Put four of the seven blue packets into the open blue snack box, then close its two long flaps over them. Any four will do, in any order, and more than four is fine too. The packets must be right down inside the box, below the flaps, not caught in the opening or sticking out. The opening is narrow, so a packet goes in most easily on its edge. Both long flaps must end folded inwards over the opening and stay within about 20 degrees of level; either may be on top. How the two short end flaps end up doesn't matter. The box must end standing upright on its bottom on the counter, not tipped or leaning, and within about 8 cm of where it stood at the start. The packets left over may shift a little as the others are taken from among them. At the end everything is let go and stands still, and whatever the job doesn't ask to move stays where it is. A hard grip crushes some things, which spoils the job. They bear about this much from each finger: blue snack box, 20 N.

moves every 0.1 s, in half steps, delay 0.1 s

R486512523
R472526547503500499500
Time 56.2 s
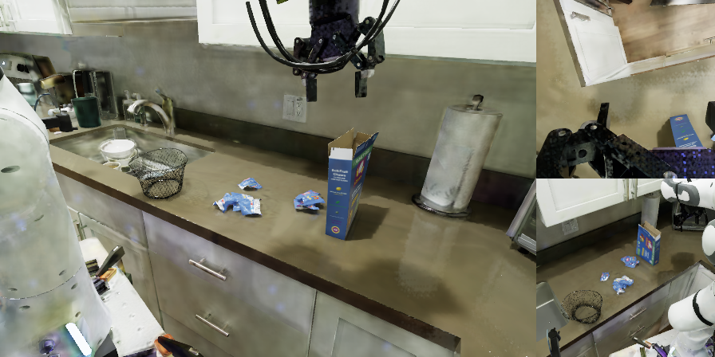C526 R532524367509597477432523570089e418451328

R460534566
R454540581505500498500
R451542584508502497500
R452540580508502497500
R451538577508502497500
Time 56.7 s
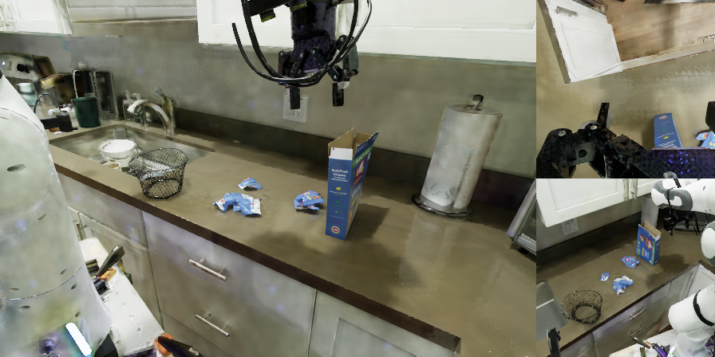C526 R524532379509597478431522569089e418451329

R449538577510502497500
R450536575510502496500
R449536577510502496500
R447536576510502496500
R447534576510502496500
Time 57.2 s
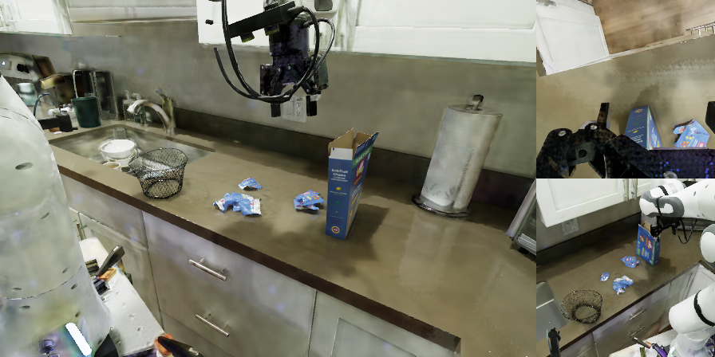C526 R516539393511598481431521570089e417451330

R446534575510502496500
R445536577510502496500
R446536573510502496500
R447536576512502496500
R447538578512502496500
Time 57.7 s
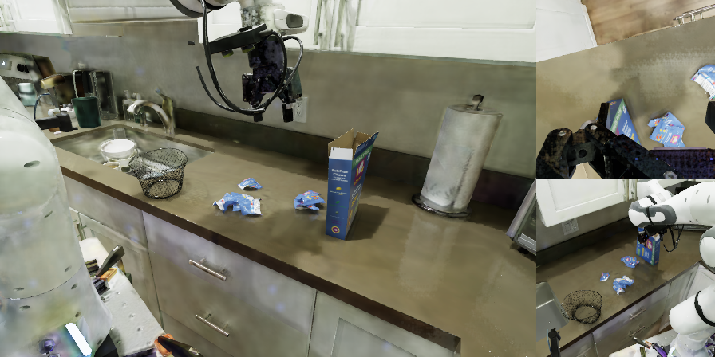C526 R507545406513598485431520570089e417451331

R449538577512502496500
R449540577514502497500
R451540577515502495500
R455538572515502495500
R465530553512502496500
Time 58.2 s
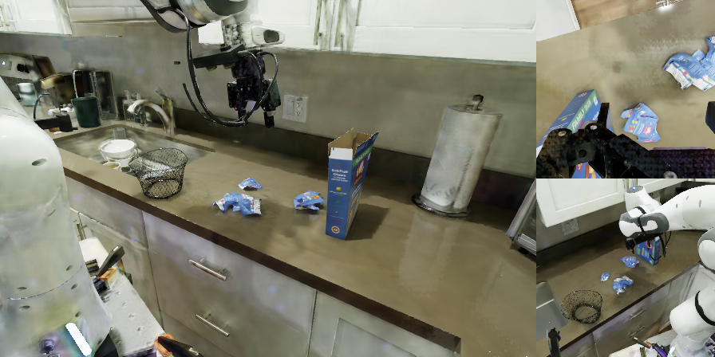C526 R499551419516598492431517571089e417451333

R470526546512502498500
R477522540512502498500
R480520539512502498500
R480520537512502498500
R481518531509502499500
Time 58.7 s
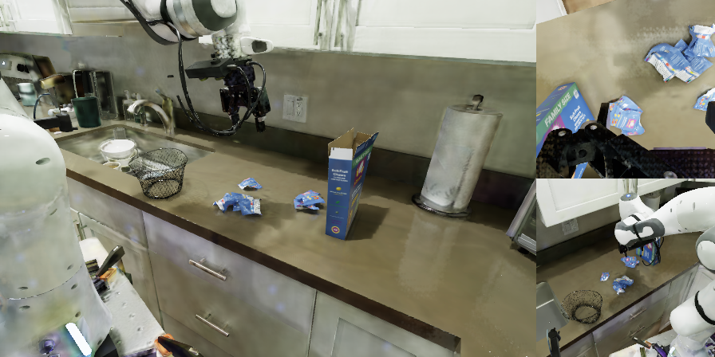C526 R494556427519598498431514571089e418451335

R482516527509502499500
R484514524507502499500
R486512524507502499500
R486512524507502499500
R487510521506502500500
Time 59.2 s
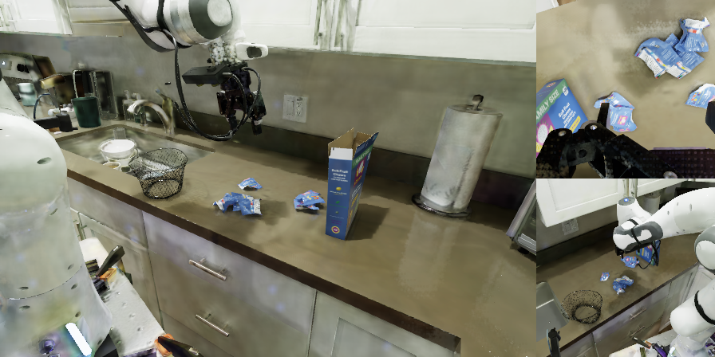C526 R492558431520598501431513571089e418451336

R489508515
R493504512
R494502510
R494502509
R493502506
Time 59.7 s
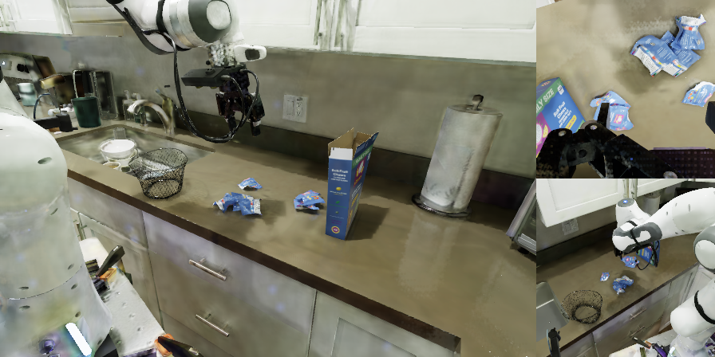C526 R492559432520598502431512572089e418451337

R494502504
R497502503
hold
hold
hold
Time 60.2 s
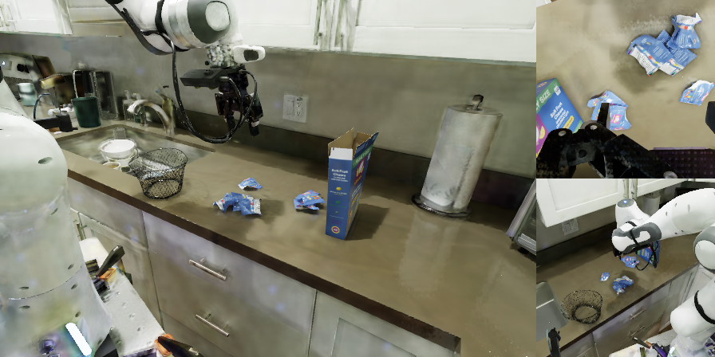C526 R491560433520598503432511572089e419451337

hold
R500516515504514500500
R502532531510530502500
R502550544512542503500
R505564552513546505500
R507570557512548507500
R514572562512550507500
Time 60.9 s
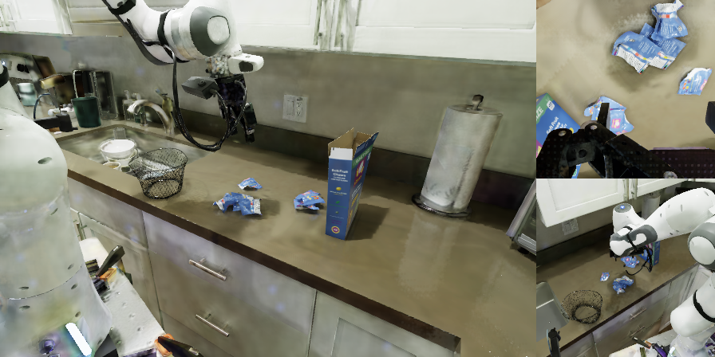C526 R489566439519598507448504585089e422452342

R516572567512550507500
R518572572510550506500
R520552556507536505500
R521552558505536504500
R523552561505538504500
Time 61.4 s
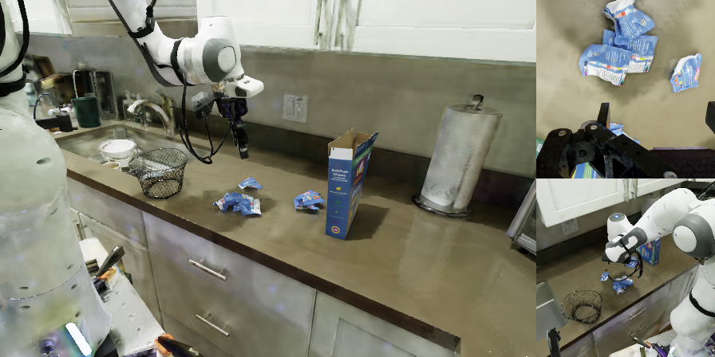C526 R488579450515598510476494597089e432454353

R521538550503530503500
R519544553502532505494
R517548559502536505494
R519550564501544507495
R518552566500548506500
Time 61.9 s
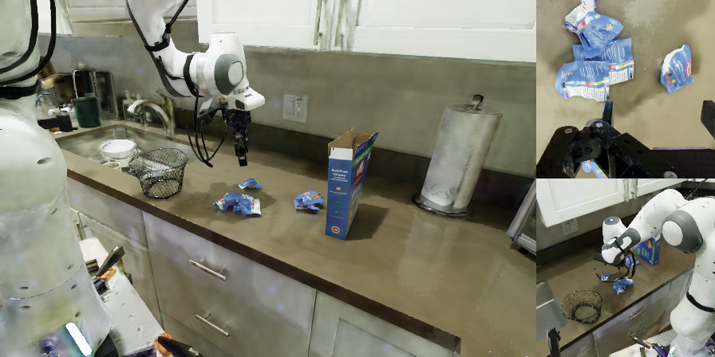C526 R489588459511599510503490599082e440459363

R523548561497550507500
R525544556495550507500
R527538546493550508500
R526532537490550509500
R522520524491536507500
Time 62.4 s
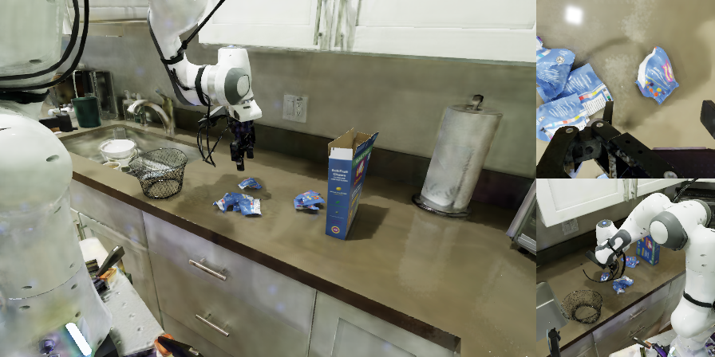C526 R490597469508599508535490593081e446466373

R518516520491536507500
R513514516491538507500
R511510511491532507500
R511510511491532507500
R510510508491534507500
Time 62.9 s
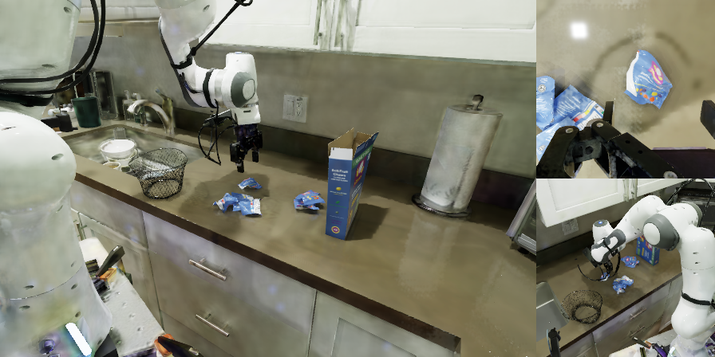C526 R491600472505600505553493585081e448470378

R510508506491534507500
R510510506491538507500
R509512506491542507500
R509508504491534507500
R508504501491520505500
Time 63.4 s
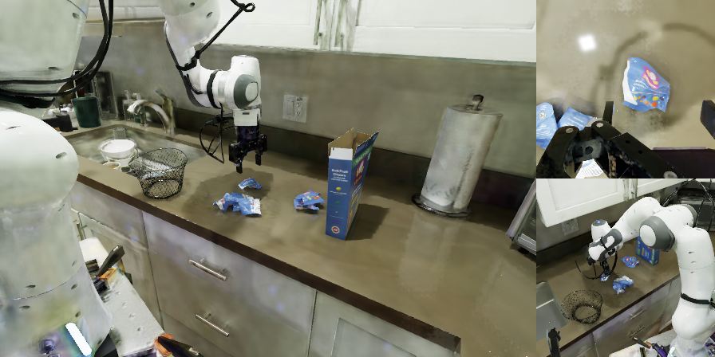C526 R492602474502600503571496570081e449472381

R507500499492510503500
R508496497493504501500
R507494494493502501500
R507494494493502501500
R506494496494502500500
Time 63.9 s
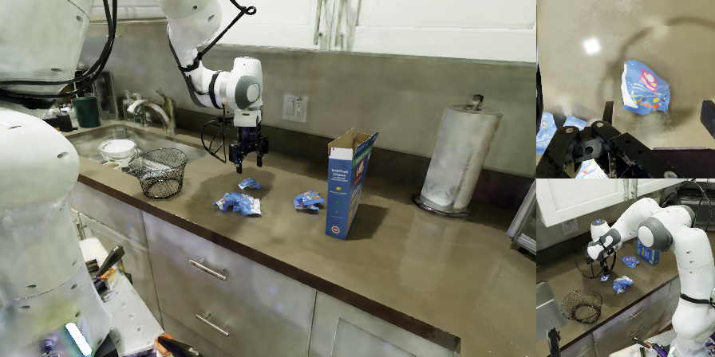C526 R492603474501600502575499566081e449474382

R503498499
hold
hold
hold
hold
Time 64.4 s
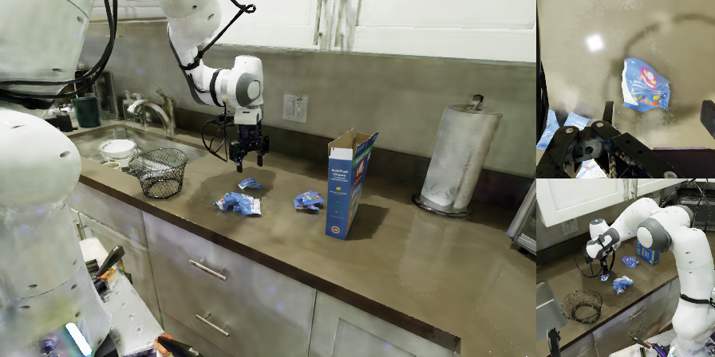C526 R492603474501600499576500565081e449474383

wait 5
R500522496
R500540496
R498556495
R500552496
R502550501
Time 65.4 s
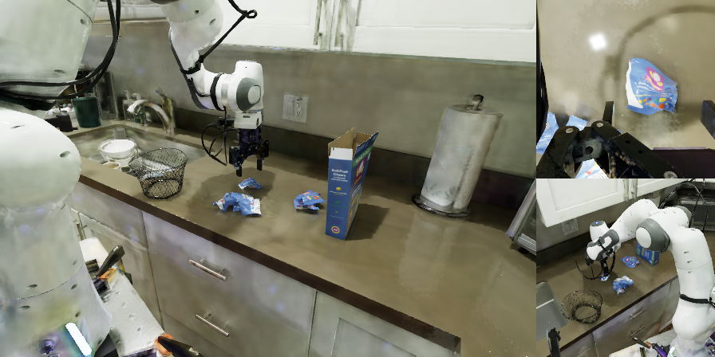C526 R492607473500600498576502565081e450476384

R503540503
R505534504
R506528507
R506526507
R506524507
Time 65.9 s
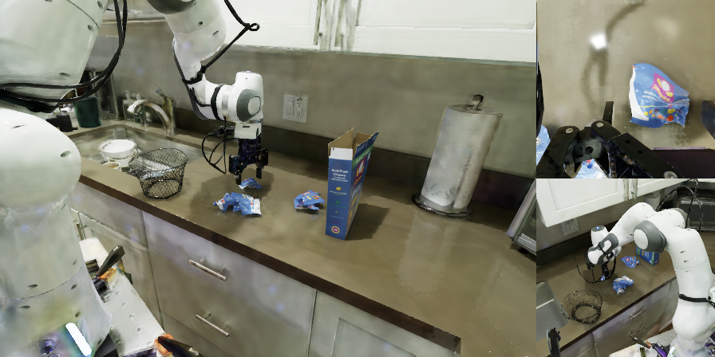C526 R492614473499600497576503565081e451479386

R506522507
R506520507
R508518507
R508514507
R508510507
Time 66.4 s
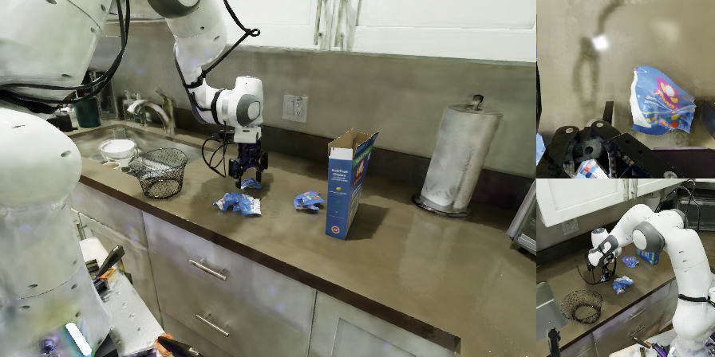C526 R491617472499600497576503565081e452480388

R507506509
R507504509503498497500
R504504506
R503504503
R501502503
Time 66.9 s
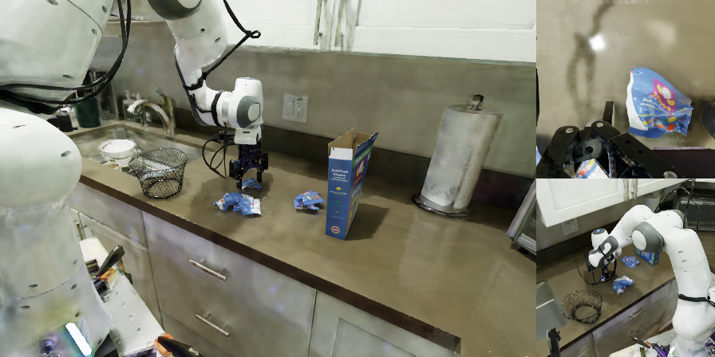C526 R492617473500600499576501565081e452481388

R502502501
R500500500500500500460
R500500500500500500460
R500498500500500500460
R500500500500500500460
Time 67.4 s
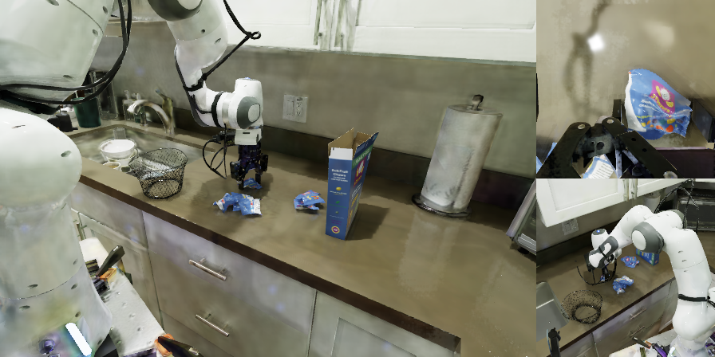C526 R492618473500600499575500566064e452481388

R500500500500500500460
R499500497500500500460
R499500497500500500460
R499500497500500500460
hold
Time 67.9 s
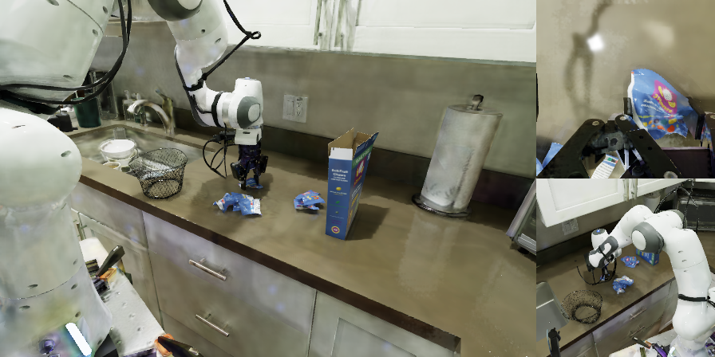C526 R492618474501600499575500566051e451480388

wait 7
R499486497
R499472497
R503444488494492489490
R509416478487482479490
R514392456478476469490
R515378437473476465490
R522372418472480463490
R530370406470482462490
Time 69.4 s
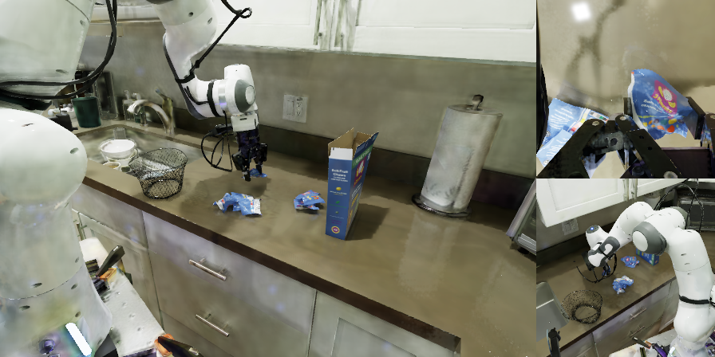C526 R497606471517598492566494575051e446475385

R540372397470484462490
R545372395471486460490
R551374396471488460490
R554374399472488458490
R558374405470490457490
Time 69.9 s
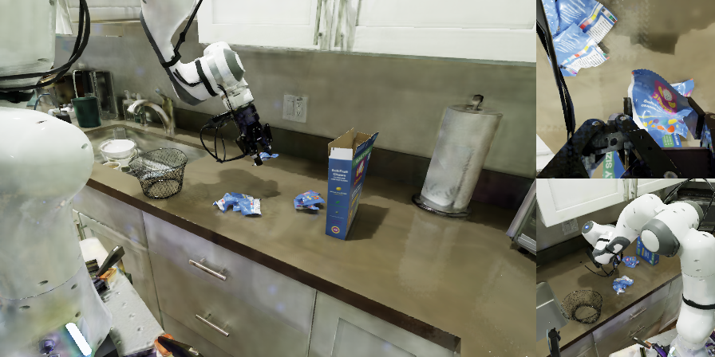C526 R507585456544588480555491583051e438465375

R560374410470492457490
R564376418472494458490
R569378427472496456490
R575382433472498456490
R581384440471500456490
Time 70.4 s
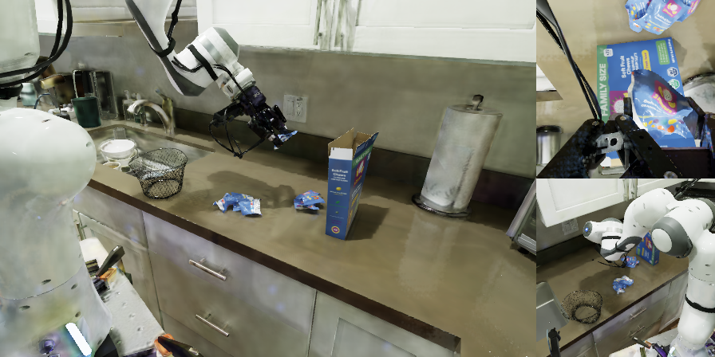C526 R521564443568567470547491588051e434460367

R586390449471502456490
R593392458469504455490
R593406469471506460490
R591420479474510463490
R585436487476510469490
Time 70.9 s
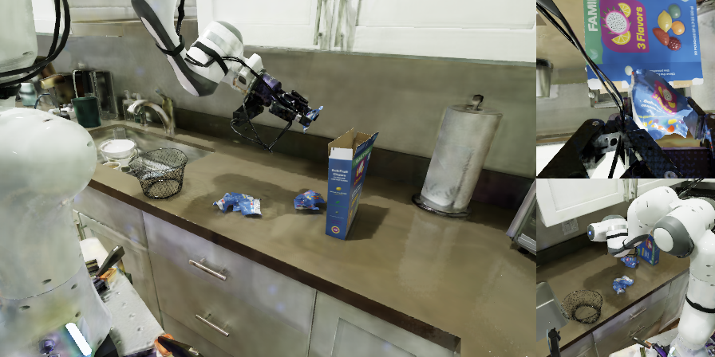C526 R537546434583541462545493589051e434460367

R588454491475514470490
R591468490476516473490
R589476489478516476490
R575482492480514479490
R562490491485514485490
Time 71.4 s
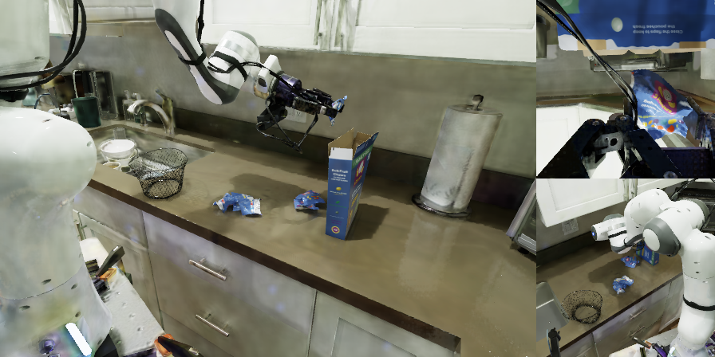C526 R554540430586521453548497587051e438465375

R549494490487514488490
R541494489489512491490
R535494488490512492490
R531494489492510493490
R526492489492510493490
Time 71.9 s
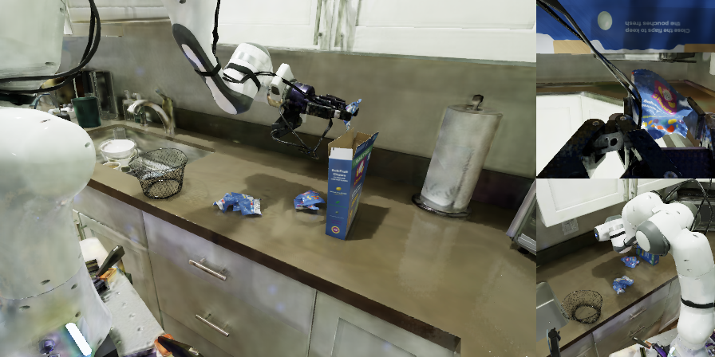C526 R560542429585515449552498586051e442469380

R523492490491510494490
R523492490493510495490
R523492490493508495490
R519490490493508495490
R514490493495508496490
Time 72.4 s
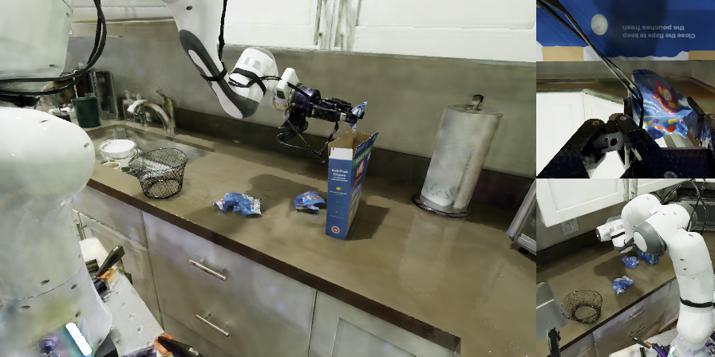C526 R564543427584513447554499584051e443471382

R510488496495506496490
R507486499494506498490
R505486498494506498490
R505486498494506498490
R505490498496504498490
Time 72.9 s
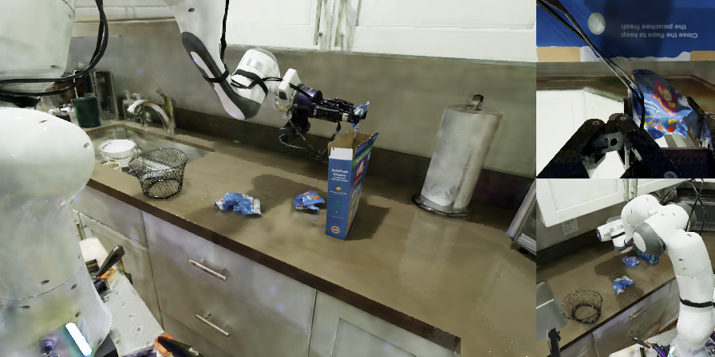C526 R565542427583511446555499584051e444472383

R503496499
hold
hold
hold
hold
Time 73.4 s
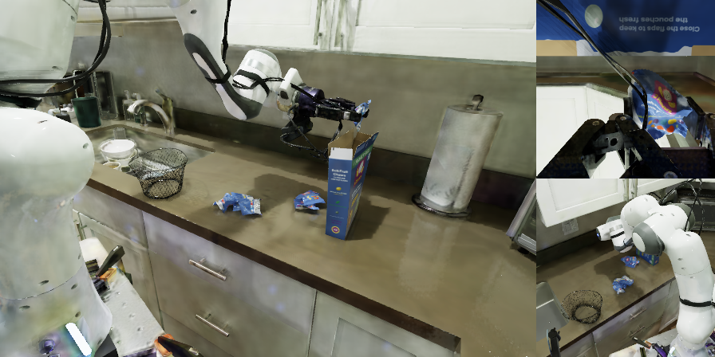C526 R565541426583510444556500583051e444473384

hold
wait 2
R498510499
R498520499
R498526499
R498530499
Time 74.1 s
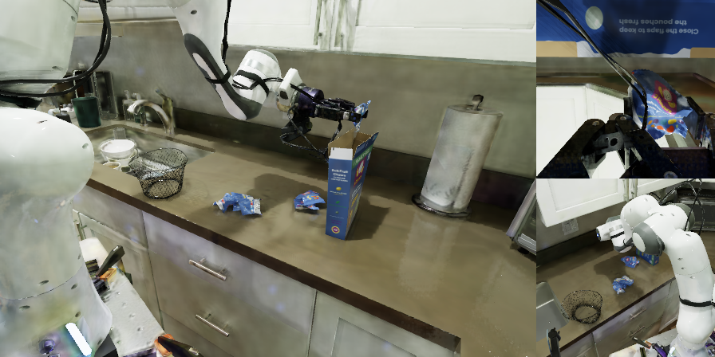C526 R565542427583510445556501583051e445473384

R499528497
R499528497
R498526499
R500528500
R500524500
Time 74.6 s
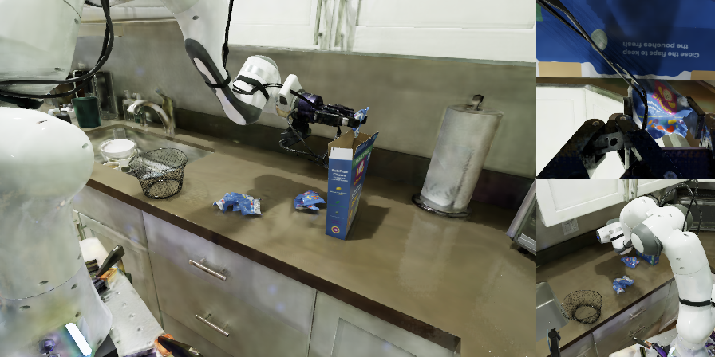C526 R565546426583510444556503583051e445475385

R500520500505502498490
R500514500505502498490
R500510500507500499490
R500508500507500499490
R500508500507500499528
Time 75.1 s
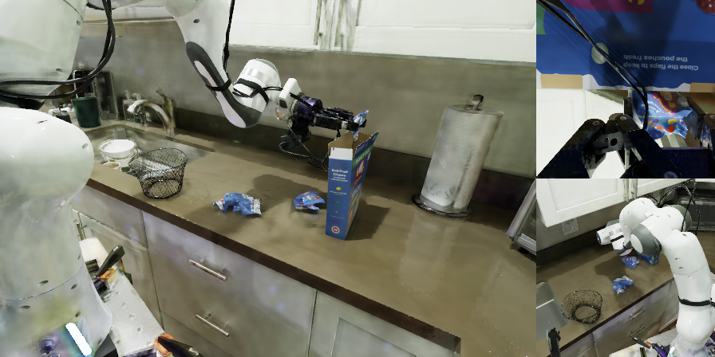C526 R565548426583509444556503583051e445475386

R500508500505500498528
R500508500504500500528
R500508500504500502521
R500506500502500501512
R500506500
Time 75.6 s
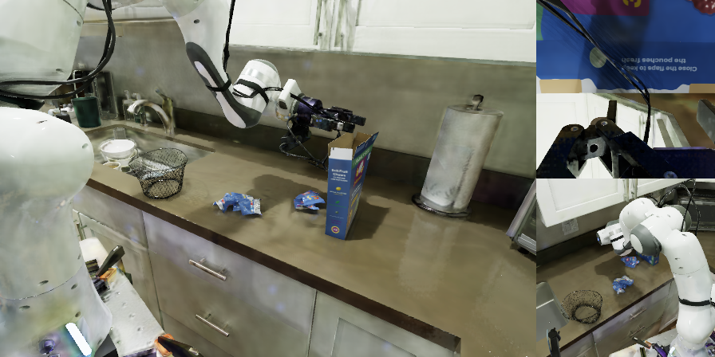C526 R565548426583509444556500583078e445476386

R500504500
R500504500
hold
hold
hold
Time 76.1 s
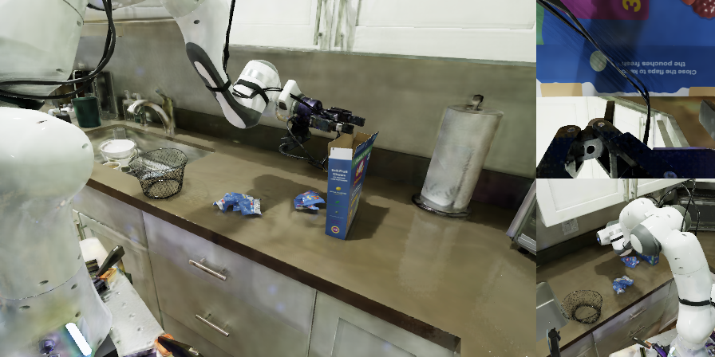C526 R565549426582510444556500583080e445475386

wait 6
R479490515498492514500
R458482528498484527500
R439476538497476540500
R421470539496472548500
R414478532495470550500
R412488525494468552500
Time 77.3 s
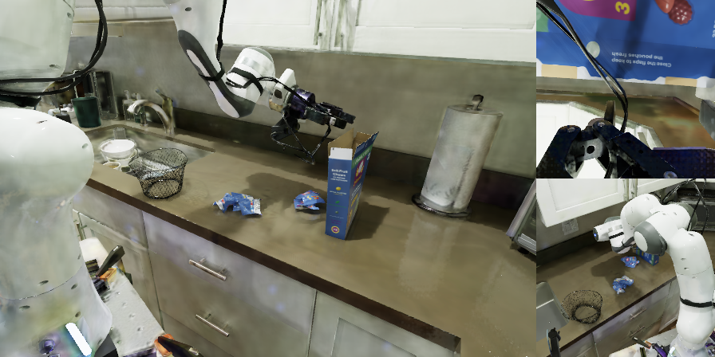C526 R560548434585524453547508588080e443471381

R413504516494468552500
R415518513492468551500
R416528509493468549500
R415536506493468549500
R412544505495466550500
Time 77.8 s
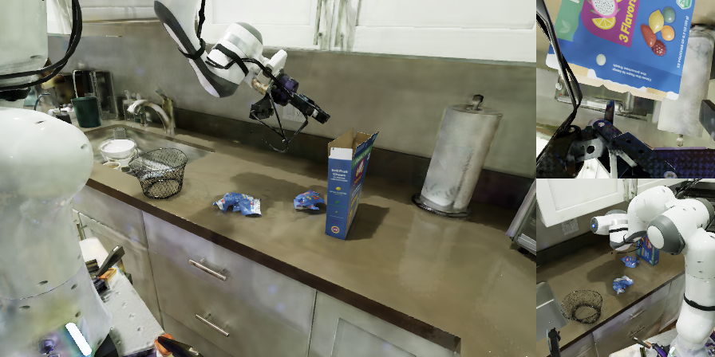C526 R546550441581550468525520595080e439462370

R409550502495466550500
R408552499494466545500
R407554495495468543500
R424542491495474535500
R422544490493476532500
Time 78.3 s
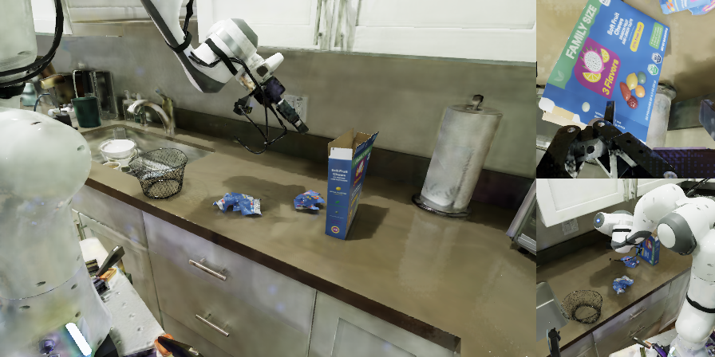C526 R532561444568571482500524597080e437458363

R420546489495476533500
R424544491494476530500
R420546489496476531500
R417548488496474531500
R417548488496476531500
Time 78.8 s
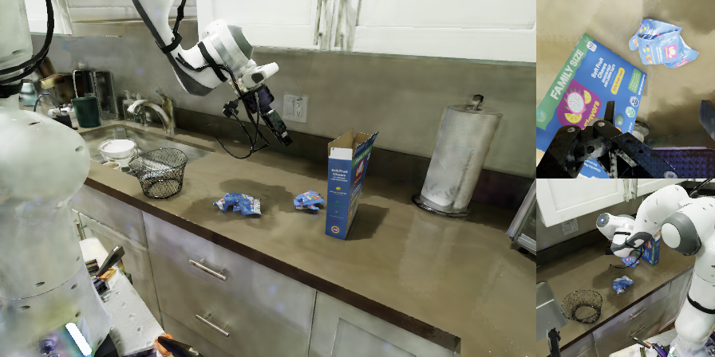C526 R519570445555583489484523596080e435457360

R414550484496476531500
R409550485496474531500
R409552485496474531500
R407552484496474531500
R405552483497474529500
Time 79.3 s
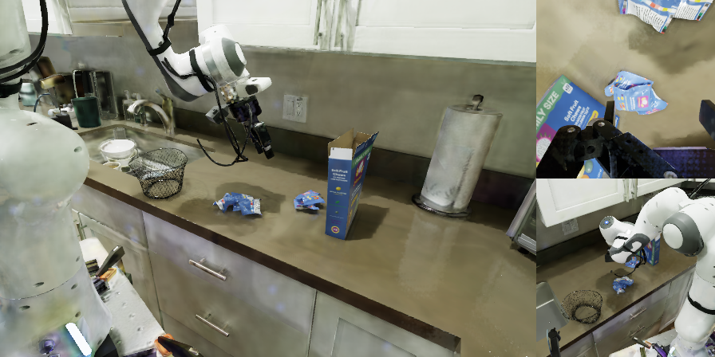C526 R503581446537593496466518592080e435457359

R407552484497474529500
R410552483497472529500
R416550483497474529500
R427546483498476525500
R440540484498480521500
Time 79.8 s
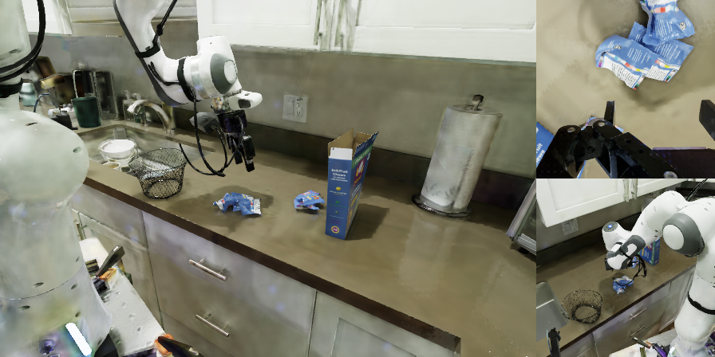C526 R489589446521598500452511587080e434457360

R453540487499480519500
R463538489498482516500
R471536491498482516500
R476532490497484514500
R478530491497486512500
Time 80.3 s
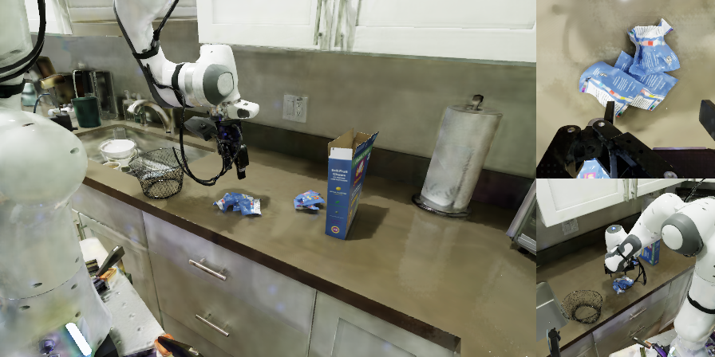C526 R483594445510599502444505583080e435457361

R477528493497486512500
R477526493498486510500
R479526494498488510500
R483520493497490507500
R485516494498492506500
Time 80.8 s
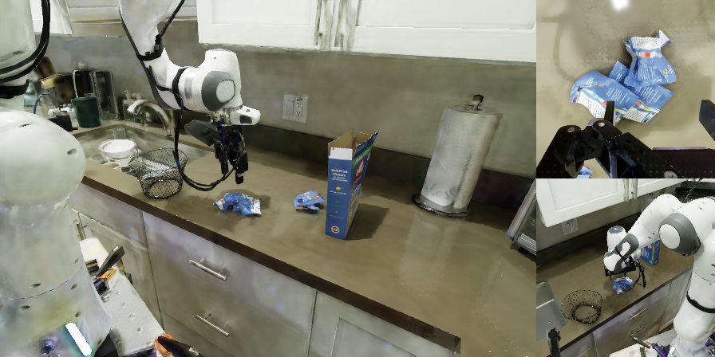C526 R481598445505600502440501580080e436458362

R487512495497494503500
R489510495497494503500
R489508495497494503500
R489508495497494503500
R491508494
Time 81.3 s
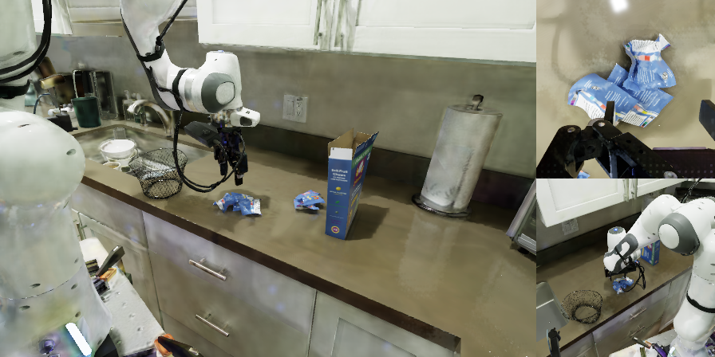C526 R480599445504600502438501579080e436458363

R493506495
R496502494
R498500495
R499498497
R499498497
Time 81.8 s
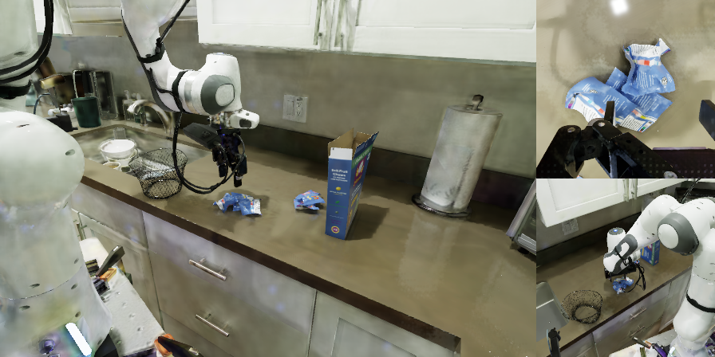C526 R479600445503600501437501578080e437459363

R497498497
R499498497
hold
hold
hold
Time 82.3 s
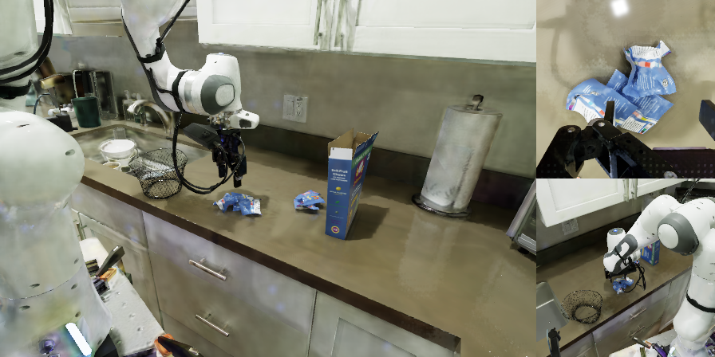C526 R479600444502600501437501578080e437459364

R500496500
R500496500
R502520501500504500500
R501540503500506500500
R501554503503508499500
R504556506503508499500
R505554509503508497500
R507550509503506497500
R508542512503506497500
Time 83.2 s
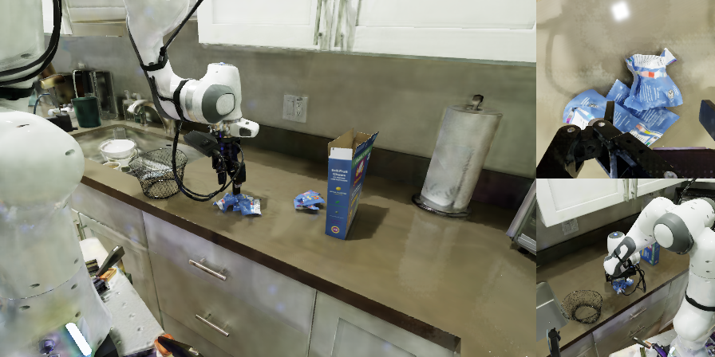C526 R478606443501600499438501578080e439461367

R510538513506506496500
R510534513506504496500
R511532511506504496500
R509528510504504495500
R509526510504504495500
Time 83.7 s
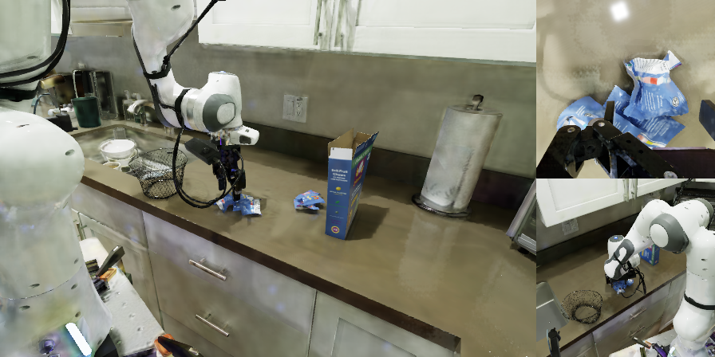C526 R478611443501600499439501579080e441463370

R509524510504504495500
R511520511504504495500
R511518511504504495500
R511514511504504495500
R509512510504504495500
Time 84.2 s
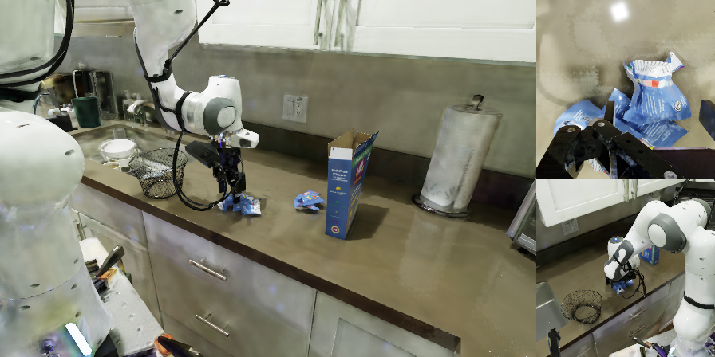C526 R478613443501600499439501579080e441464372

R509512510504504495500
R509512510504504495500
R508512507
R505510504
R504506502501500498460
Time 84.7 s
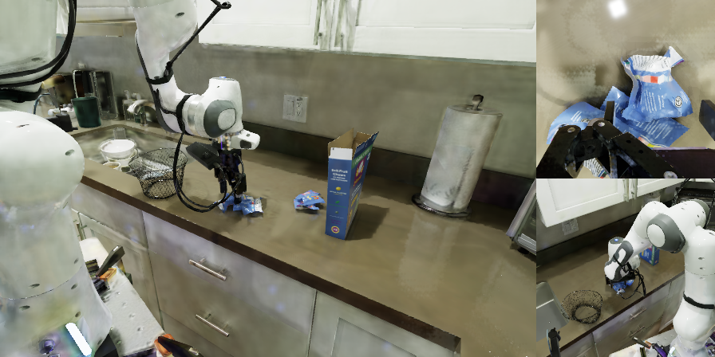C526 R479614444502600501440500580080e442464372

R502502501501498498460
R500498500501498498460
R500498500500498500460
R498498499500500500460
R498498499500500500460
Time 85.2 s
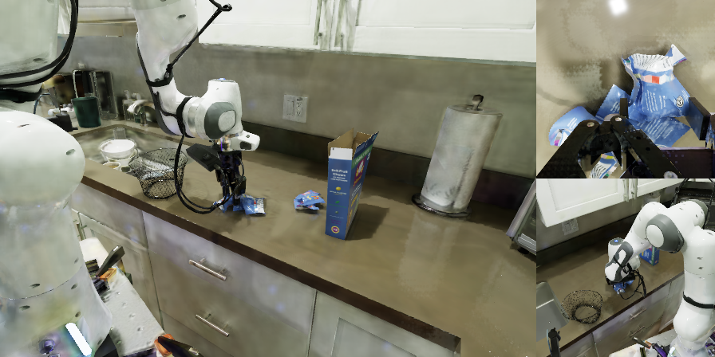C526 R479615445503600501440501580058e442465373

R498498499500500500460
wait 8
R499484497
R499470497
R511436494498510488490
R522406489498518478490
R541382478498526469490
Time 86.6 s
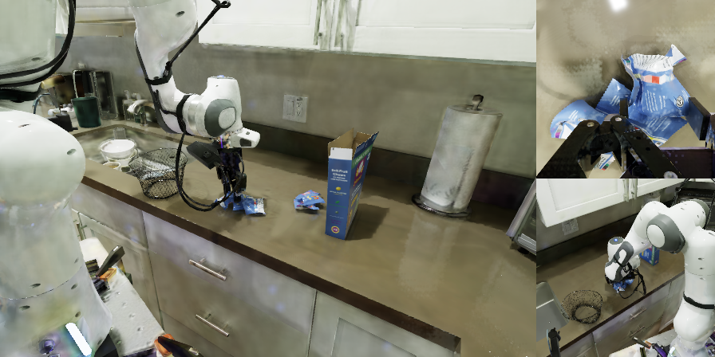C526 R481611446506600502442502581058e441463371

R552370467497532464490
R569366459498534462490
R578368456498534462490
R585372455498534462490
R588374458499534461490
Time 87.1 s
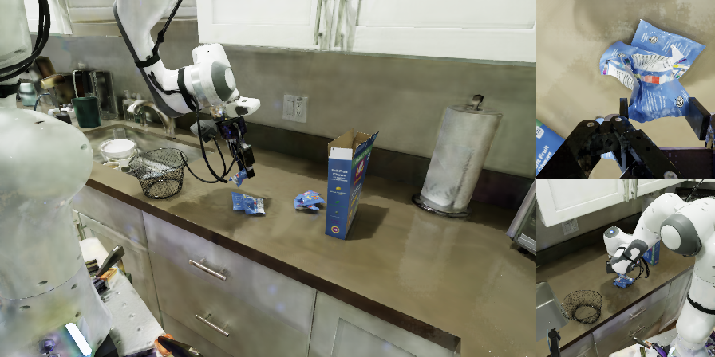C526 R494590444530595500459513590058e434457360

R591376464499534461490
R593376469500534459490
R592378471500534459490
R594380471498534458490
R594384471498534458490
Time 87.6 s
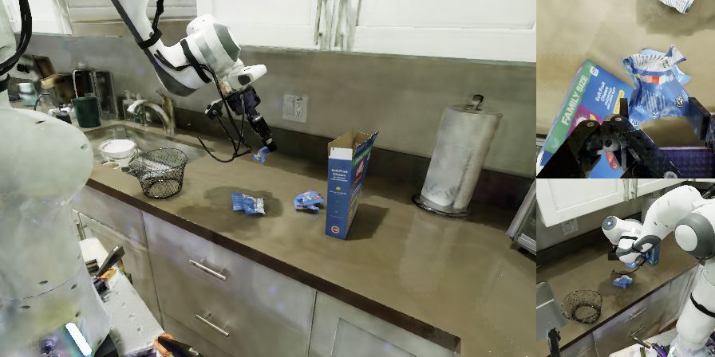C526 R513565438555583492486519597058e431454350

R596386472498534458490
R595394469500534459490
R595398469500534459490
R593408467500534459490
R596416466500534459490
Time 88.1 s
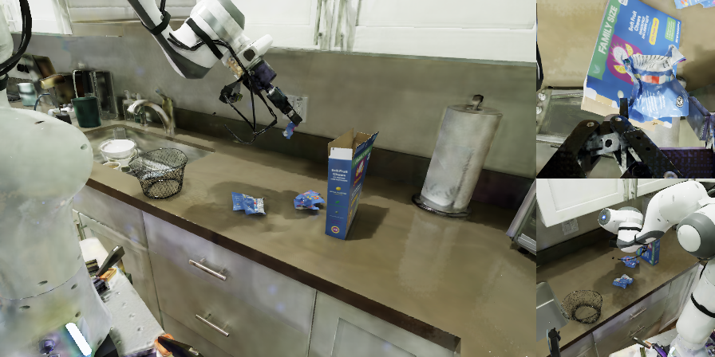C526 R530545433573566481511517598058e431454350

R594434465500534459490
R594450465499534461490
R573472476497526471490
R571486475496524472490
R567492473495524474490
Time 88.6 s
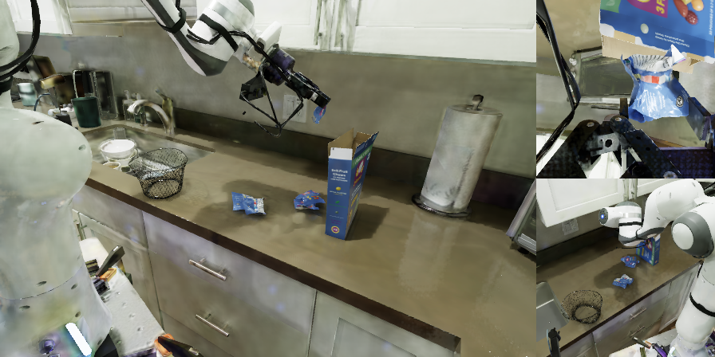C526 R543535428581550470530510595058e433455353

R566494471495524474490
R561502471496520479490
R553506476496516483490
R543510479497514486490
R534508481496512490490
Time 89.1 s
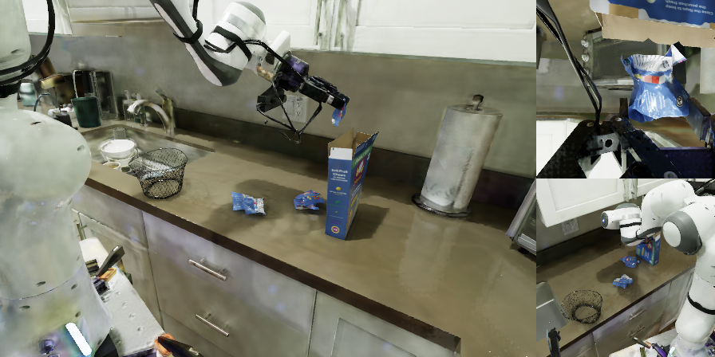C526 R553535423584539461541503591058e436457359

R528508483495512491490
R526506485495510491490
R526506485494510493490
R524508484494510493490
R523508486494508493490
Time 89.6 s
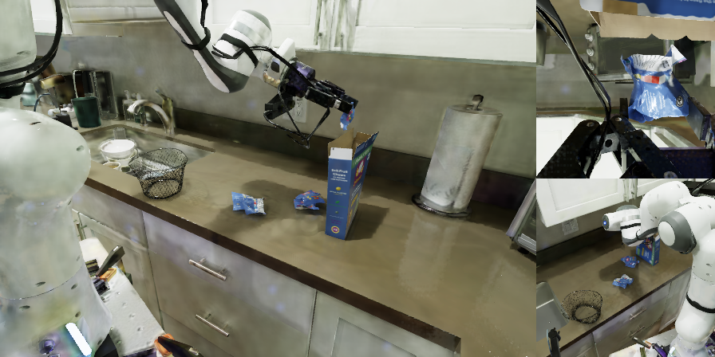C526 R557536421584534458545500589058e438458362

R518506488495506496490
R512504492494506498490
R509502493494506500490
R509500495494504500490
R507500494494504500490
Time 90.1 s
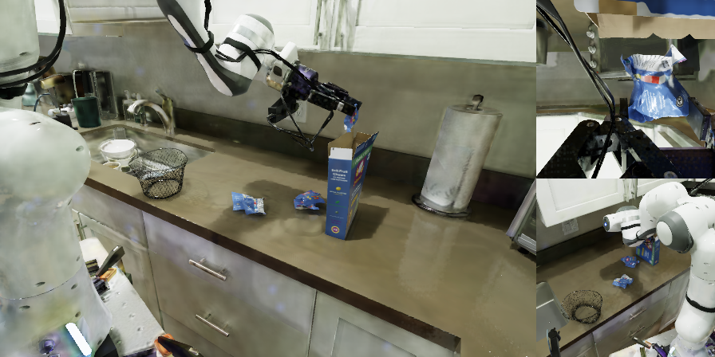C526 R559536420584532456547499588058e439459364

R506502496493504501490
R503502497
hold
hold
hold
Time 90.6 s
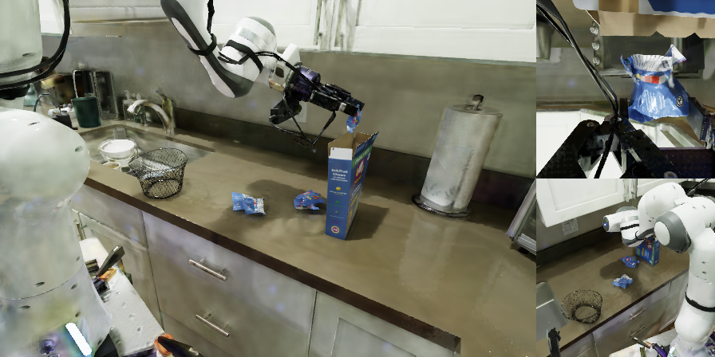C526 R560537419583530454548501588058e440460365

hold
hold
R497502497
R497502497
R497502497
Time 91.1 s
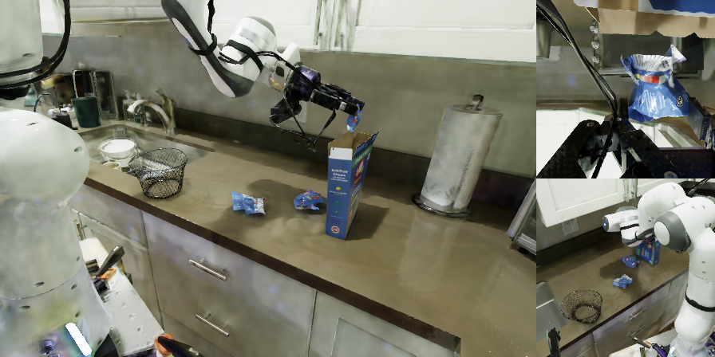C526 R560536419583530454548502588058e440460365

R496502498
R496502498
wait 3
R498520499
R498538499
R498552499
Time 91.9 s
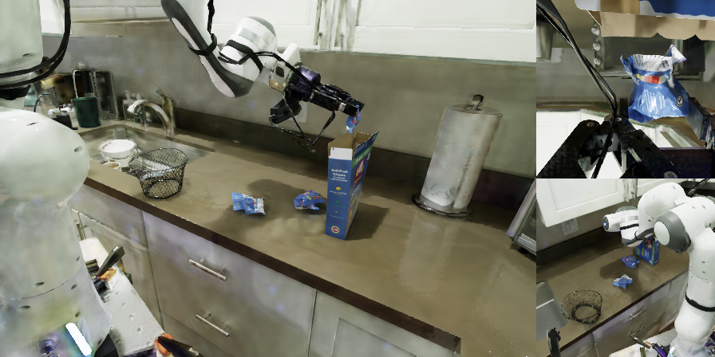C526 R559537419583531453548502588058e440460366

R498558499
R501554503
R503548503
R504540506505498498490
R504536506505498498490
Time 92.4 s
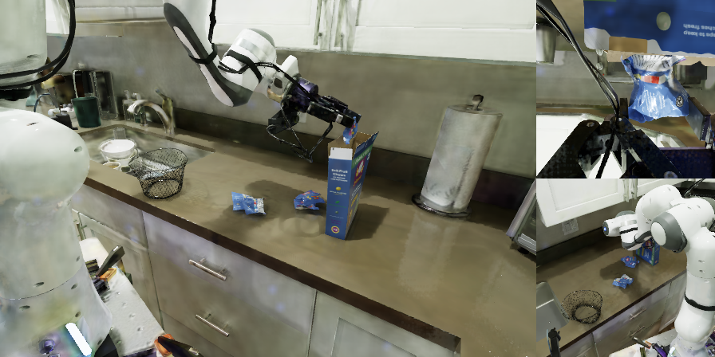C526 R559544418582531452549504587058e441462368

R506534507508498497490
R506534507508496497490
R507536505507496499490
R507532505505496498490
R507526505505496498490
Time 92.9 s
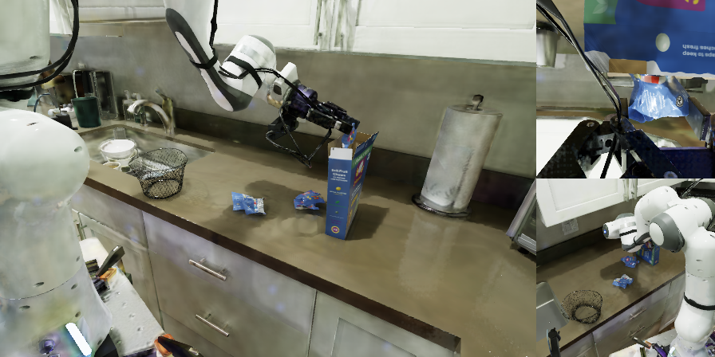C526 R558548418582531452549504587058e442463369

R508520507505496498490
R508516507505496498490
R508514507505496498490
R508514507506496496528
R506512507505496498528
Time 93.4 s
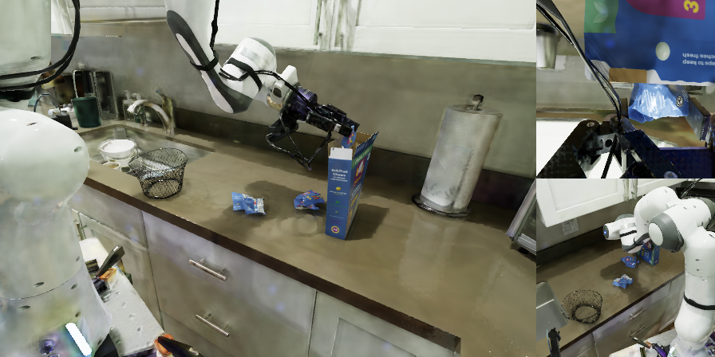C526 R558549418582531452549503587058e442463370

R507508505503496497528
R506502502501496498521
R502500501501498498512
R500498500
hold
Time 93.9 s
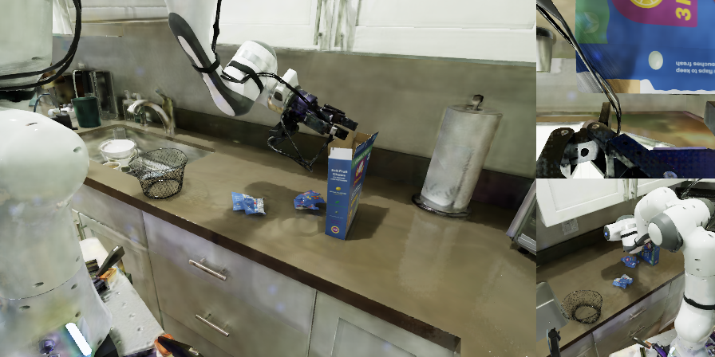C526 R559551419583531454548501588086e442463370

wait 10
R476488512510508506500
R452480522522516515500
R429482525532524522500
R415486524537528526500
R408504514536530528500
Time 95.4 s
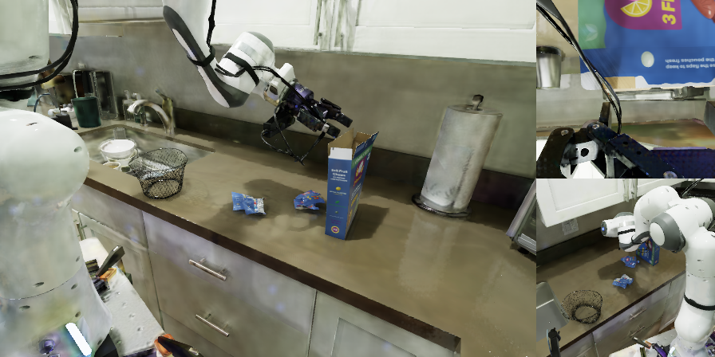C526 R552550423577543453555492583086e441462368

R404522502535532530500
R406542496532532528500
R408554493530532527500
R419556493524528521500
R420562495524526521500
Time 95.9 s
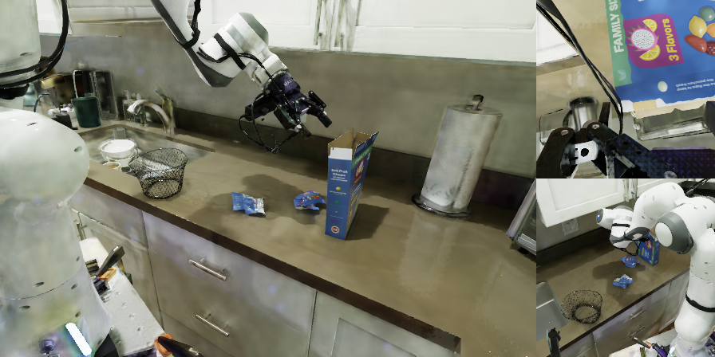C526 R537555424561564453569486571086e438459365

R420566500524526521500
R417572503526526521500
R416572509527526520500
R417574512527526520500
R417574514527526520500
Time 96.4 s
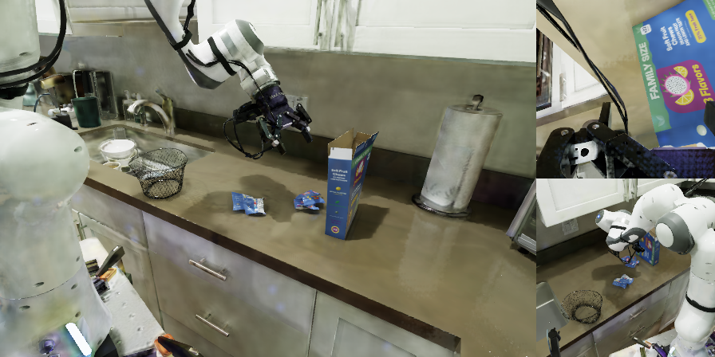C526 R526566425549575455579484559086e438459364

R437554511520520515500
R438556514520520515500
R435560517523522518500
R429568521525526519500
R426572524526528521500
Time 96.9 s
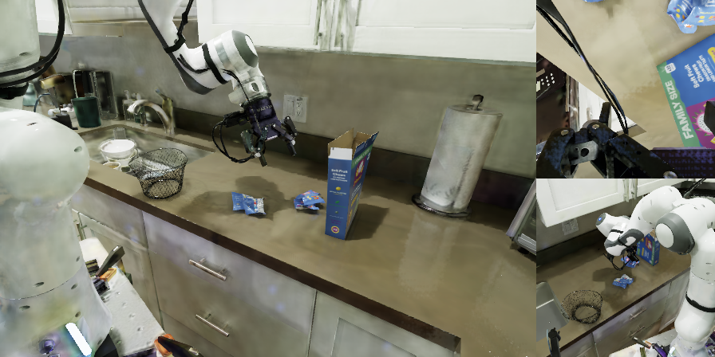C526 R514577428537584461586484548086e437459365

R427576526528532522500
R436568526525528519500
R443566524527530520495
R449562525525530519495
R454558522525528519500
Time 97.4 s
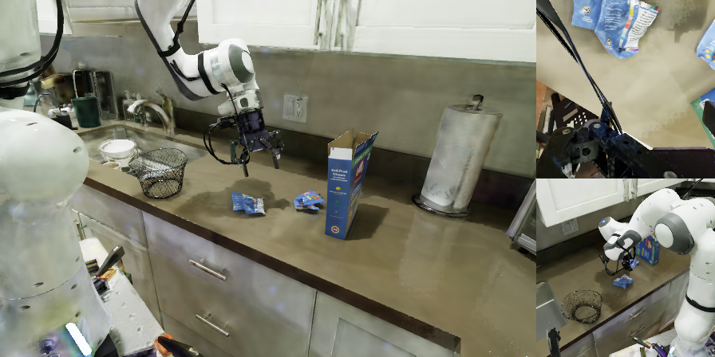C526 R502589433522594472594487530081e438460365

R468542515515520515500
R472538515515520515500
R474534515515522515500
R474534515518522514500
R477532514516520513500
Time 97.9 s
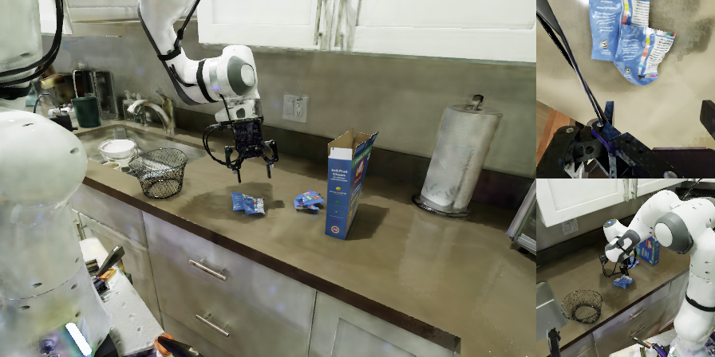C526 R498594435513597480598491520081e439460365

R480528511513518512500
R483526510514520512500
R483526510518522514500
R485528511521524517500
R486526507519520516500
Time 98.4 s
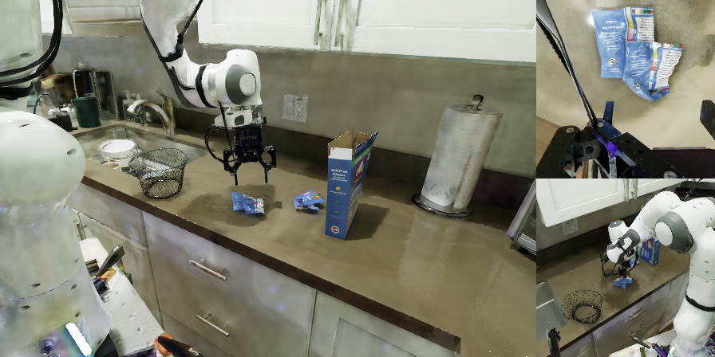C526 R495598437506599490600495507081e440460365

R489520506513512512500e501504507
R491514505507506509500e499504508
R491510507504504506500
R493508508502502505500
R493508508
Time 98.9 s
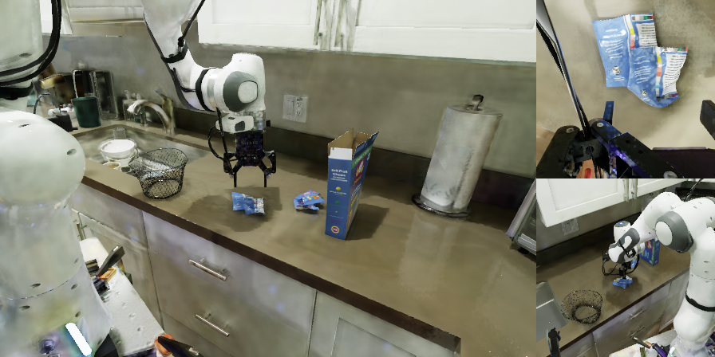C526 R495599437502600494600498502081e440460365

R493508506
R496508505
R498508504
R501506503
R503502503
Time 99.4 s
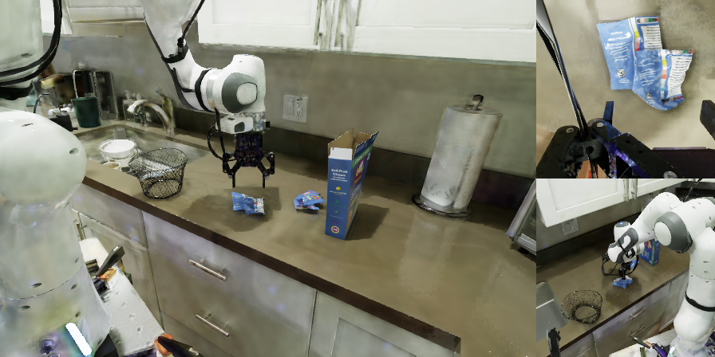C526 R494600437500600495600500501081e440460365

R503500503
R503498503
R503498503
hold
hold
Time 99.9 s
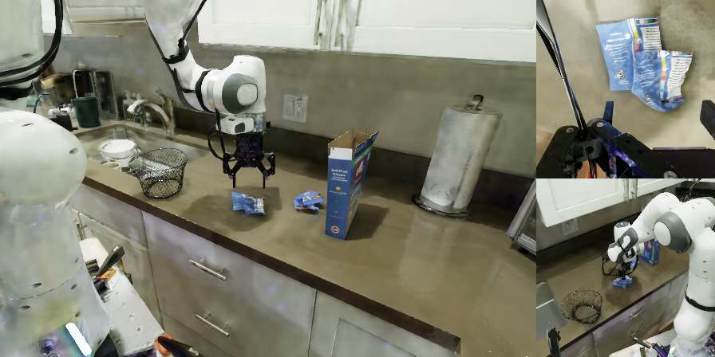C526 R494600437500600495600500501081e440460366

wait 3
R509508506
R517516511
R516538509
R513552505
R508556501
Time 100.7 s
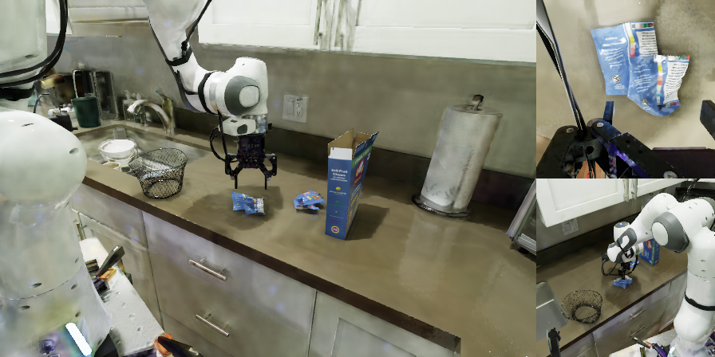C526 R495603438500600495600500502081e441462368

R506552500
R506542500
R506532502
R506524502
R504520502
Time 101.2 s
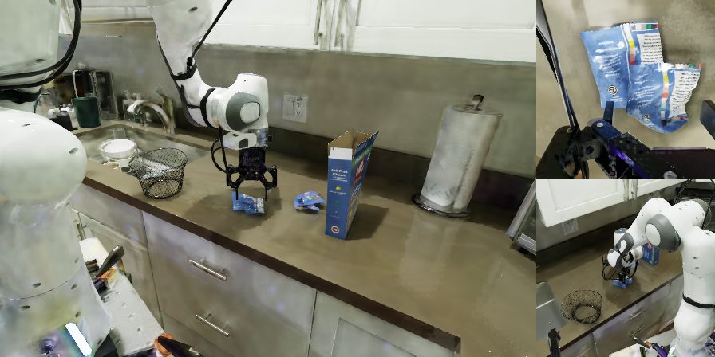C526 R496612438500600494600500502081e444465373

R504518502
R504516502
R502514501
R502514501
R502510501
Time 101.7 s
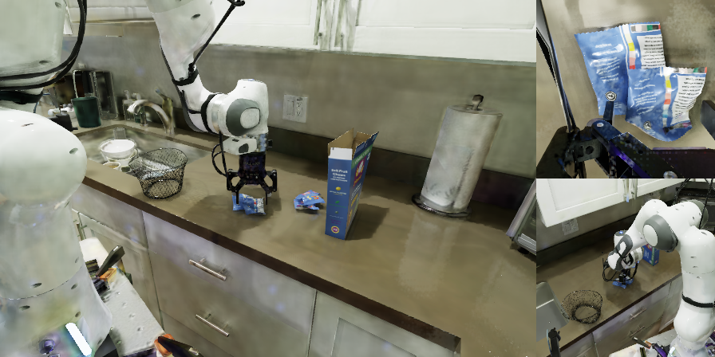C526 R496615438500600494600500502081e445467375

R502506501
hold
hold
hold
hold
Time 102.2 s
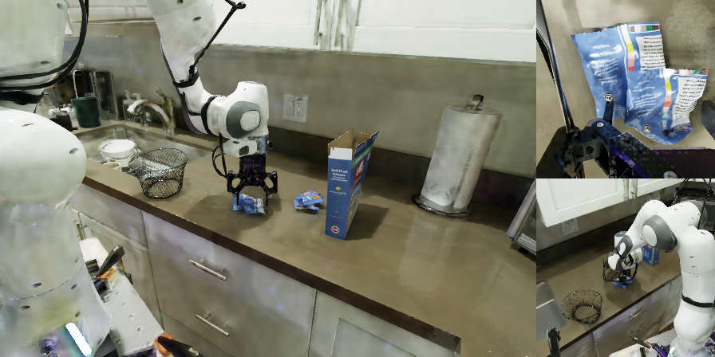C526 R496616438500600494600500501081e445467376

hold
hold
R497500501500500500460
R497500501500500500460
R498500499500500500460
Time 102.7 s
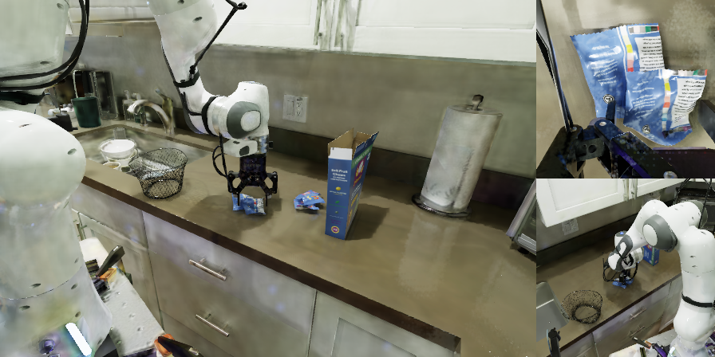C526 R496616438500600495600500502073e446467376

R500500500500500500460
R501500498500500500460
R501500498500500500460
R501500498500500500460
R501500498500500500460
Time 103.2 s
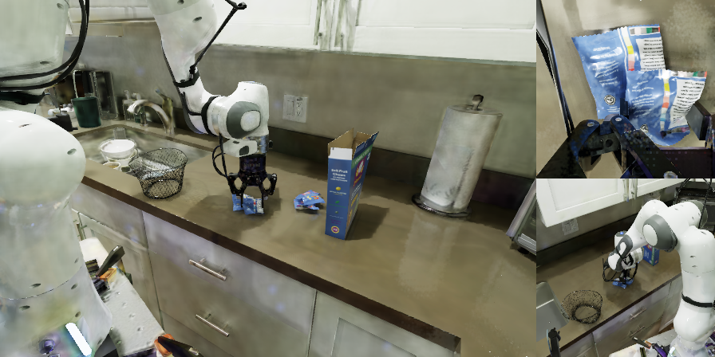C526 R496616438500600495600500502057e446467375

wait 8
R498486499
R500472500
R503446497490488494490
R507422492481476488490
R516400481471468482490
R524388473464466477490
R535382462461468473490
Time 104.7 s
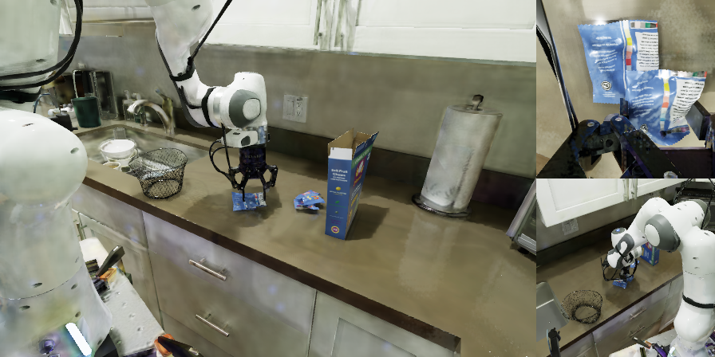C526 R498608438506599489599496514057e443465373

R544382455460470471490
R554382453461472469490
R559382451462474467490
R565382453461476464490
R568382454461476464490
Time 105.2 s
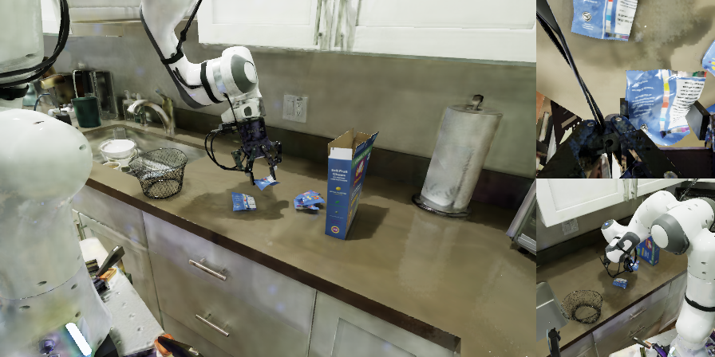C526 R506591432525593471592487538057e438461367

R570380460459476462490
R573380465459478462490
R576378473459478462490
R578376478460478460490
R581376486460478460490
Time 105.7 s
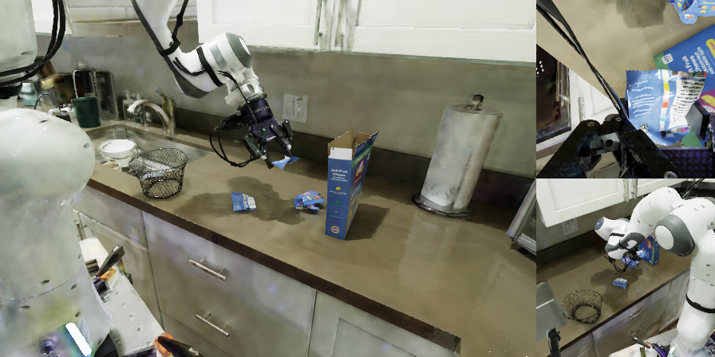C526 R517573425547577457581481555057e435459365

R582376490458478459490
R582378499458480461490
R582380505456482458490
R586386516456484458490
R589392526455486458490
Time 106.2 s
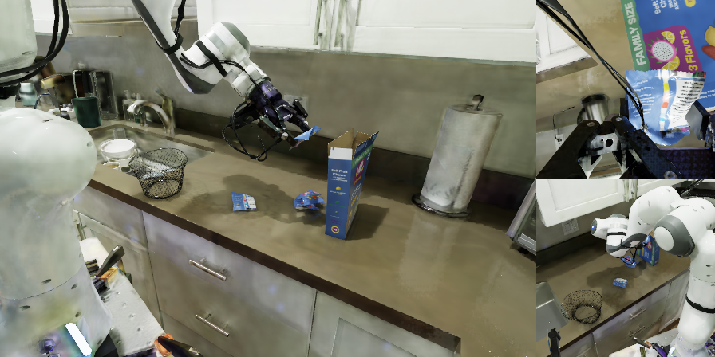C526 R532554424569552450567481572057e435460367

R592402533453488457490
R596408539453490457490
R599424538452494459490
R596436535457498463490
R584446532462500465490
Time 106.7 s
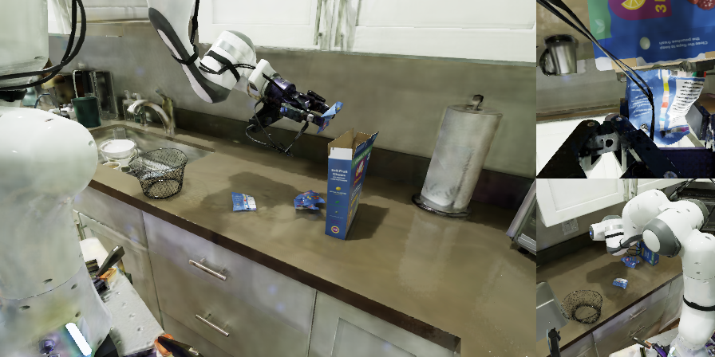C526 R547543426580524445558490581057e437465376

R571458522471504471490e511558574
R558466517478504476490
R547468513480504479490
R537466511484502481490
R530464512486502481490
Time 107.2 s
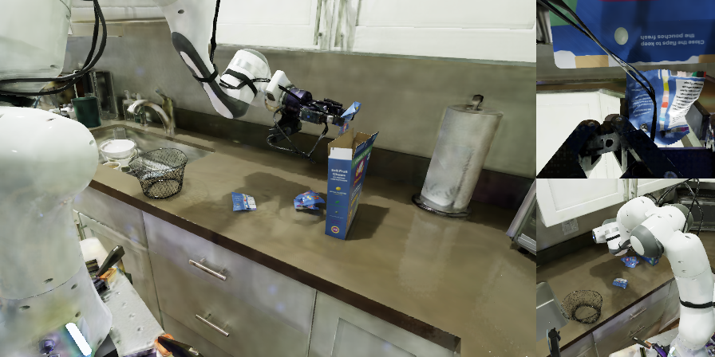C526 R558544426580511441560496580057e440473385

R526462511488502482490
R523462512488502482490
R524462510490502483490
R524464510490500483490
R521464511491500485490
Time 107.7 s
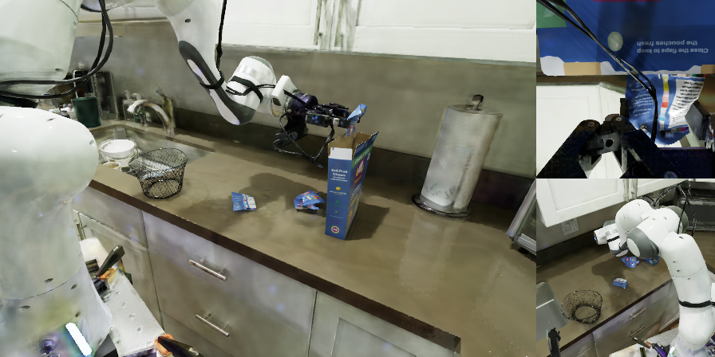C526 R561545425579507439561498579057e442476388

R516462513493500486490
R514460514493500486490
R511458515495500487490
R509460515495498487490
R508460512495498487490
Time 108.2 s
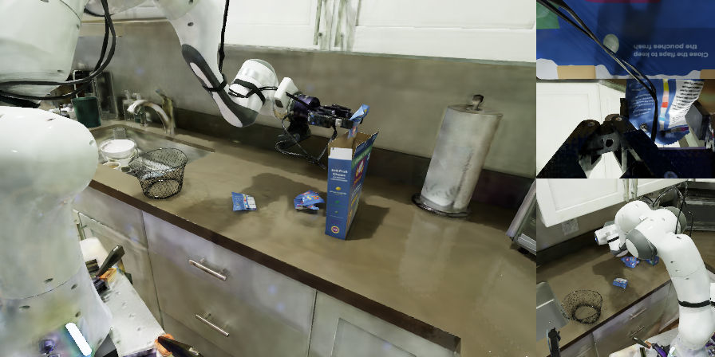C526 R562545425579505439561498579057e442477389

R506468511496498490490
R503480508497500492490
R500490504
R498496504
hold
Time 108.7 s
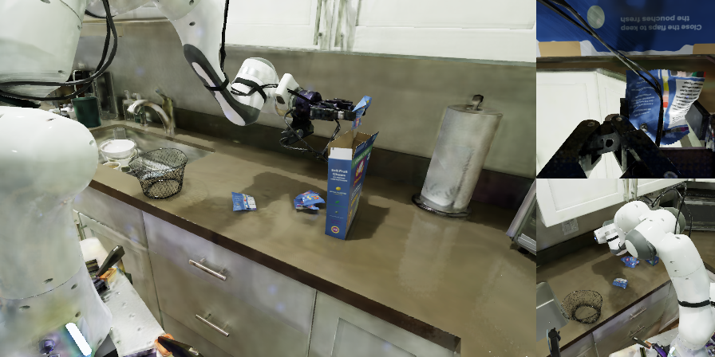C526 R563540427579500439561497579057e442478390

hold
hold
hold
hold
hold
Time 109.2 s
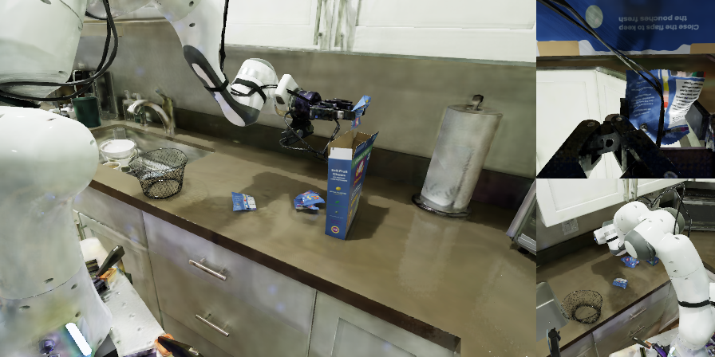C526 R563540427579499439561497579057e442478390

hold
R499514497
R498526499
R498534499
R498538499
R498534499
R498532499
R499530502506500500490
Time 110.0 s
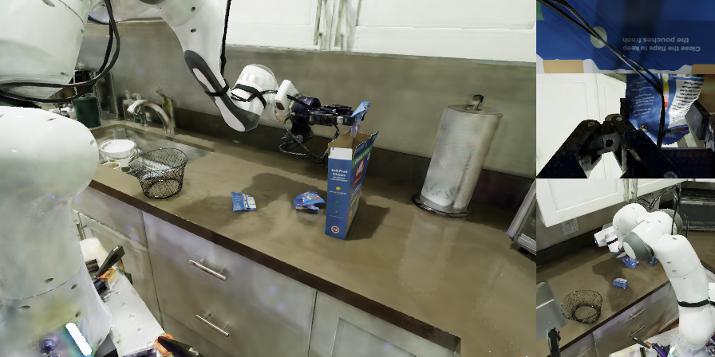C526 R563544427579498439561499579057e442480392

R499530502506500500490
R499530502506500500490
R499526502506500502490
R499522502507500503490
R498518504507500503490
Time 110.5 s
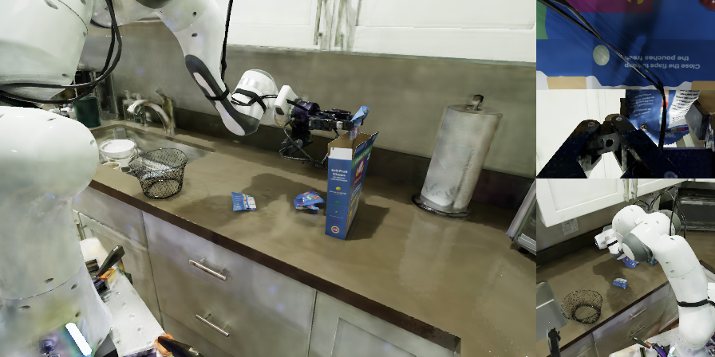C526 R563547426579497439561499579057e443481393

R498516504507500503490
R498516504507500503529
R499516502507500503529
R499516502507500503529
R502514501506500502521
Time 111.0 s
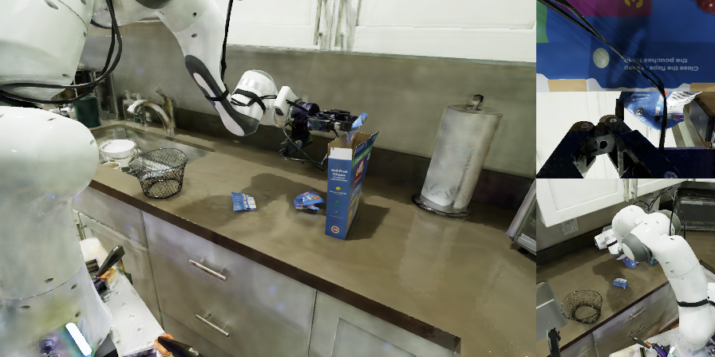C526 R563547427579498439561498580069e443481393

R502510501506500502512
R504506500
R505504498
R503502497
hold
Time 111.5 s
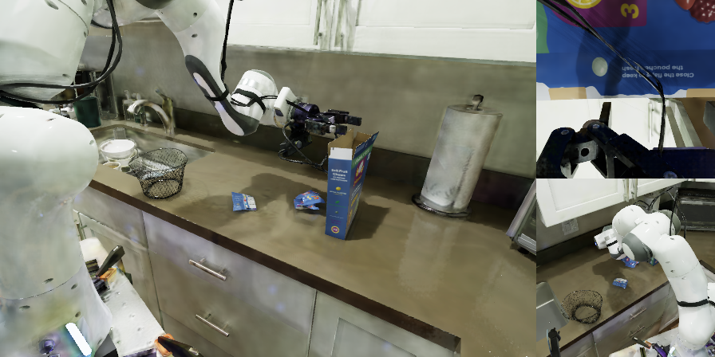C526 R563549427580500439561496579086e443481393

hold
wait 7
R473492513510502508500
R446486526519506516500
R420498526528508527500
R405508522533510531500
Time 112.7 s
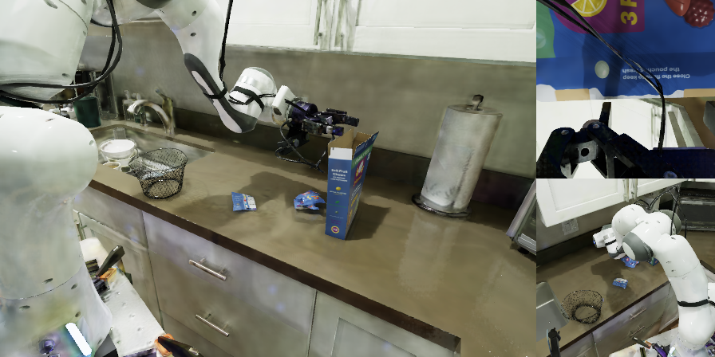C526 R560550429578507438562494578086e443480392

R423508508524508527500
R429526495522506526500
R431544483520508525500
R431558478520508525500
R428566479522508524500
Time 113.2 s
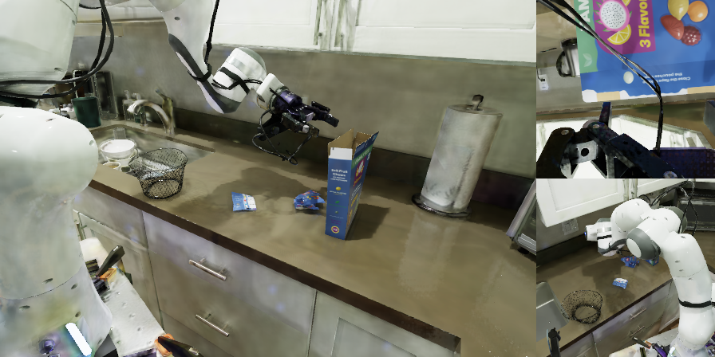C526 R545555432571532437569490572086e440475387

R428570479523508522500
R427572479526510521500
R444552479519508516500
R443552481519508516500
R440556484521510517500
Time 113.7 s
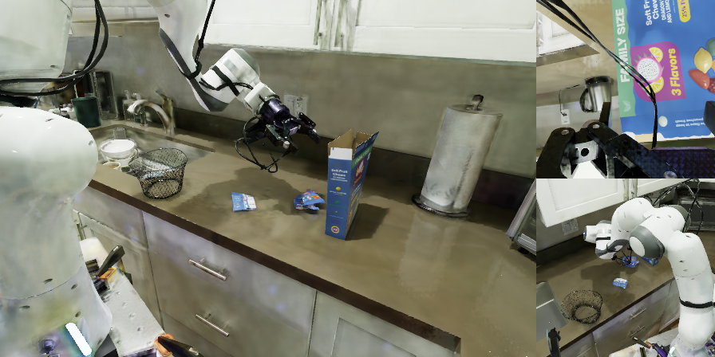C526 R534567431562548438574489566086e439472385

R430564487525512519500
R443548485520508515500
R440548488520510515500
R434552492524512516500
R427558494525514519500
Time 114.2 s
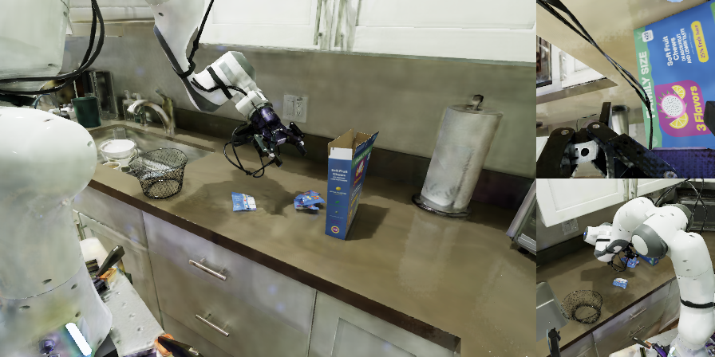C526 R523578432553562442579488560086e439471383

R422560501528514520500
R419558504528516520500
R425550504527516520500
R423546508528518520500
R421546513532518522500
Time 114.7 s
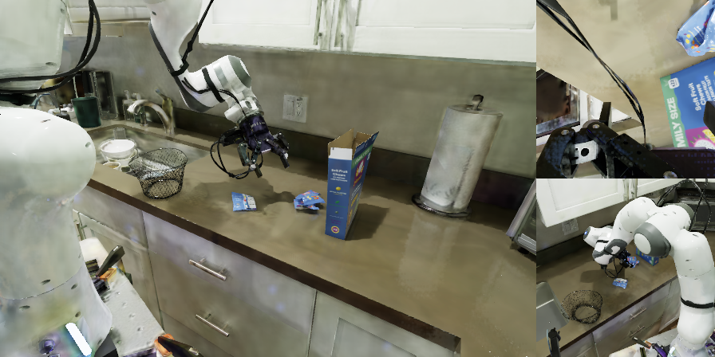C526 R510589436539577449586489550086e439469381

R434536508527516518500
R433534510529518518500
R433532511531520519500
R444524505524516514500
R448522505526516515500
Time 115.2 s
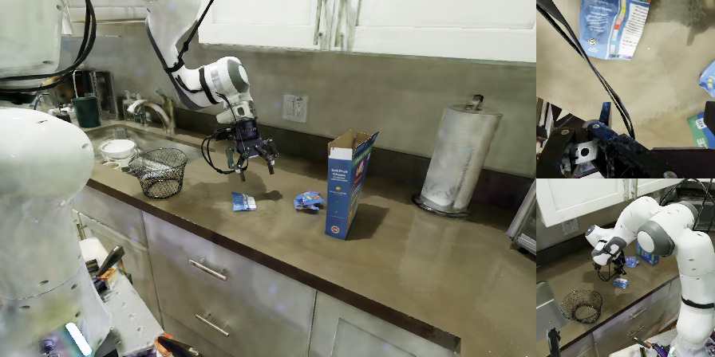C526 R500596441526588461591490539086e439468379

R453520504526516515500
R454518503526516517500e488482478
R460516499524518516500e488482476
R465514496523514514500
R470512494521510513500
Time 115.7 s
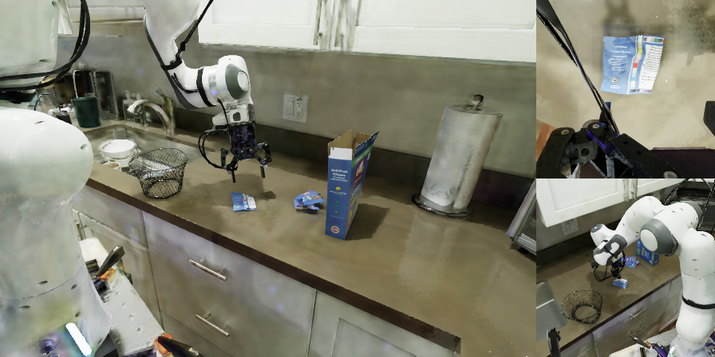C526 R493600446513596476596493526086e439466376

R473510491519508512500
R480506485511504509500
R485506483515506511500
R485510485521508513500
R485514485524510516500
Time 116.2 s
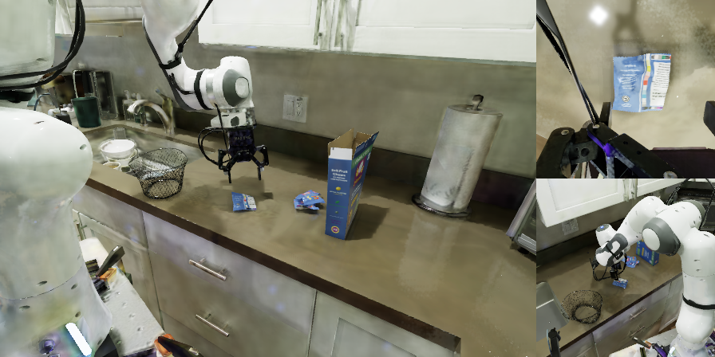C526 R490602448507599487598496519086e439465375

R486510481517508511500
R487504479510502508500
R486500481505498504500
R485498485
R485498485
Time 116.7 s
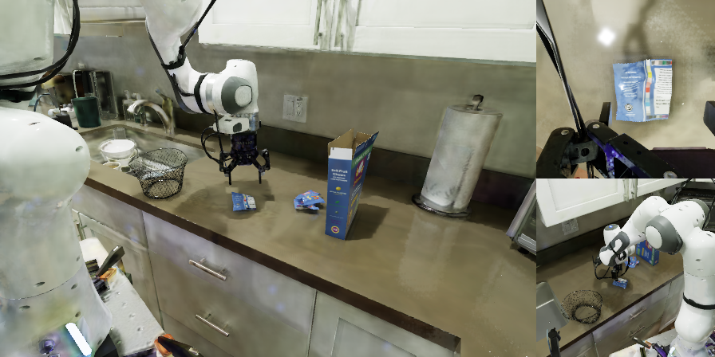C526 R490604448502600494599499514086e440464373

R487498484
R489498485
R494498489
R498500495
hold
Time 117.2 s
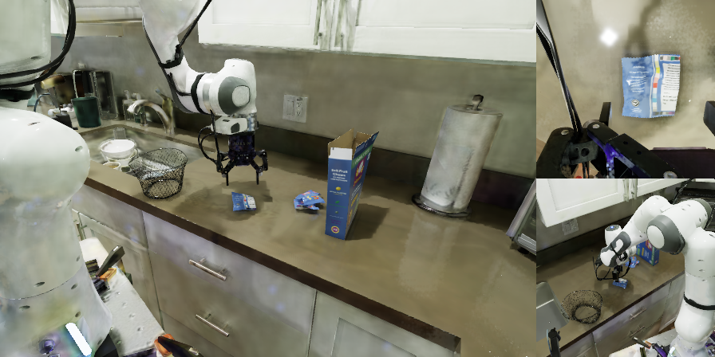C526 R488603446501600494599500516086e440463371

hold
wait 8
R504526502
R506546502499498502500
R506560500497496501500
R506558500
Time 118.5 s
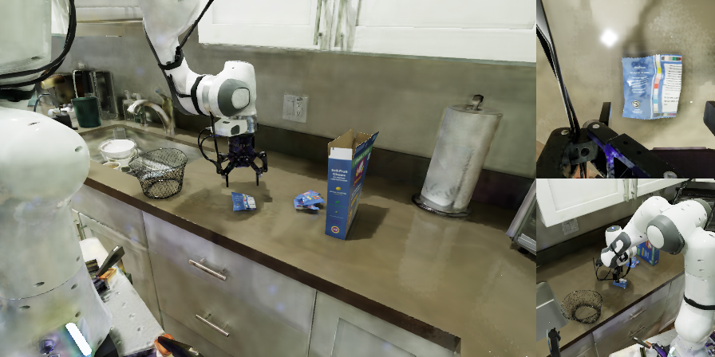C526 R488606446501600495599500516086e440464372

R506552502
R506542507
R506534507
R506528507
R504526506
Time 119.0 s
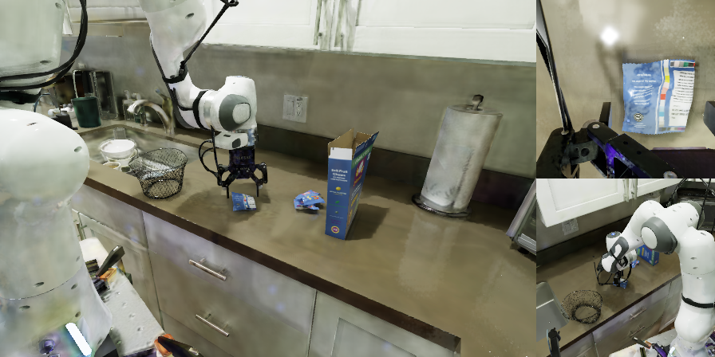C526 R489614445501600494598500517086e443467377

R504524506
R504520506
R504518506
R504518506
R504514506
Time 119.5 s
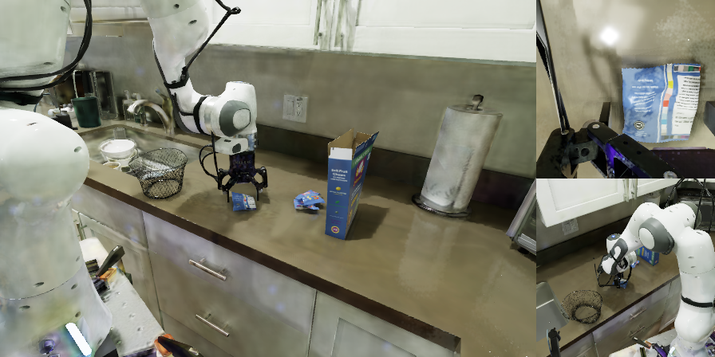C526 R489617445501600494598500517086e443469379

R504510506
R504506506
R504504506
R503504503
R502504501
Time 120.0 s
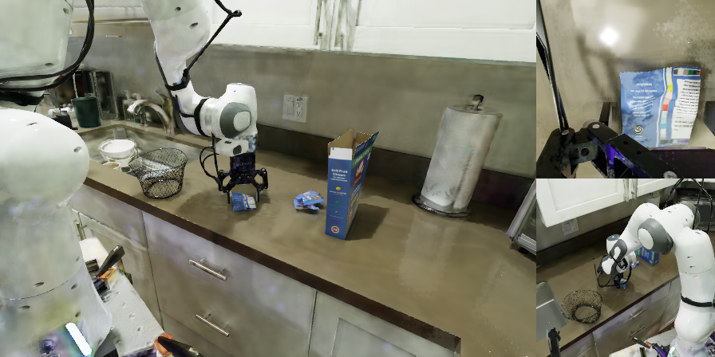C526 R489618445501600494598500518086e444470380

hold
hold
R500500500500500500460
R500498500500500500460
R500498500500500500460
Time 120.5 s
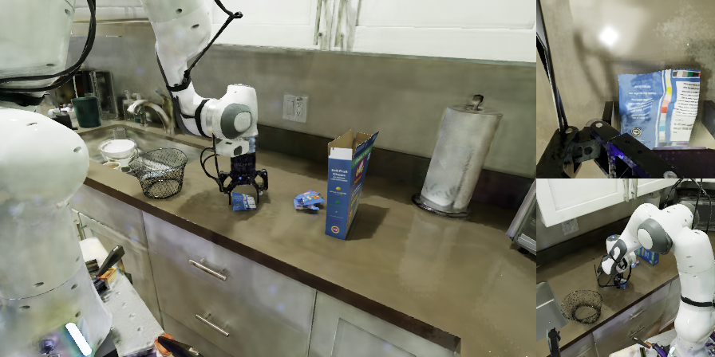C526 R489619446501600494598500518073e444470380

R498498499500500500460
R496498494500500500460
R497500492500500500460
R497500492500500500460
R497500492500500500460
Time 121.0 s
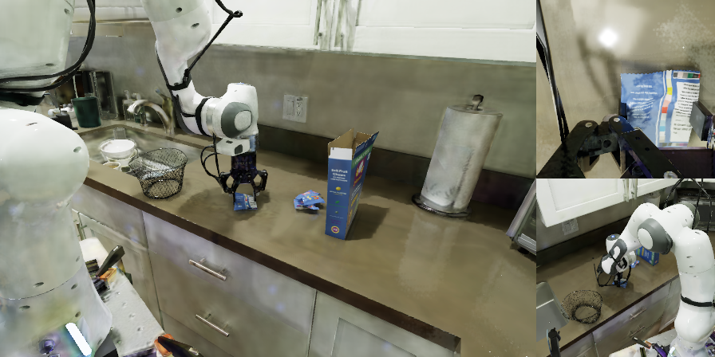C526 R490618446501600494598500518060e444470380

R497500492
R497500490
R497500490
R497500490
R497500490
R497500492
R497500492
R497500492
R496500494
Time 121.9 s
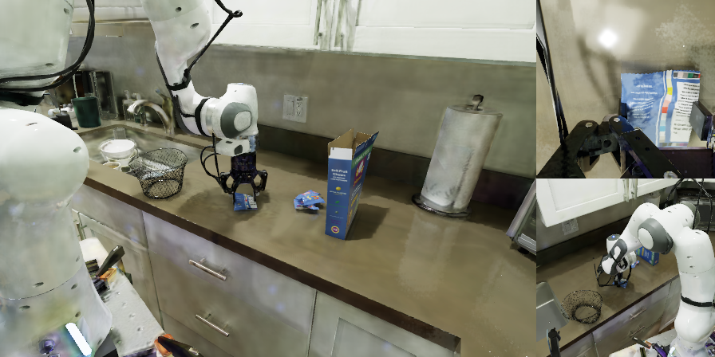C526 R490618446501600495598500518060e444470380

R498500495
R497500497
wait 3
R498486499
R498472499
R504436495490490494490
R511402494479482487490
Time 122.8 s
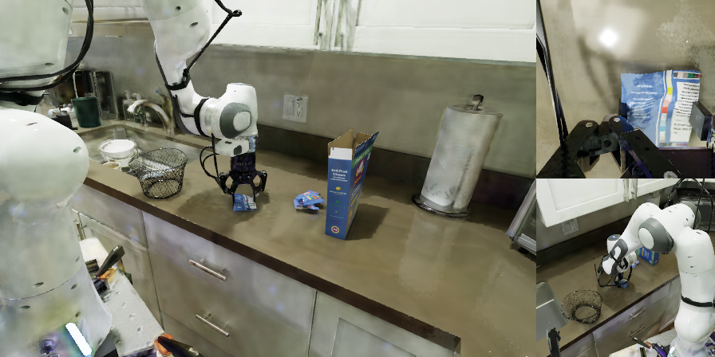C526 R489617445501600494598500519059e443468378

R525370482470474479490
R537352478466472473490
R551348469465474470490
R562352460463476468490
R572360456462478465490
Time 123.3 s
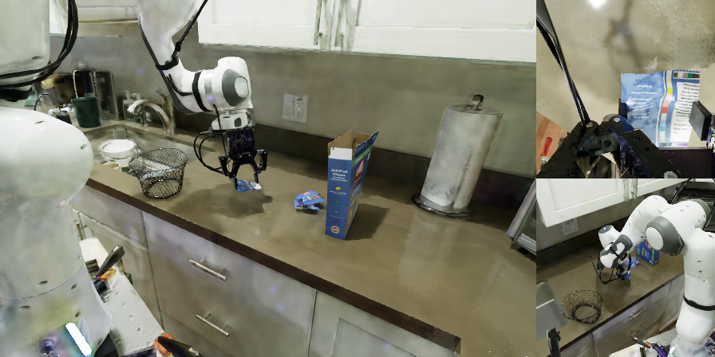C526 R493599440513597478593495537059e438463371

R577364454462478465490
R582366458463480463490
R585366461463480463490
R588368465463480463490
R590368470461478463490
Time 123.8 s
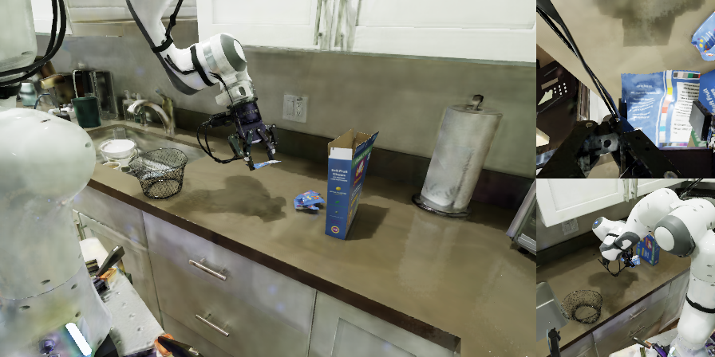C526 R505578430535585461585489552059e434459365

R592370475461478463490
R593372479462478461490
R597376485462480461490
R597378490462480461490
R600380498461482463490
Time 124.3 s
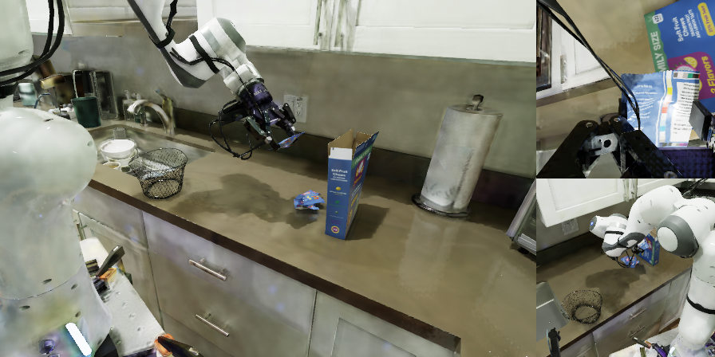C526 R521560423557565450574487566059e433458363

R602384505460484460490
R604392514458486459490
R609402523458486459490
R610420528459490462490
R607434529463494463490
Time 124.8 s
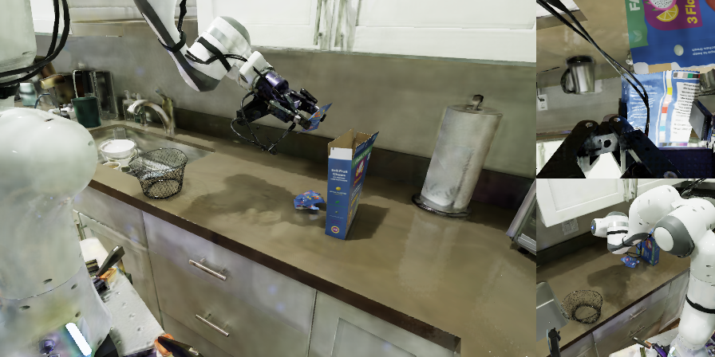C526 R538544420574540445563490577059e435459366

R596444529466498467490
R570454531476500473490
R558464526481502477490
R552468521486502481490
R550470516488502482490
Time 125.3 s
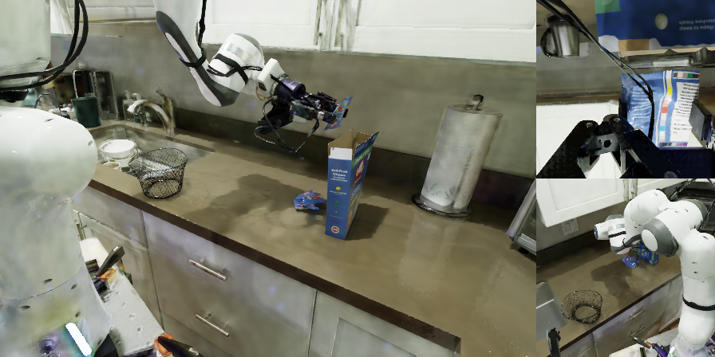C526 R551541420578521441561495579059e438465375

R547470513489502485490
R542470513491502485490
R539470516491502485490
R536468519493500486490
R536468519493500486490
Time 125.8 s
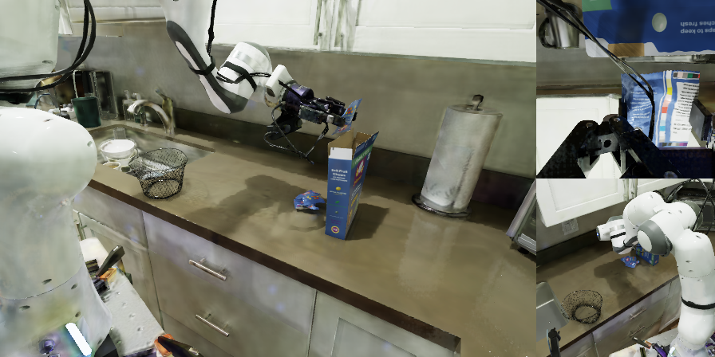C526 R556543418578517439562497578059e440468379

R534468518493500486490
R529468518493500486490
R524468521495500487490
R521466524496500488490
R518464525496500488490
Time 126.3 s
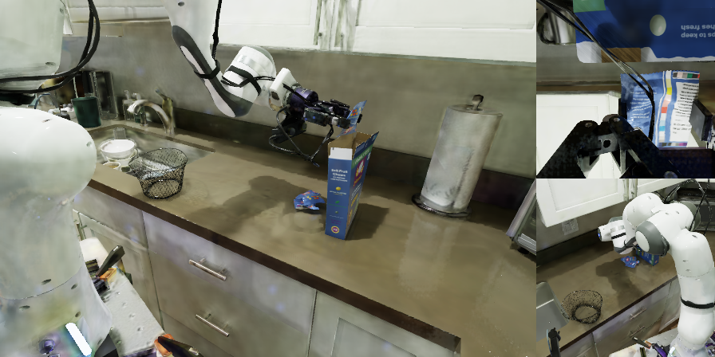C526 R558543417577515439562497578060e441469380

R516464524496500488490
R515464521496500488490
R513470521497498490490
R509482515498498495490
R503490508
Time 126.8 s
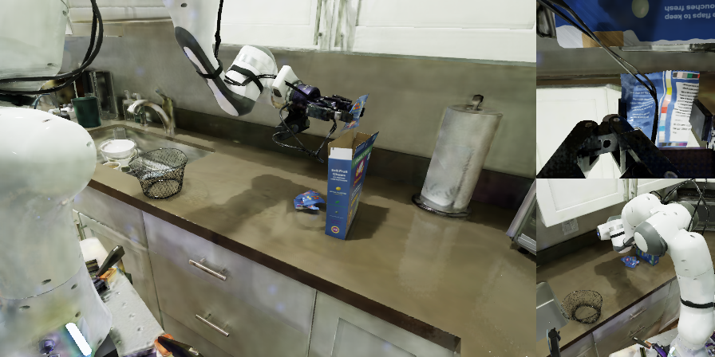C526 R560540420578511439562495578060e442470381

R499496502
hold
hold
hold
hold
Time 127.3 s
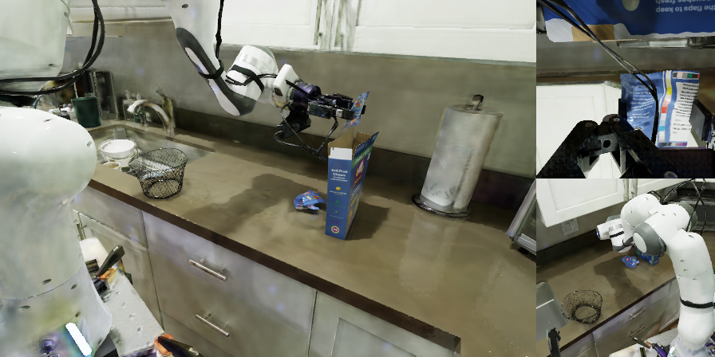C526 R560539421578510439562495578060e442471382

hold
R497502497
R497502497
R497502497
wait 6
R498514499
R498528499
R498538499
R499542502
R502540505
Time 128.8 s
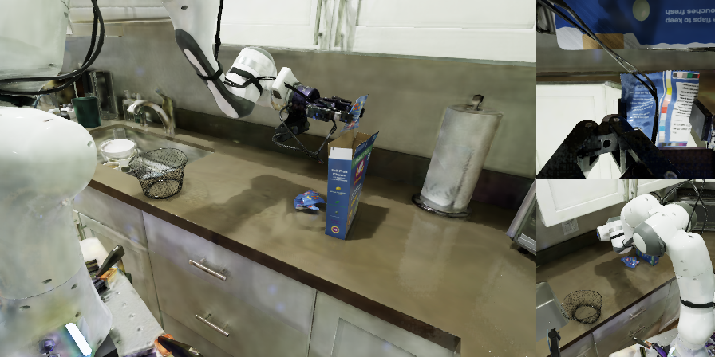C526 R560541420578510439562497579060e441471382

R503540508
R505538509
R507538509
R507540509505500498490
R506538511507500499490
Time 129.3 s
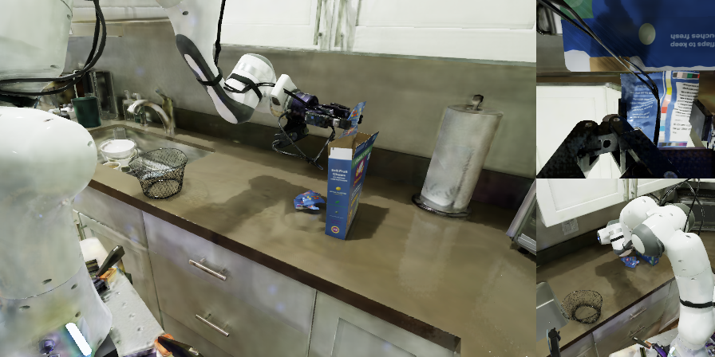C526 R559544419578508438562498578060e442472384

R506534511507500499490
R506528511506500500490
R506524511506500500490
R506520511506500500490
R506520511506500500527
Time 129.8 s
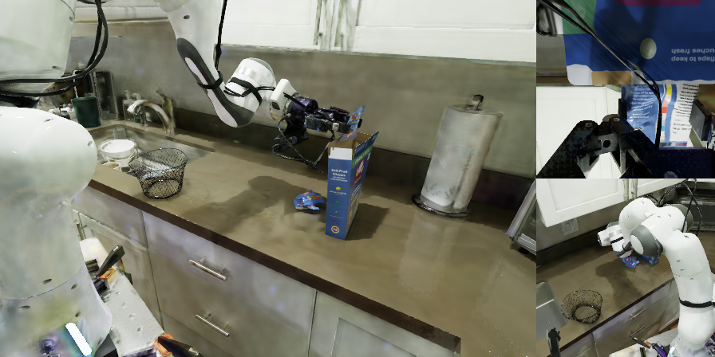C526 R559546419578508438562498578060e442473385

R506520511506500500527
R506520511506500500527
R505516509506500500520
R505510504504502502511
R504506502
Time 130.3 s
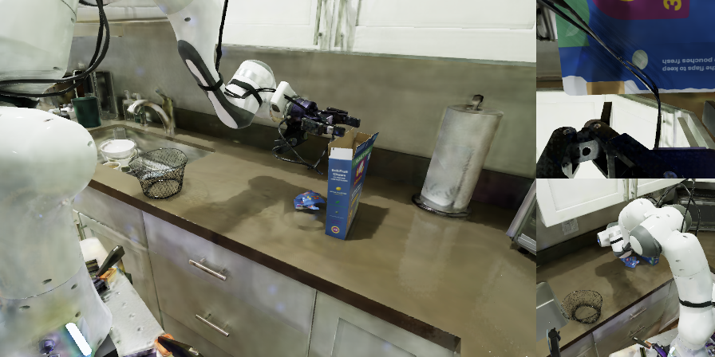C526 R559548420579509439561496579086e442474386

R504502500
hold
hold
hold
hold
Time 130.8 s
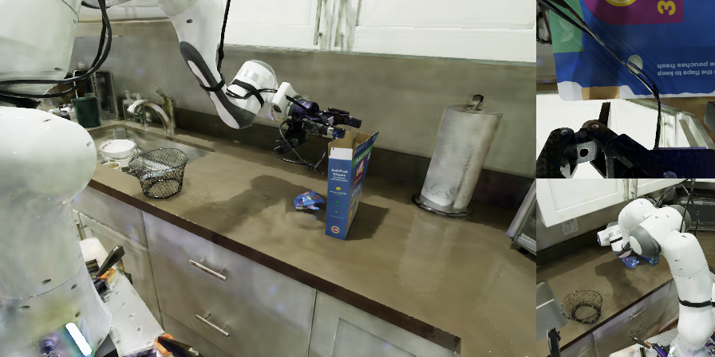C526 R560549420578510438562495578087e443475386

hold
hold
hold
hold
hold
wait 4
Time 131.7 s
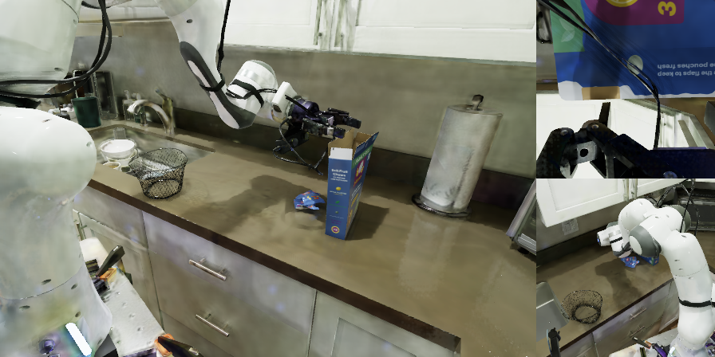C526 R560549421578510438562496578087e443474385

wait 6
R498496499497488512500
R497496501495476524500
R497492501493466532500
R495486496492460536500
R493482491491456537500
R491484490490456539500
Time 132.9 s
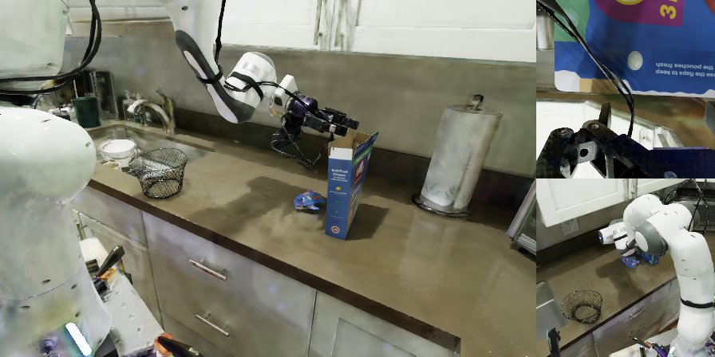C526 R561550423583521449551507586087e442469379

R487486488490454539500
R487488488491454537500
R486492488491454537500
R486494486491454537500
R485496485492454536500
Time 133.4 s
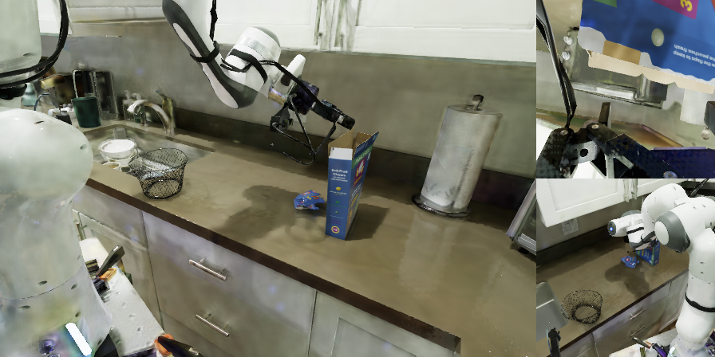C526 R560548423586541470524520595087e440459363

R485496483494454536500
R483500482494454536500
R480504481494454536500
R478506480494456536500
R476510479496456537500
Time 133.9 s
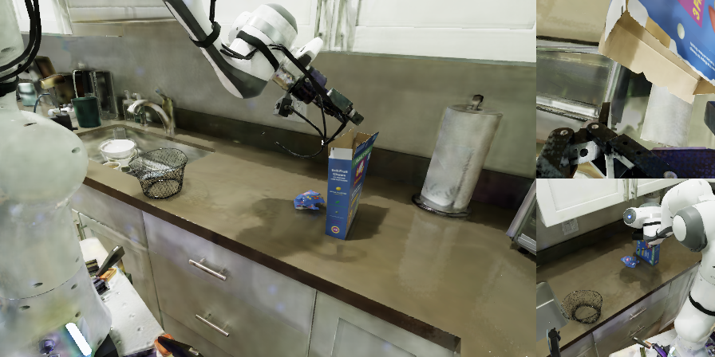C526 R560546422580559492491526596087e438455350

R476512479496456537500
R477514478496456537500
R477518478495454535500
R477520478495454533500
R475524477496452531500
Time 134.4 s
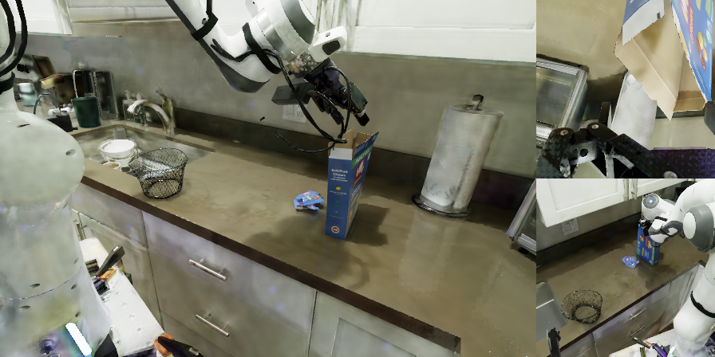C526 R558547419562578512457521588087e437453343

R474524479497454529500
R476522486497464523500
R474522489498464521500
R474524489498464521500
R474524489496466520500
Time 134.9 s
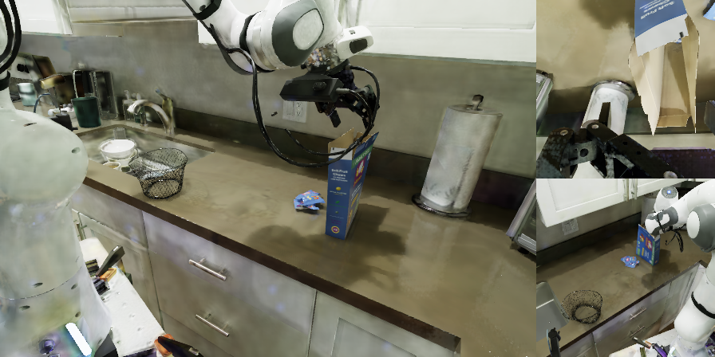C526 R557548416548585523437515576087e436453340

R476524490495462522500
R478522495495456522500
R483514500497466518500
R490508503497478512500
R494508504495490507500
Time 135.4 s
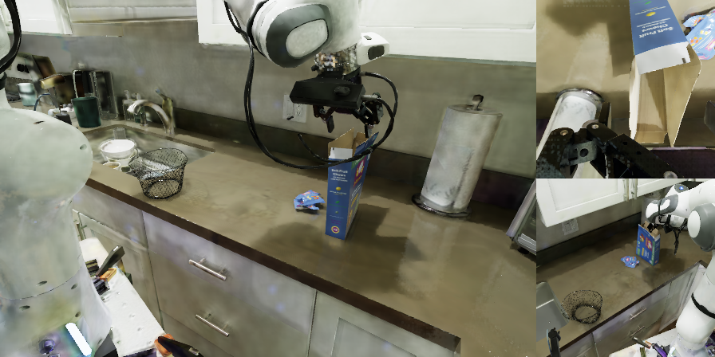C526 R554551414533589532420508560087e437453340

R493512506495494507500
R493512506495498507500
R496512505495498507500
R501510503
R504508502
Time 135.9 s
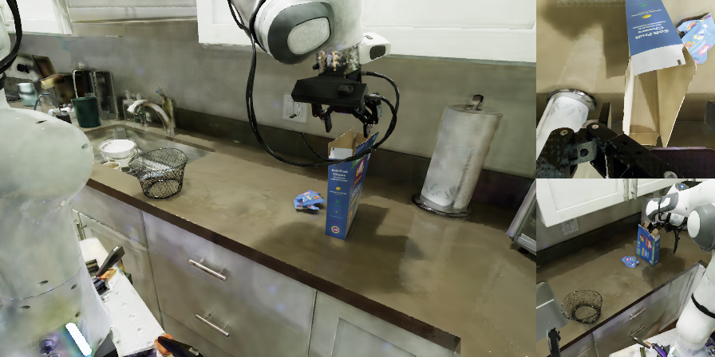C526 R553551414529590532418506557087e437453340

R504506500
R503504499
hold
hold
hold
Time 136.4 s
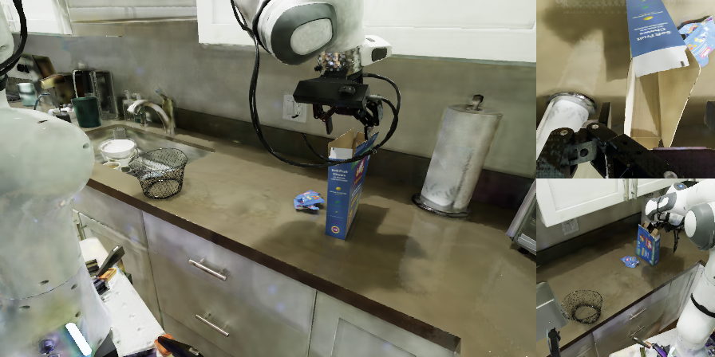C526 R553552414529591531418507557087e438454342

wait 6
R503510508
R507520514503502499500
R509524515
R513528512
R516530509
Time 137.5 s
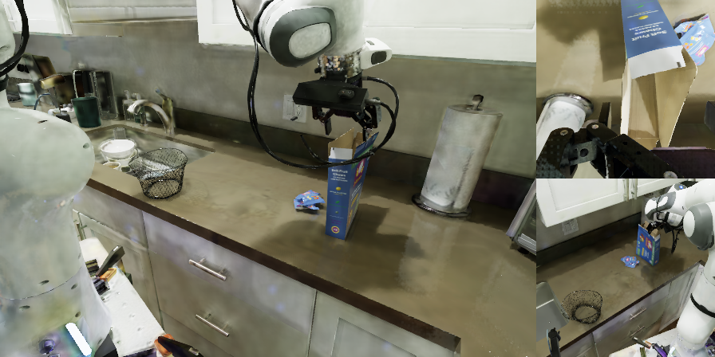C526 R553554416527591533418504557087e438454343

R517522507498502495500
R517514505498502495500
R517508505499502493500
R516504504499502493500
R516502504499502493460
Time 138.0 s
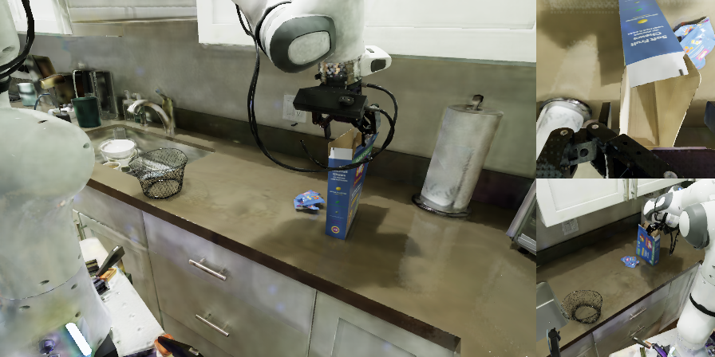C526 R553557416526591532418504557087e439454346

R514504503499502493460
R511504505498502495460
R507504503499500497460
R504504502499500497460
R502500501500500500468
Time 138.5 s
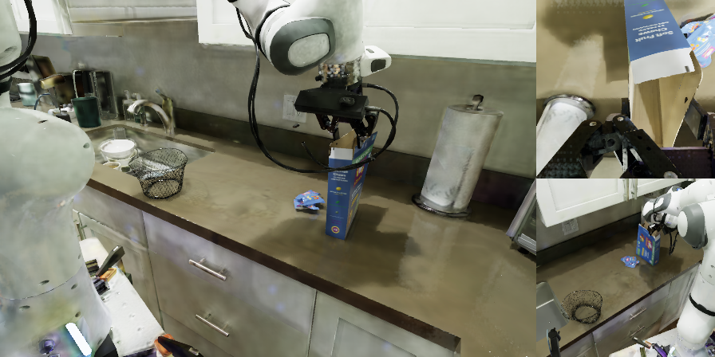C526 R555557416529590531418506557050e439455347

R500500500500500500478
R500500500500500500487
hold
hold
hold
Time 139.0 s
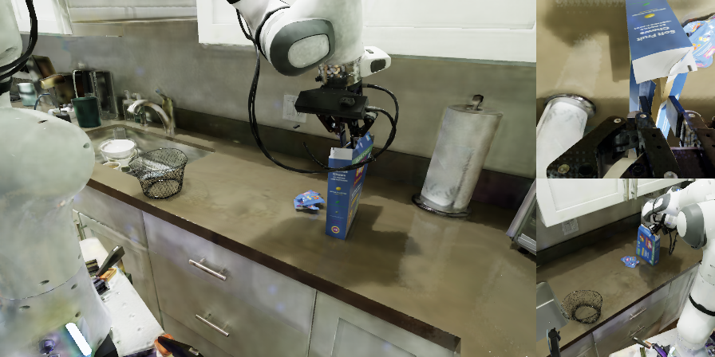C526 R555557417529590531418507557023e439455348

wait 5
R498504499
R498510499
R498516499
R496522500
R496526500
R494524498
R495520496
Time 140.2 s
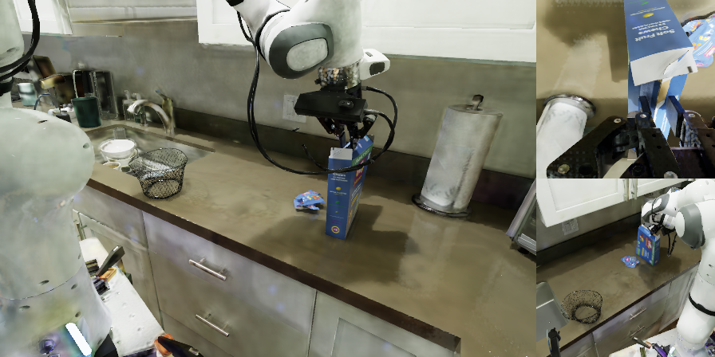C526 R555559417529590532419506558023e440455349

R493514495
R494510493
R494510493
R494508493
R493508495
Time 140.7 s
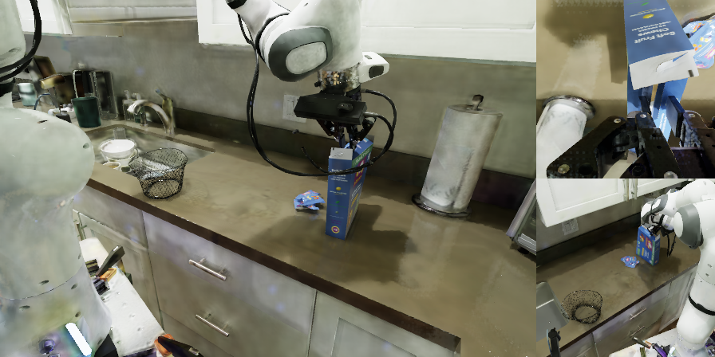C526 R555560418530590531419507558023e440455350

R493506495
R494504498
hold
hold
hold
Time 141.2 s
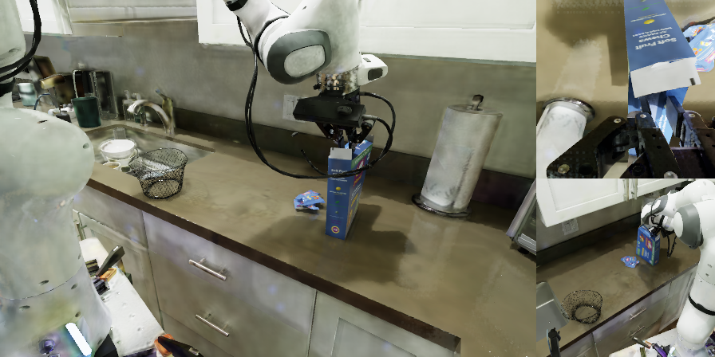C526 R554561417529590531418507557023e440455350

hold
R496480498
R495462496
R485438483502500501530
R475418470501502503530
R458418448500502504540
R445428434502502505540
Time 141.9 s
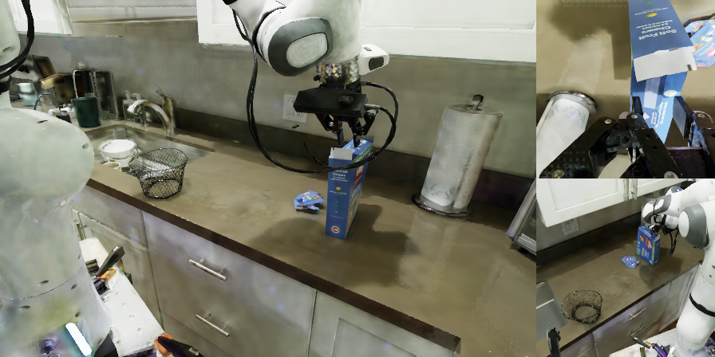C526 R554555416531590531418509557040e438454344

R439442428501502507540
R445460443501502507535
R448472453501502507527
R454480460500502506518
R459486462498504506509
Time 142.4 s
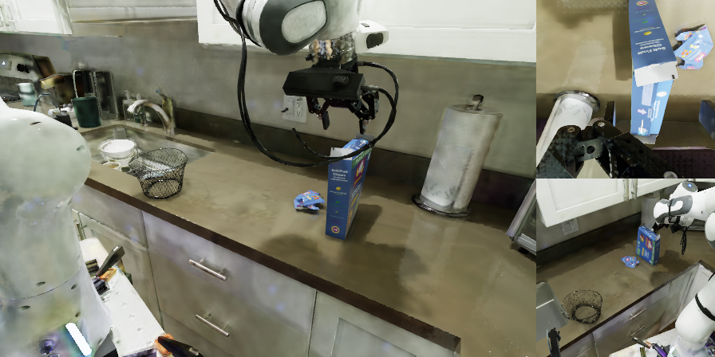C526 R548546406531589533418507556084e432452328

R465488464498504506500
R471490466498504506500
R473490470496504505500
R477490471497504503500
R479490472497504503500
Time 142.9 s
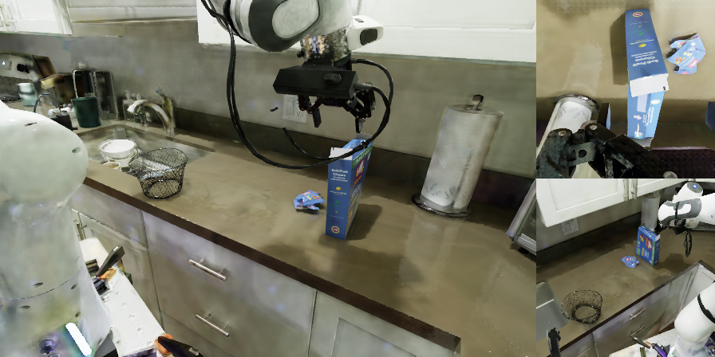C526 R544545401530589533418507556089e428453321

R479492472496504505500
R482492475496504505500
R485494479496504505500
R489496485496504505500
R491498485496504505500
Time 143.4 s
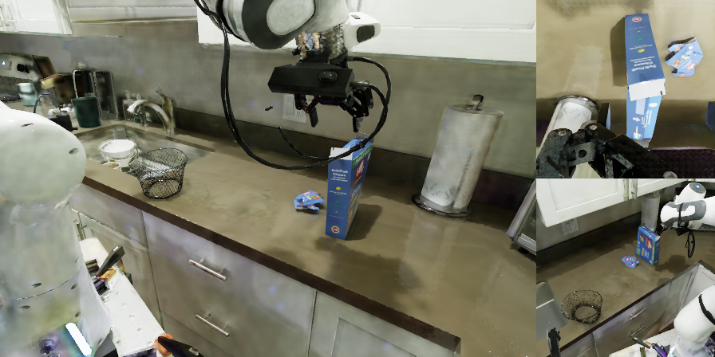C526 R541544399530589534417507556089e426453318

R494498489496504505500
R495498487496504505500
R496496490497504503500
R499494493
R502496496
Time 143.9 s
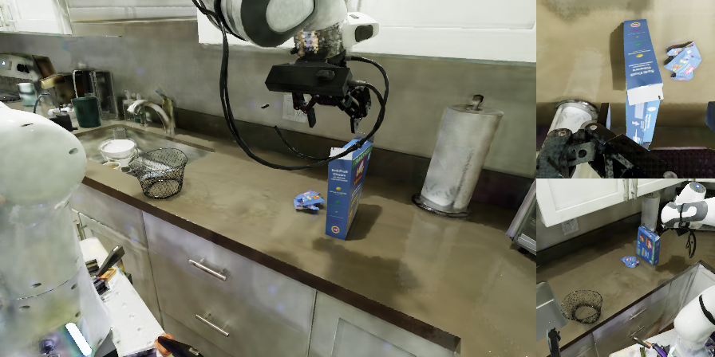C526 R540544398529590532418506557089e425453316

R503498499
R504500500
R504500500
R504500500
R504500500
R504502502
R504502502
R503502503
R503502503
R503502503
R501502503
hold
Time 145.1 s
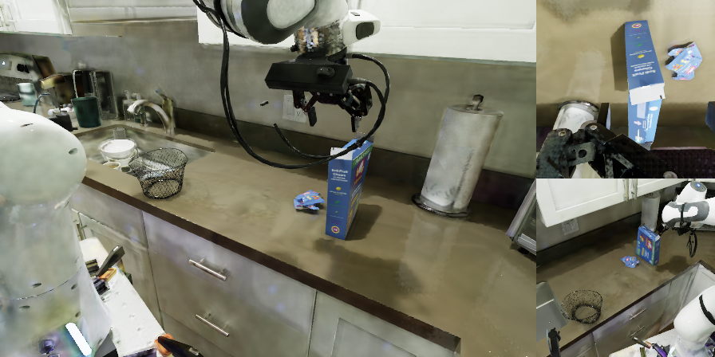C526 R540543397529590532419506558089e425453316

hold
hold
hold
hold
hold
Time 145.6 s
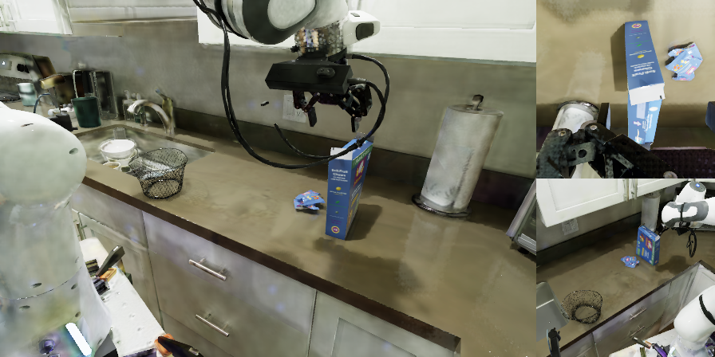C526 R540543397529590531418506557089e425453316

hold
hold
hold
hold
hold
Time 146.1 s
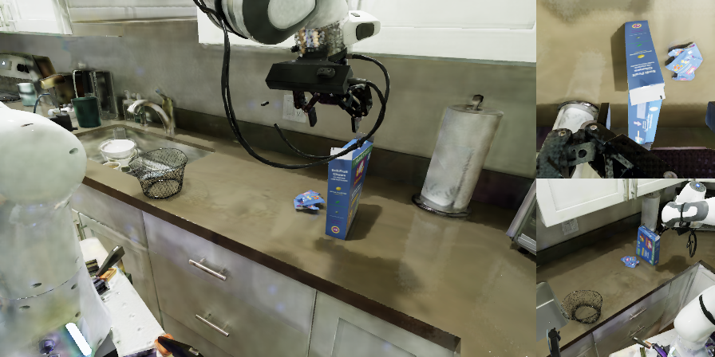C526 R541543397529590531418506558089e425453316

done
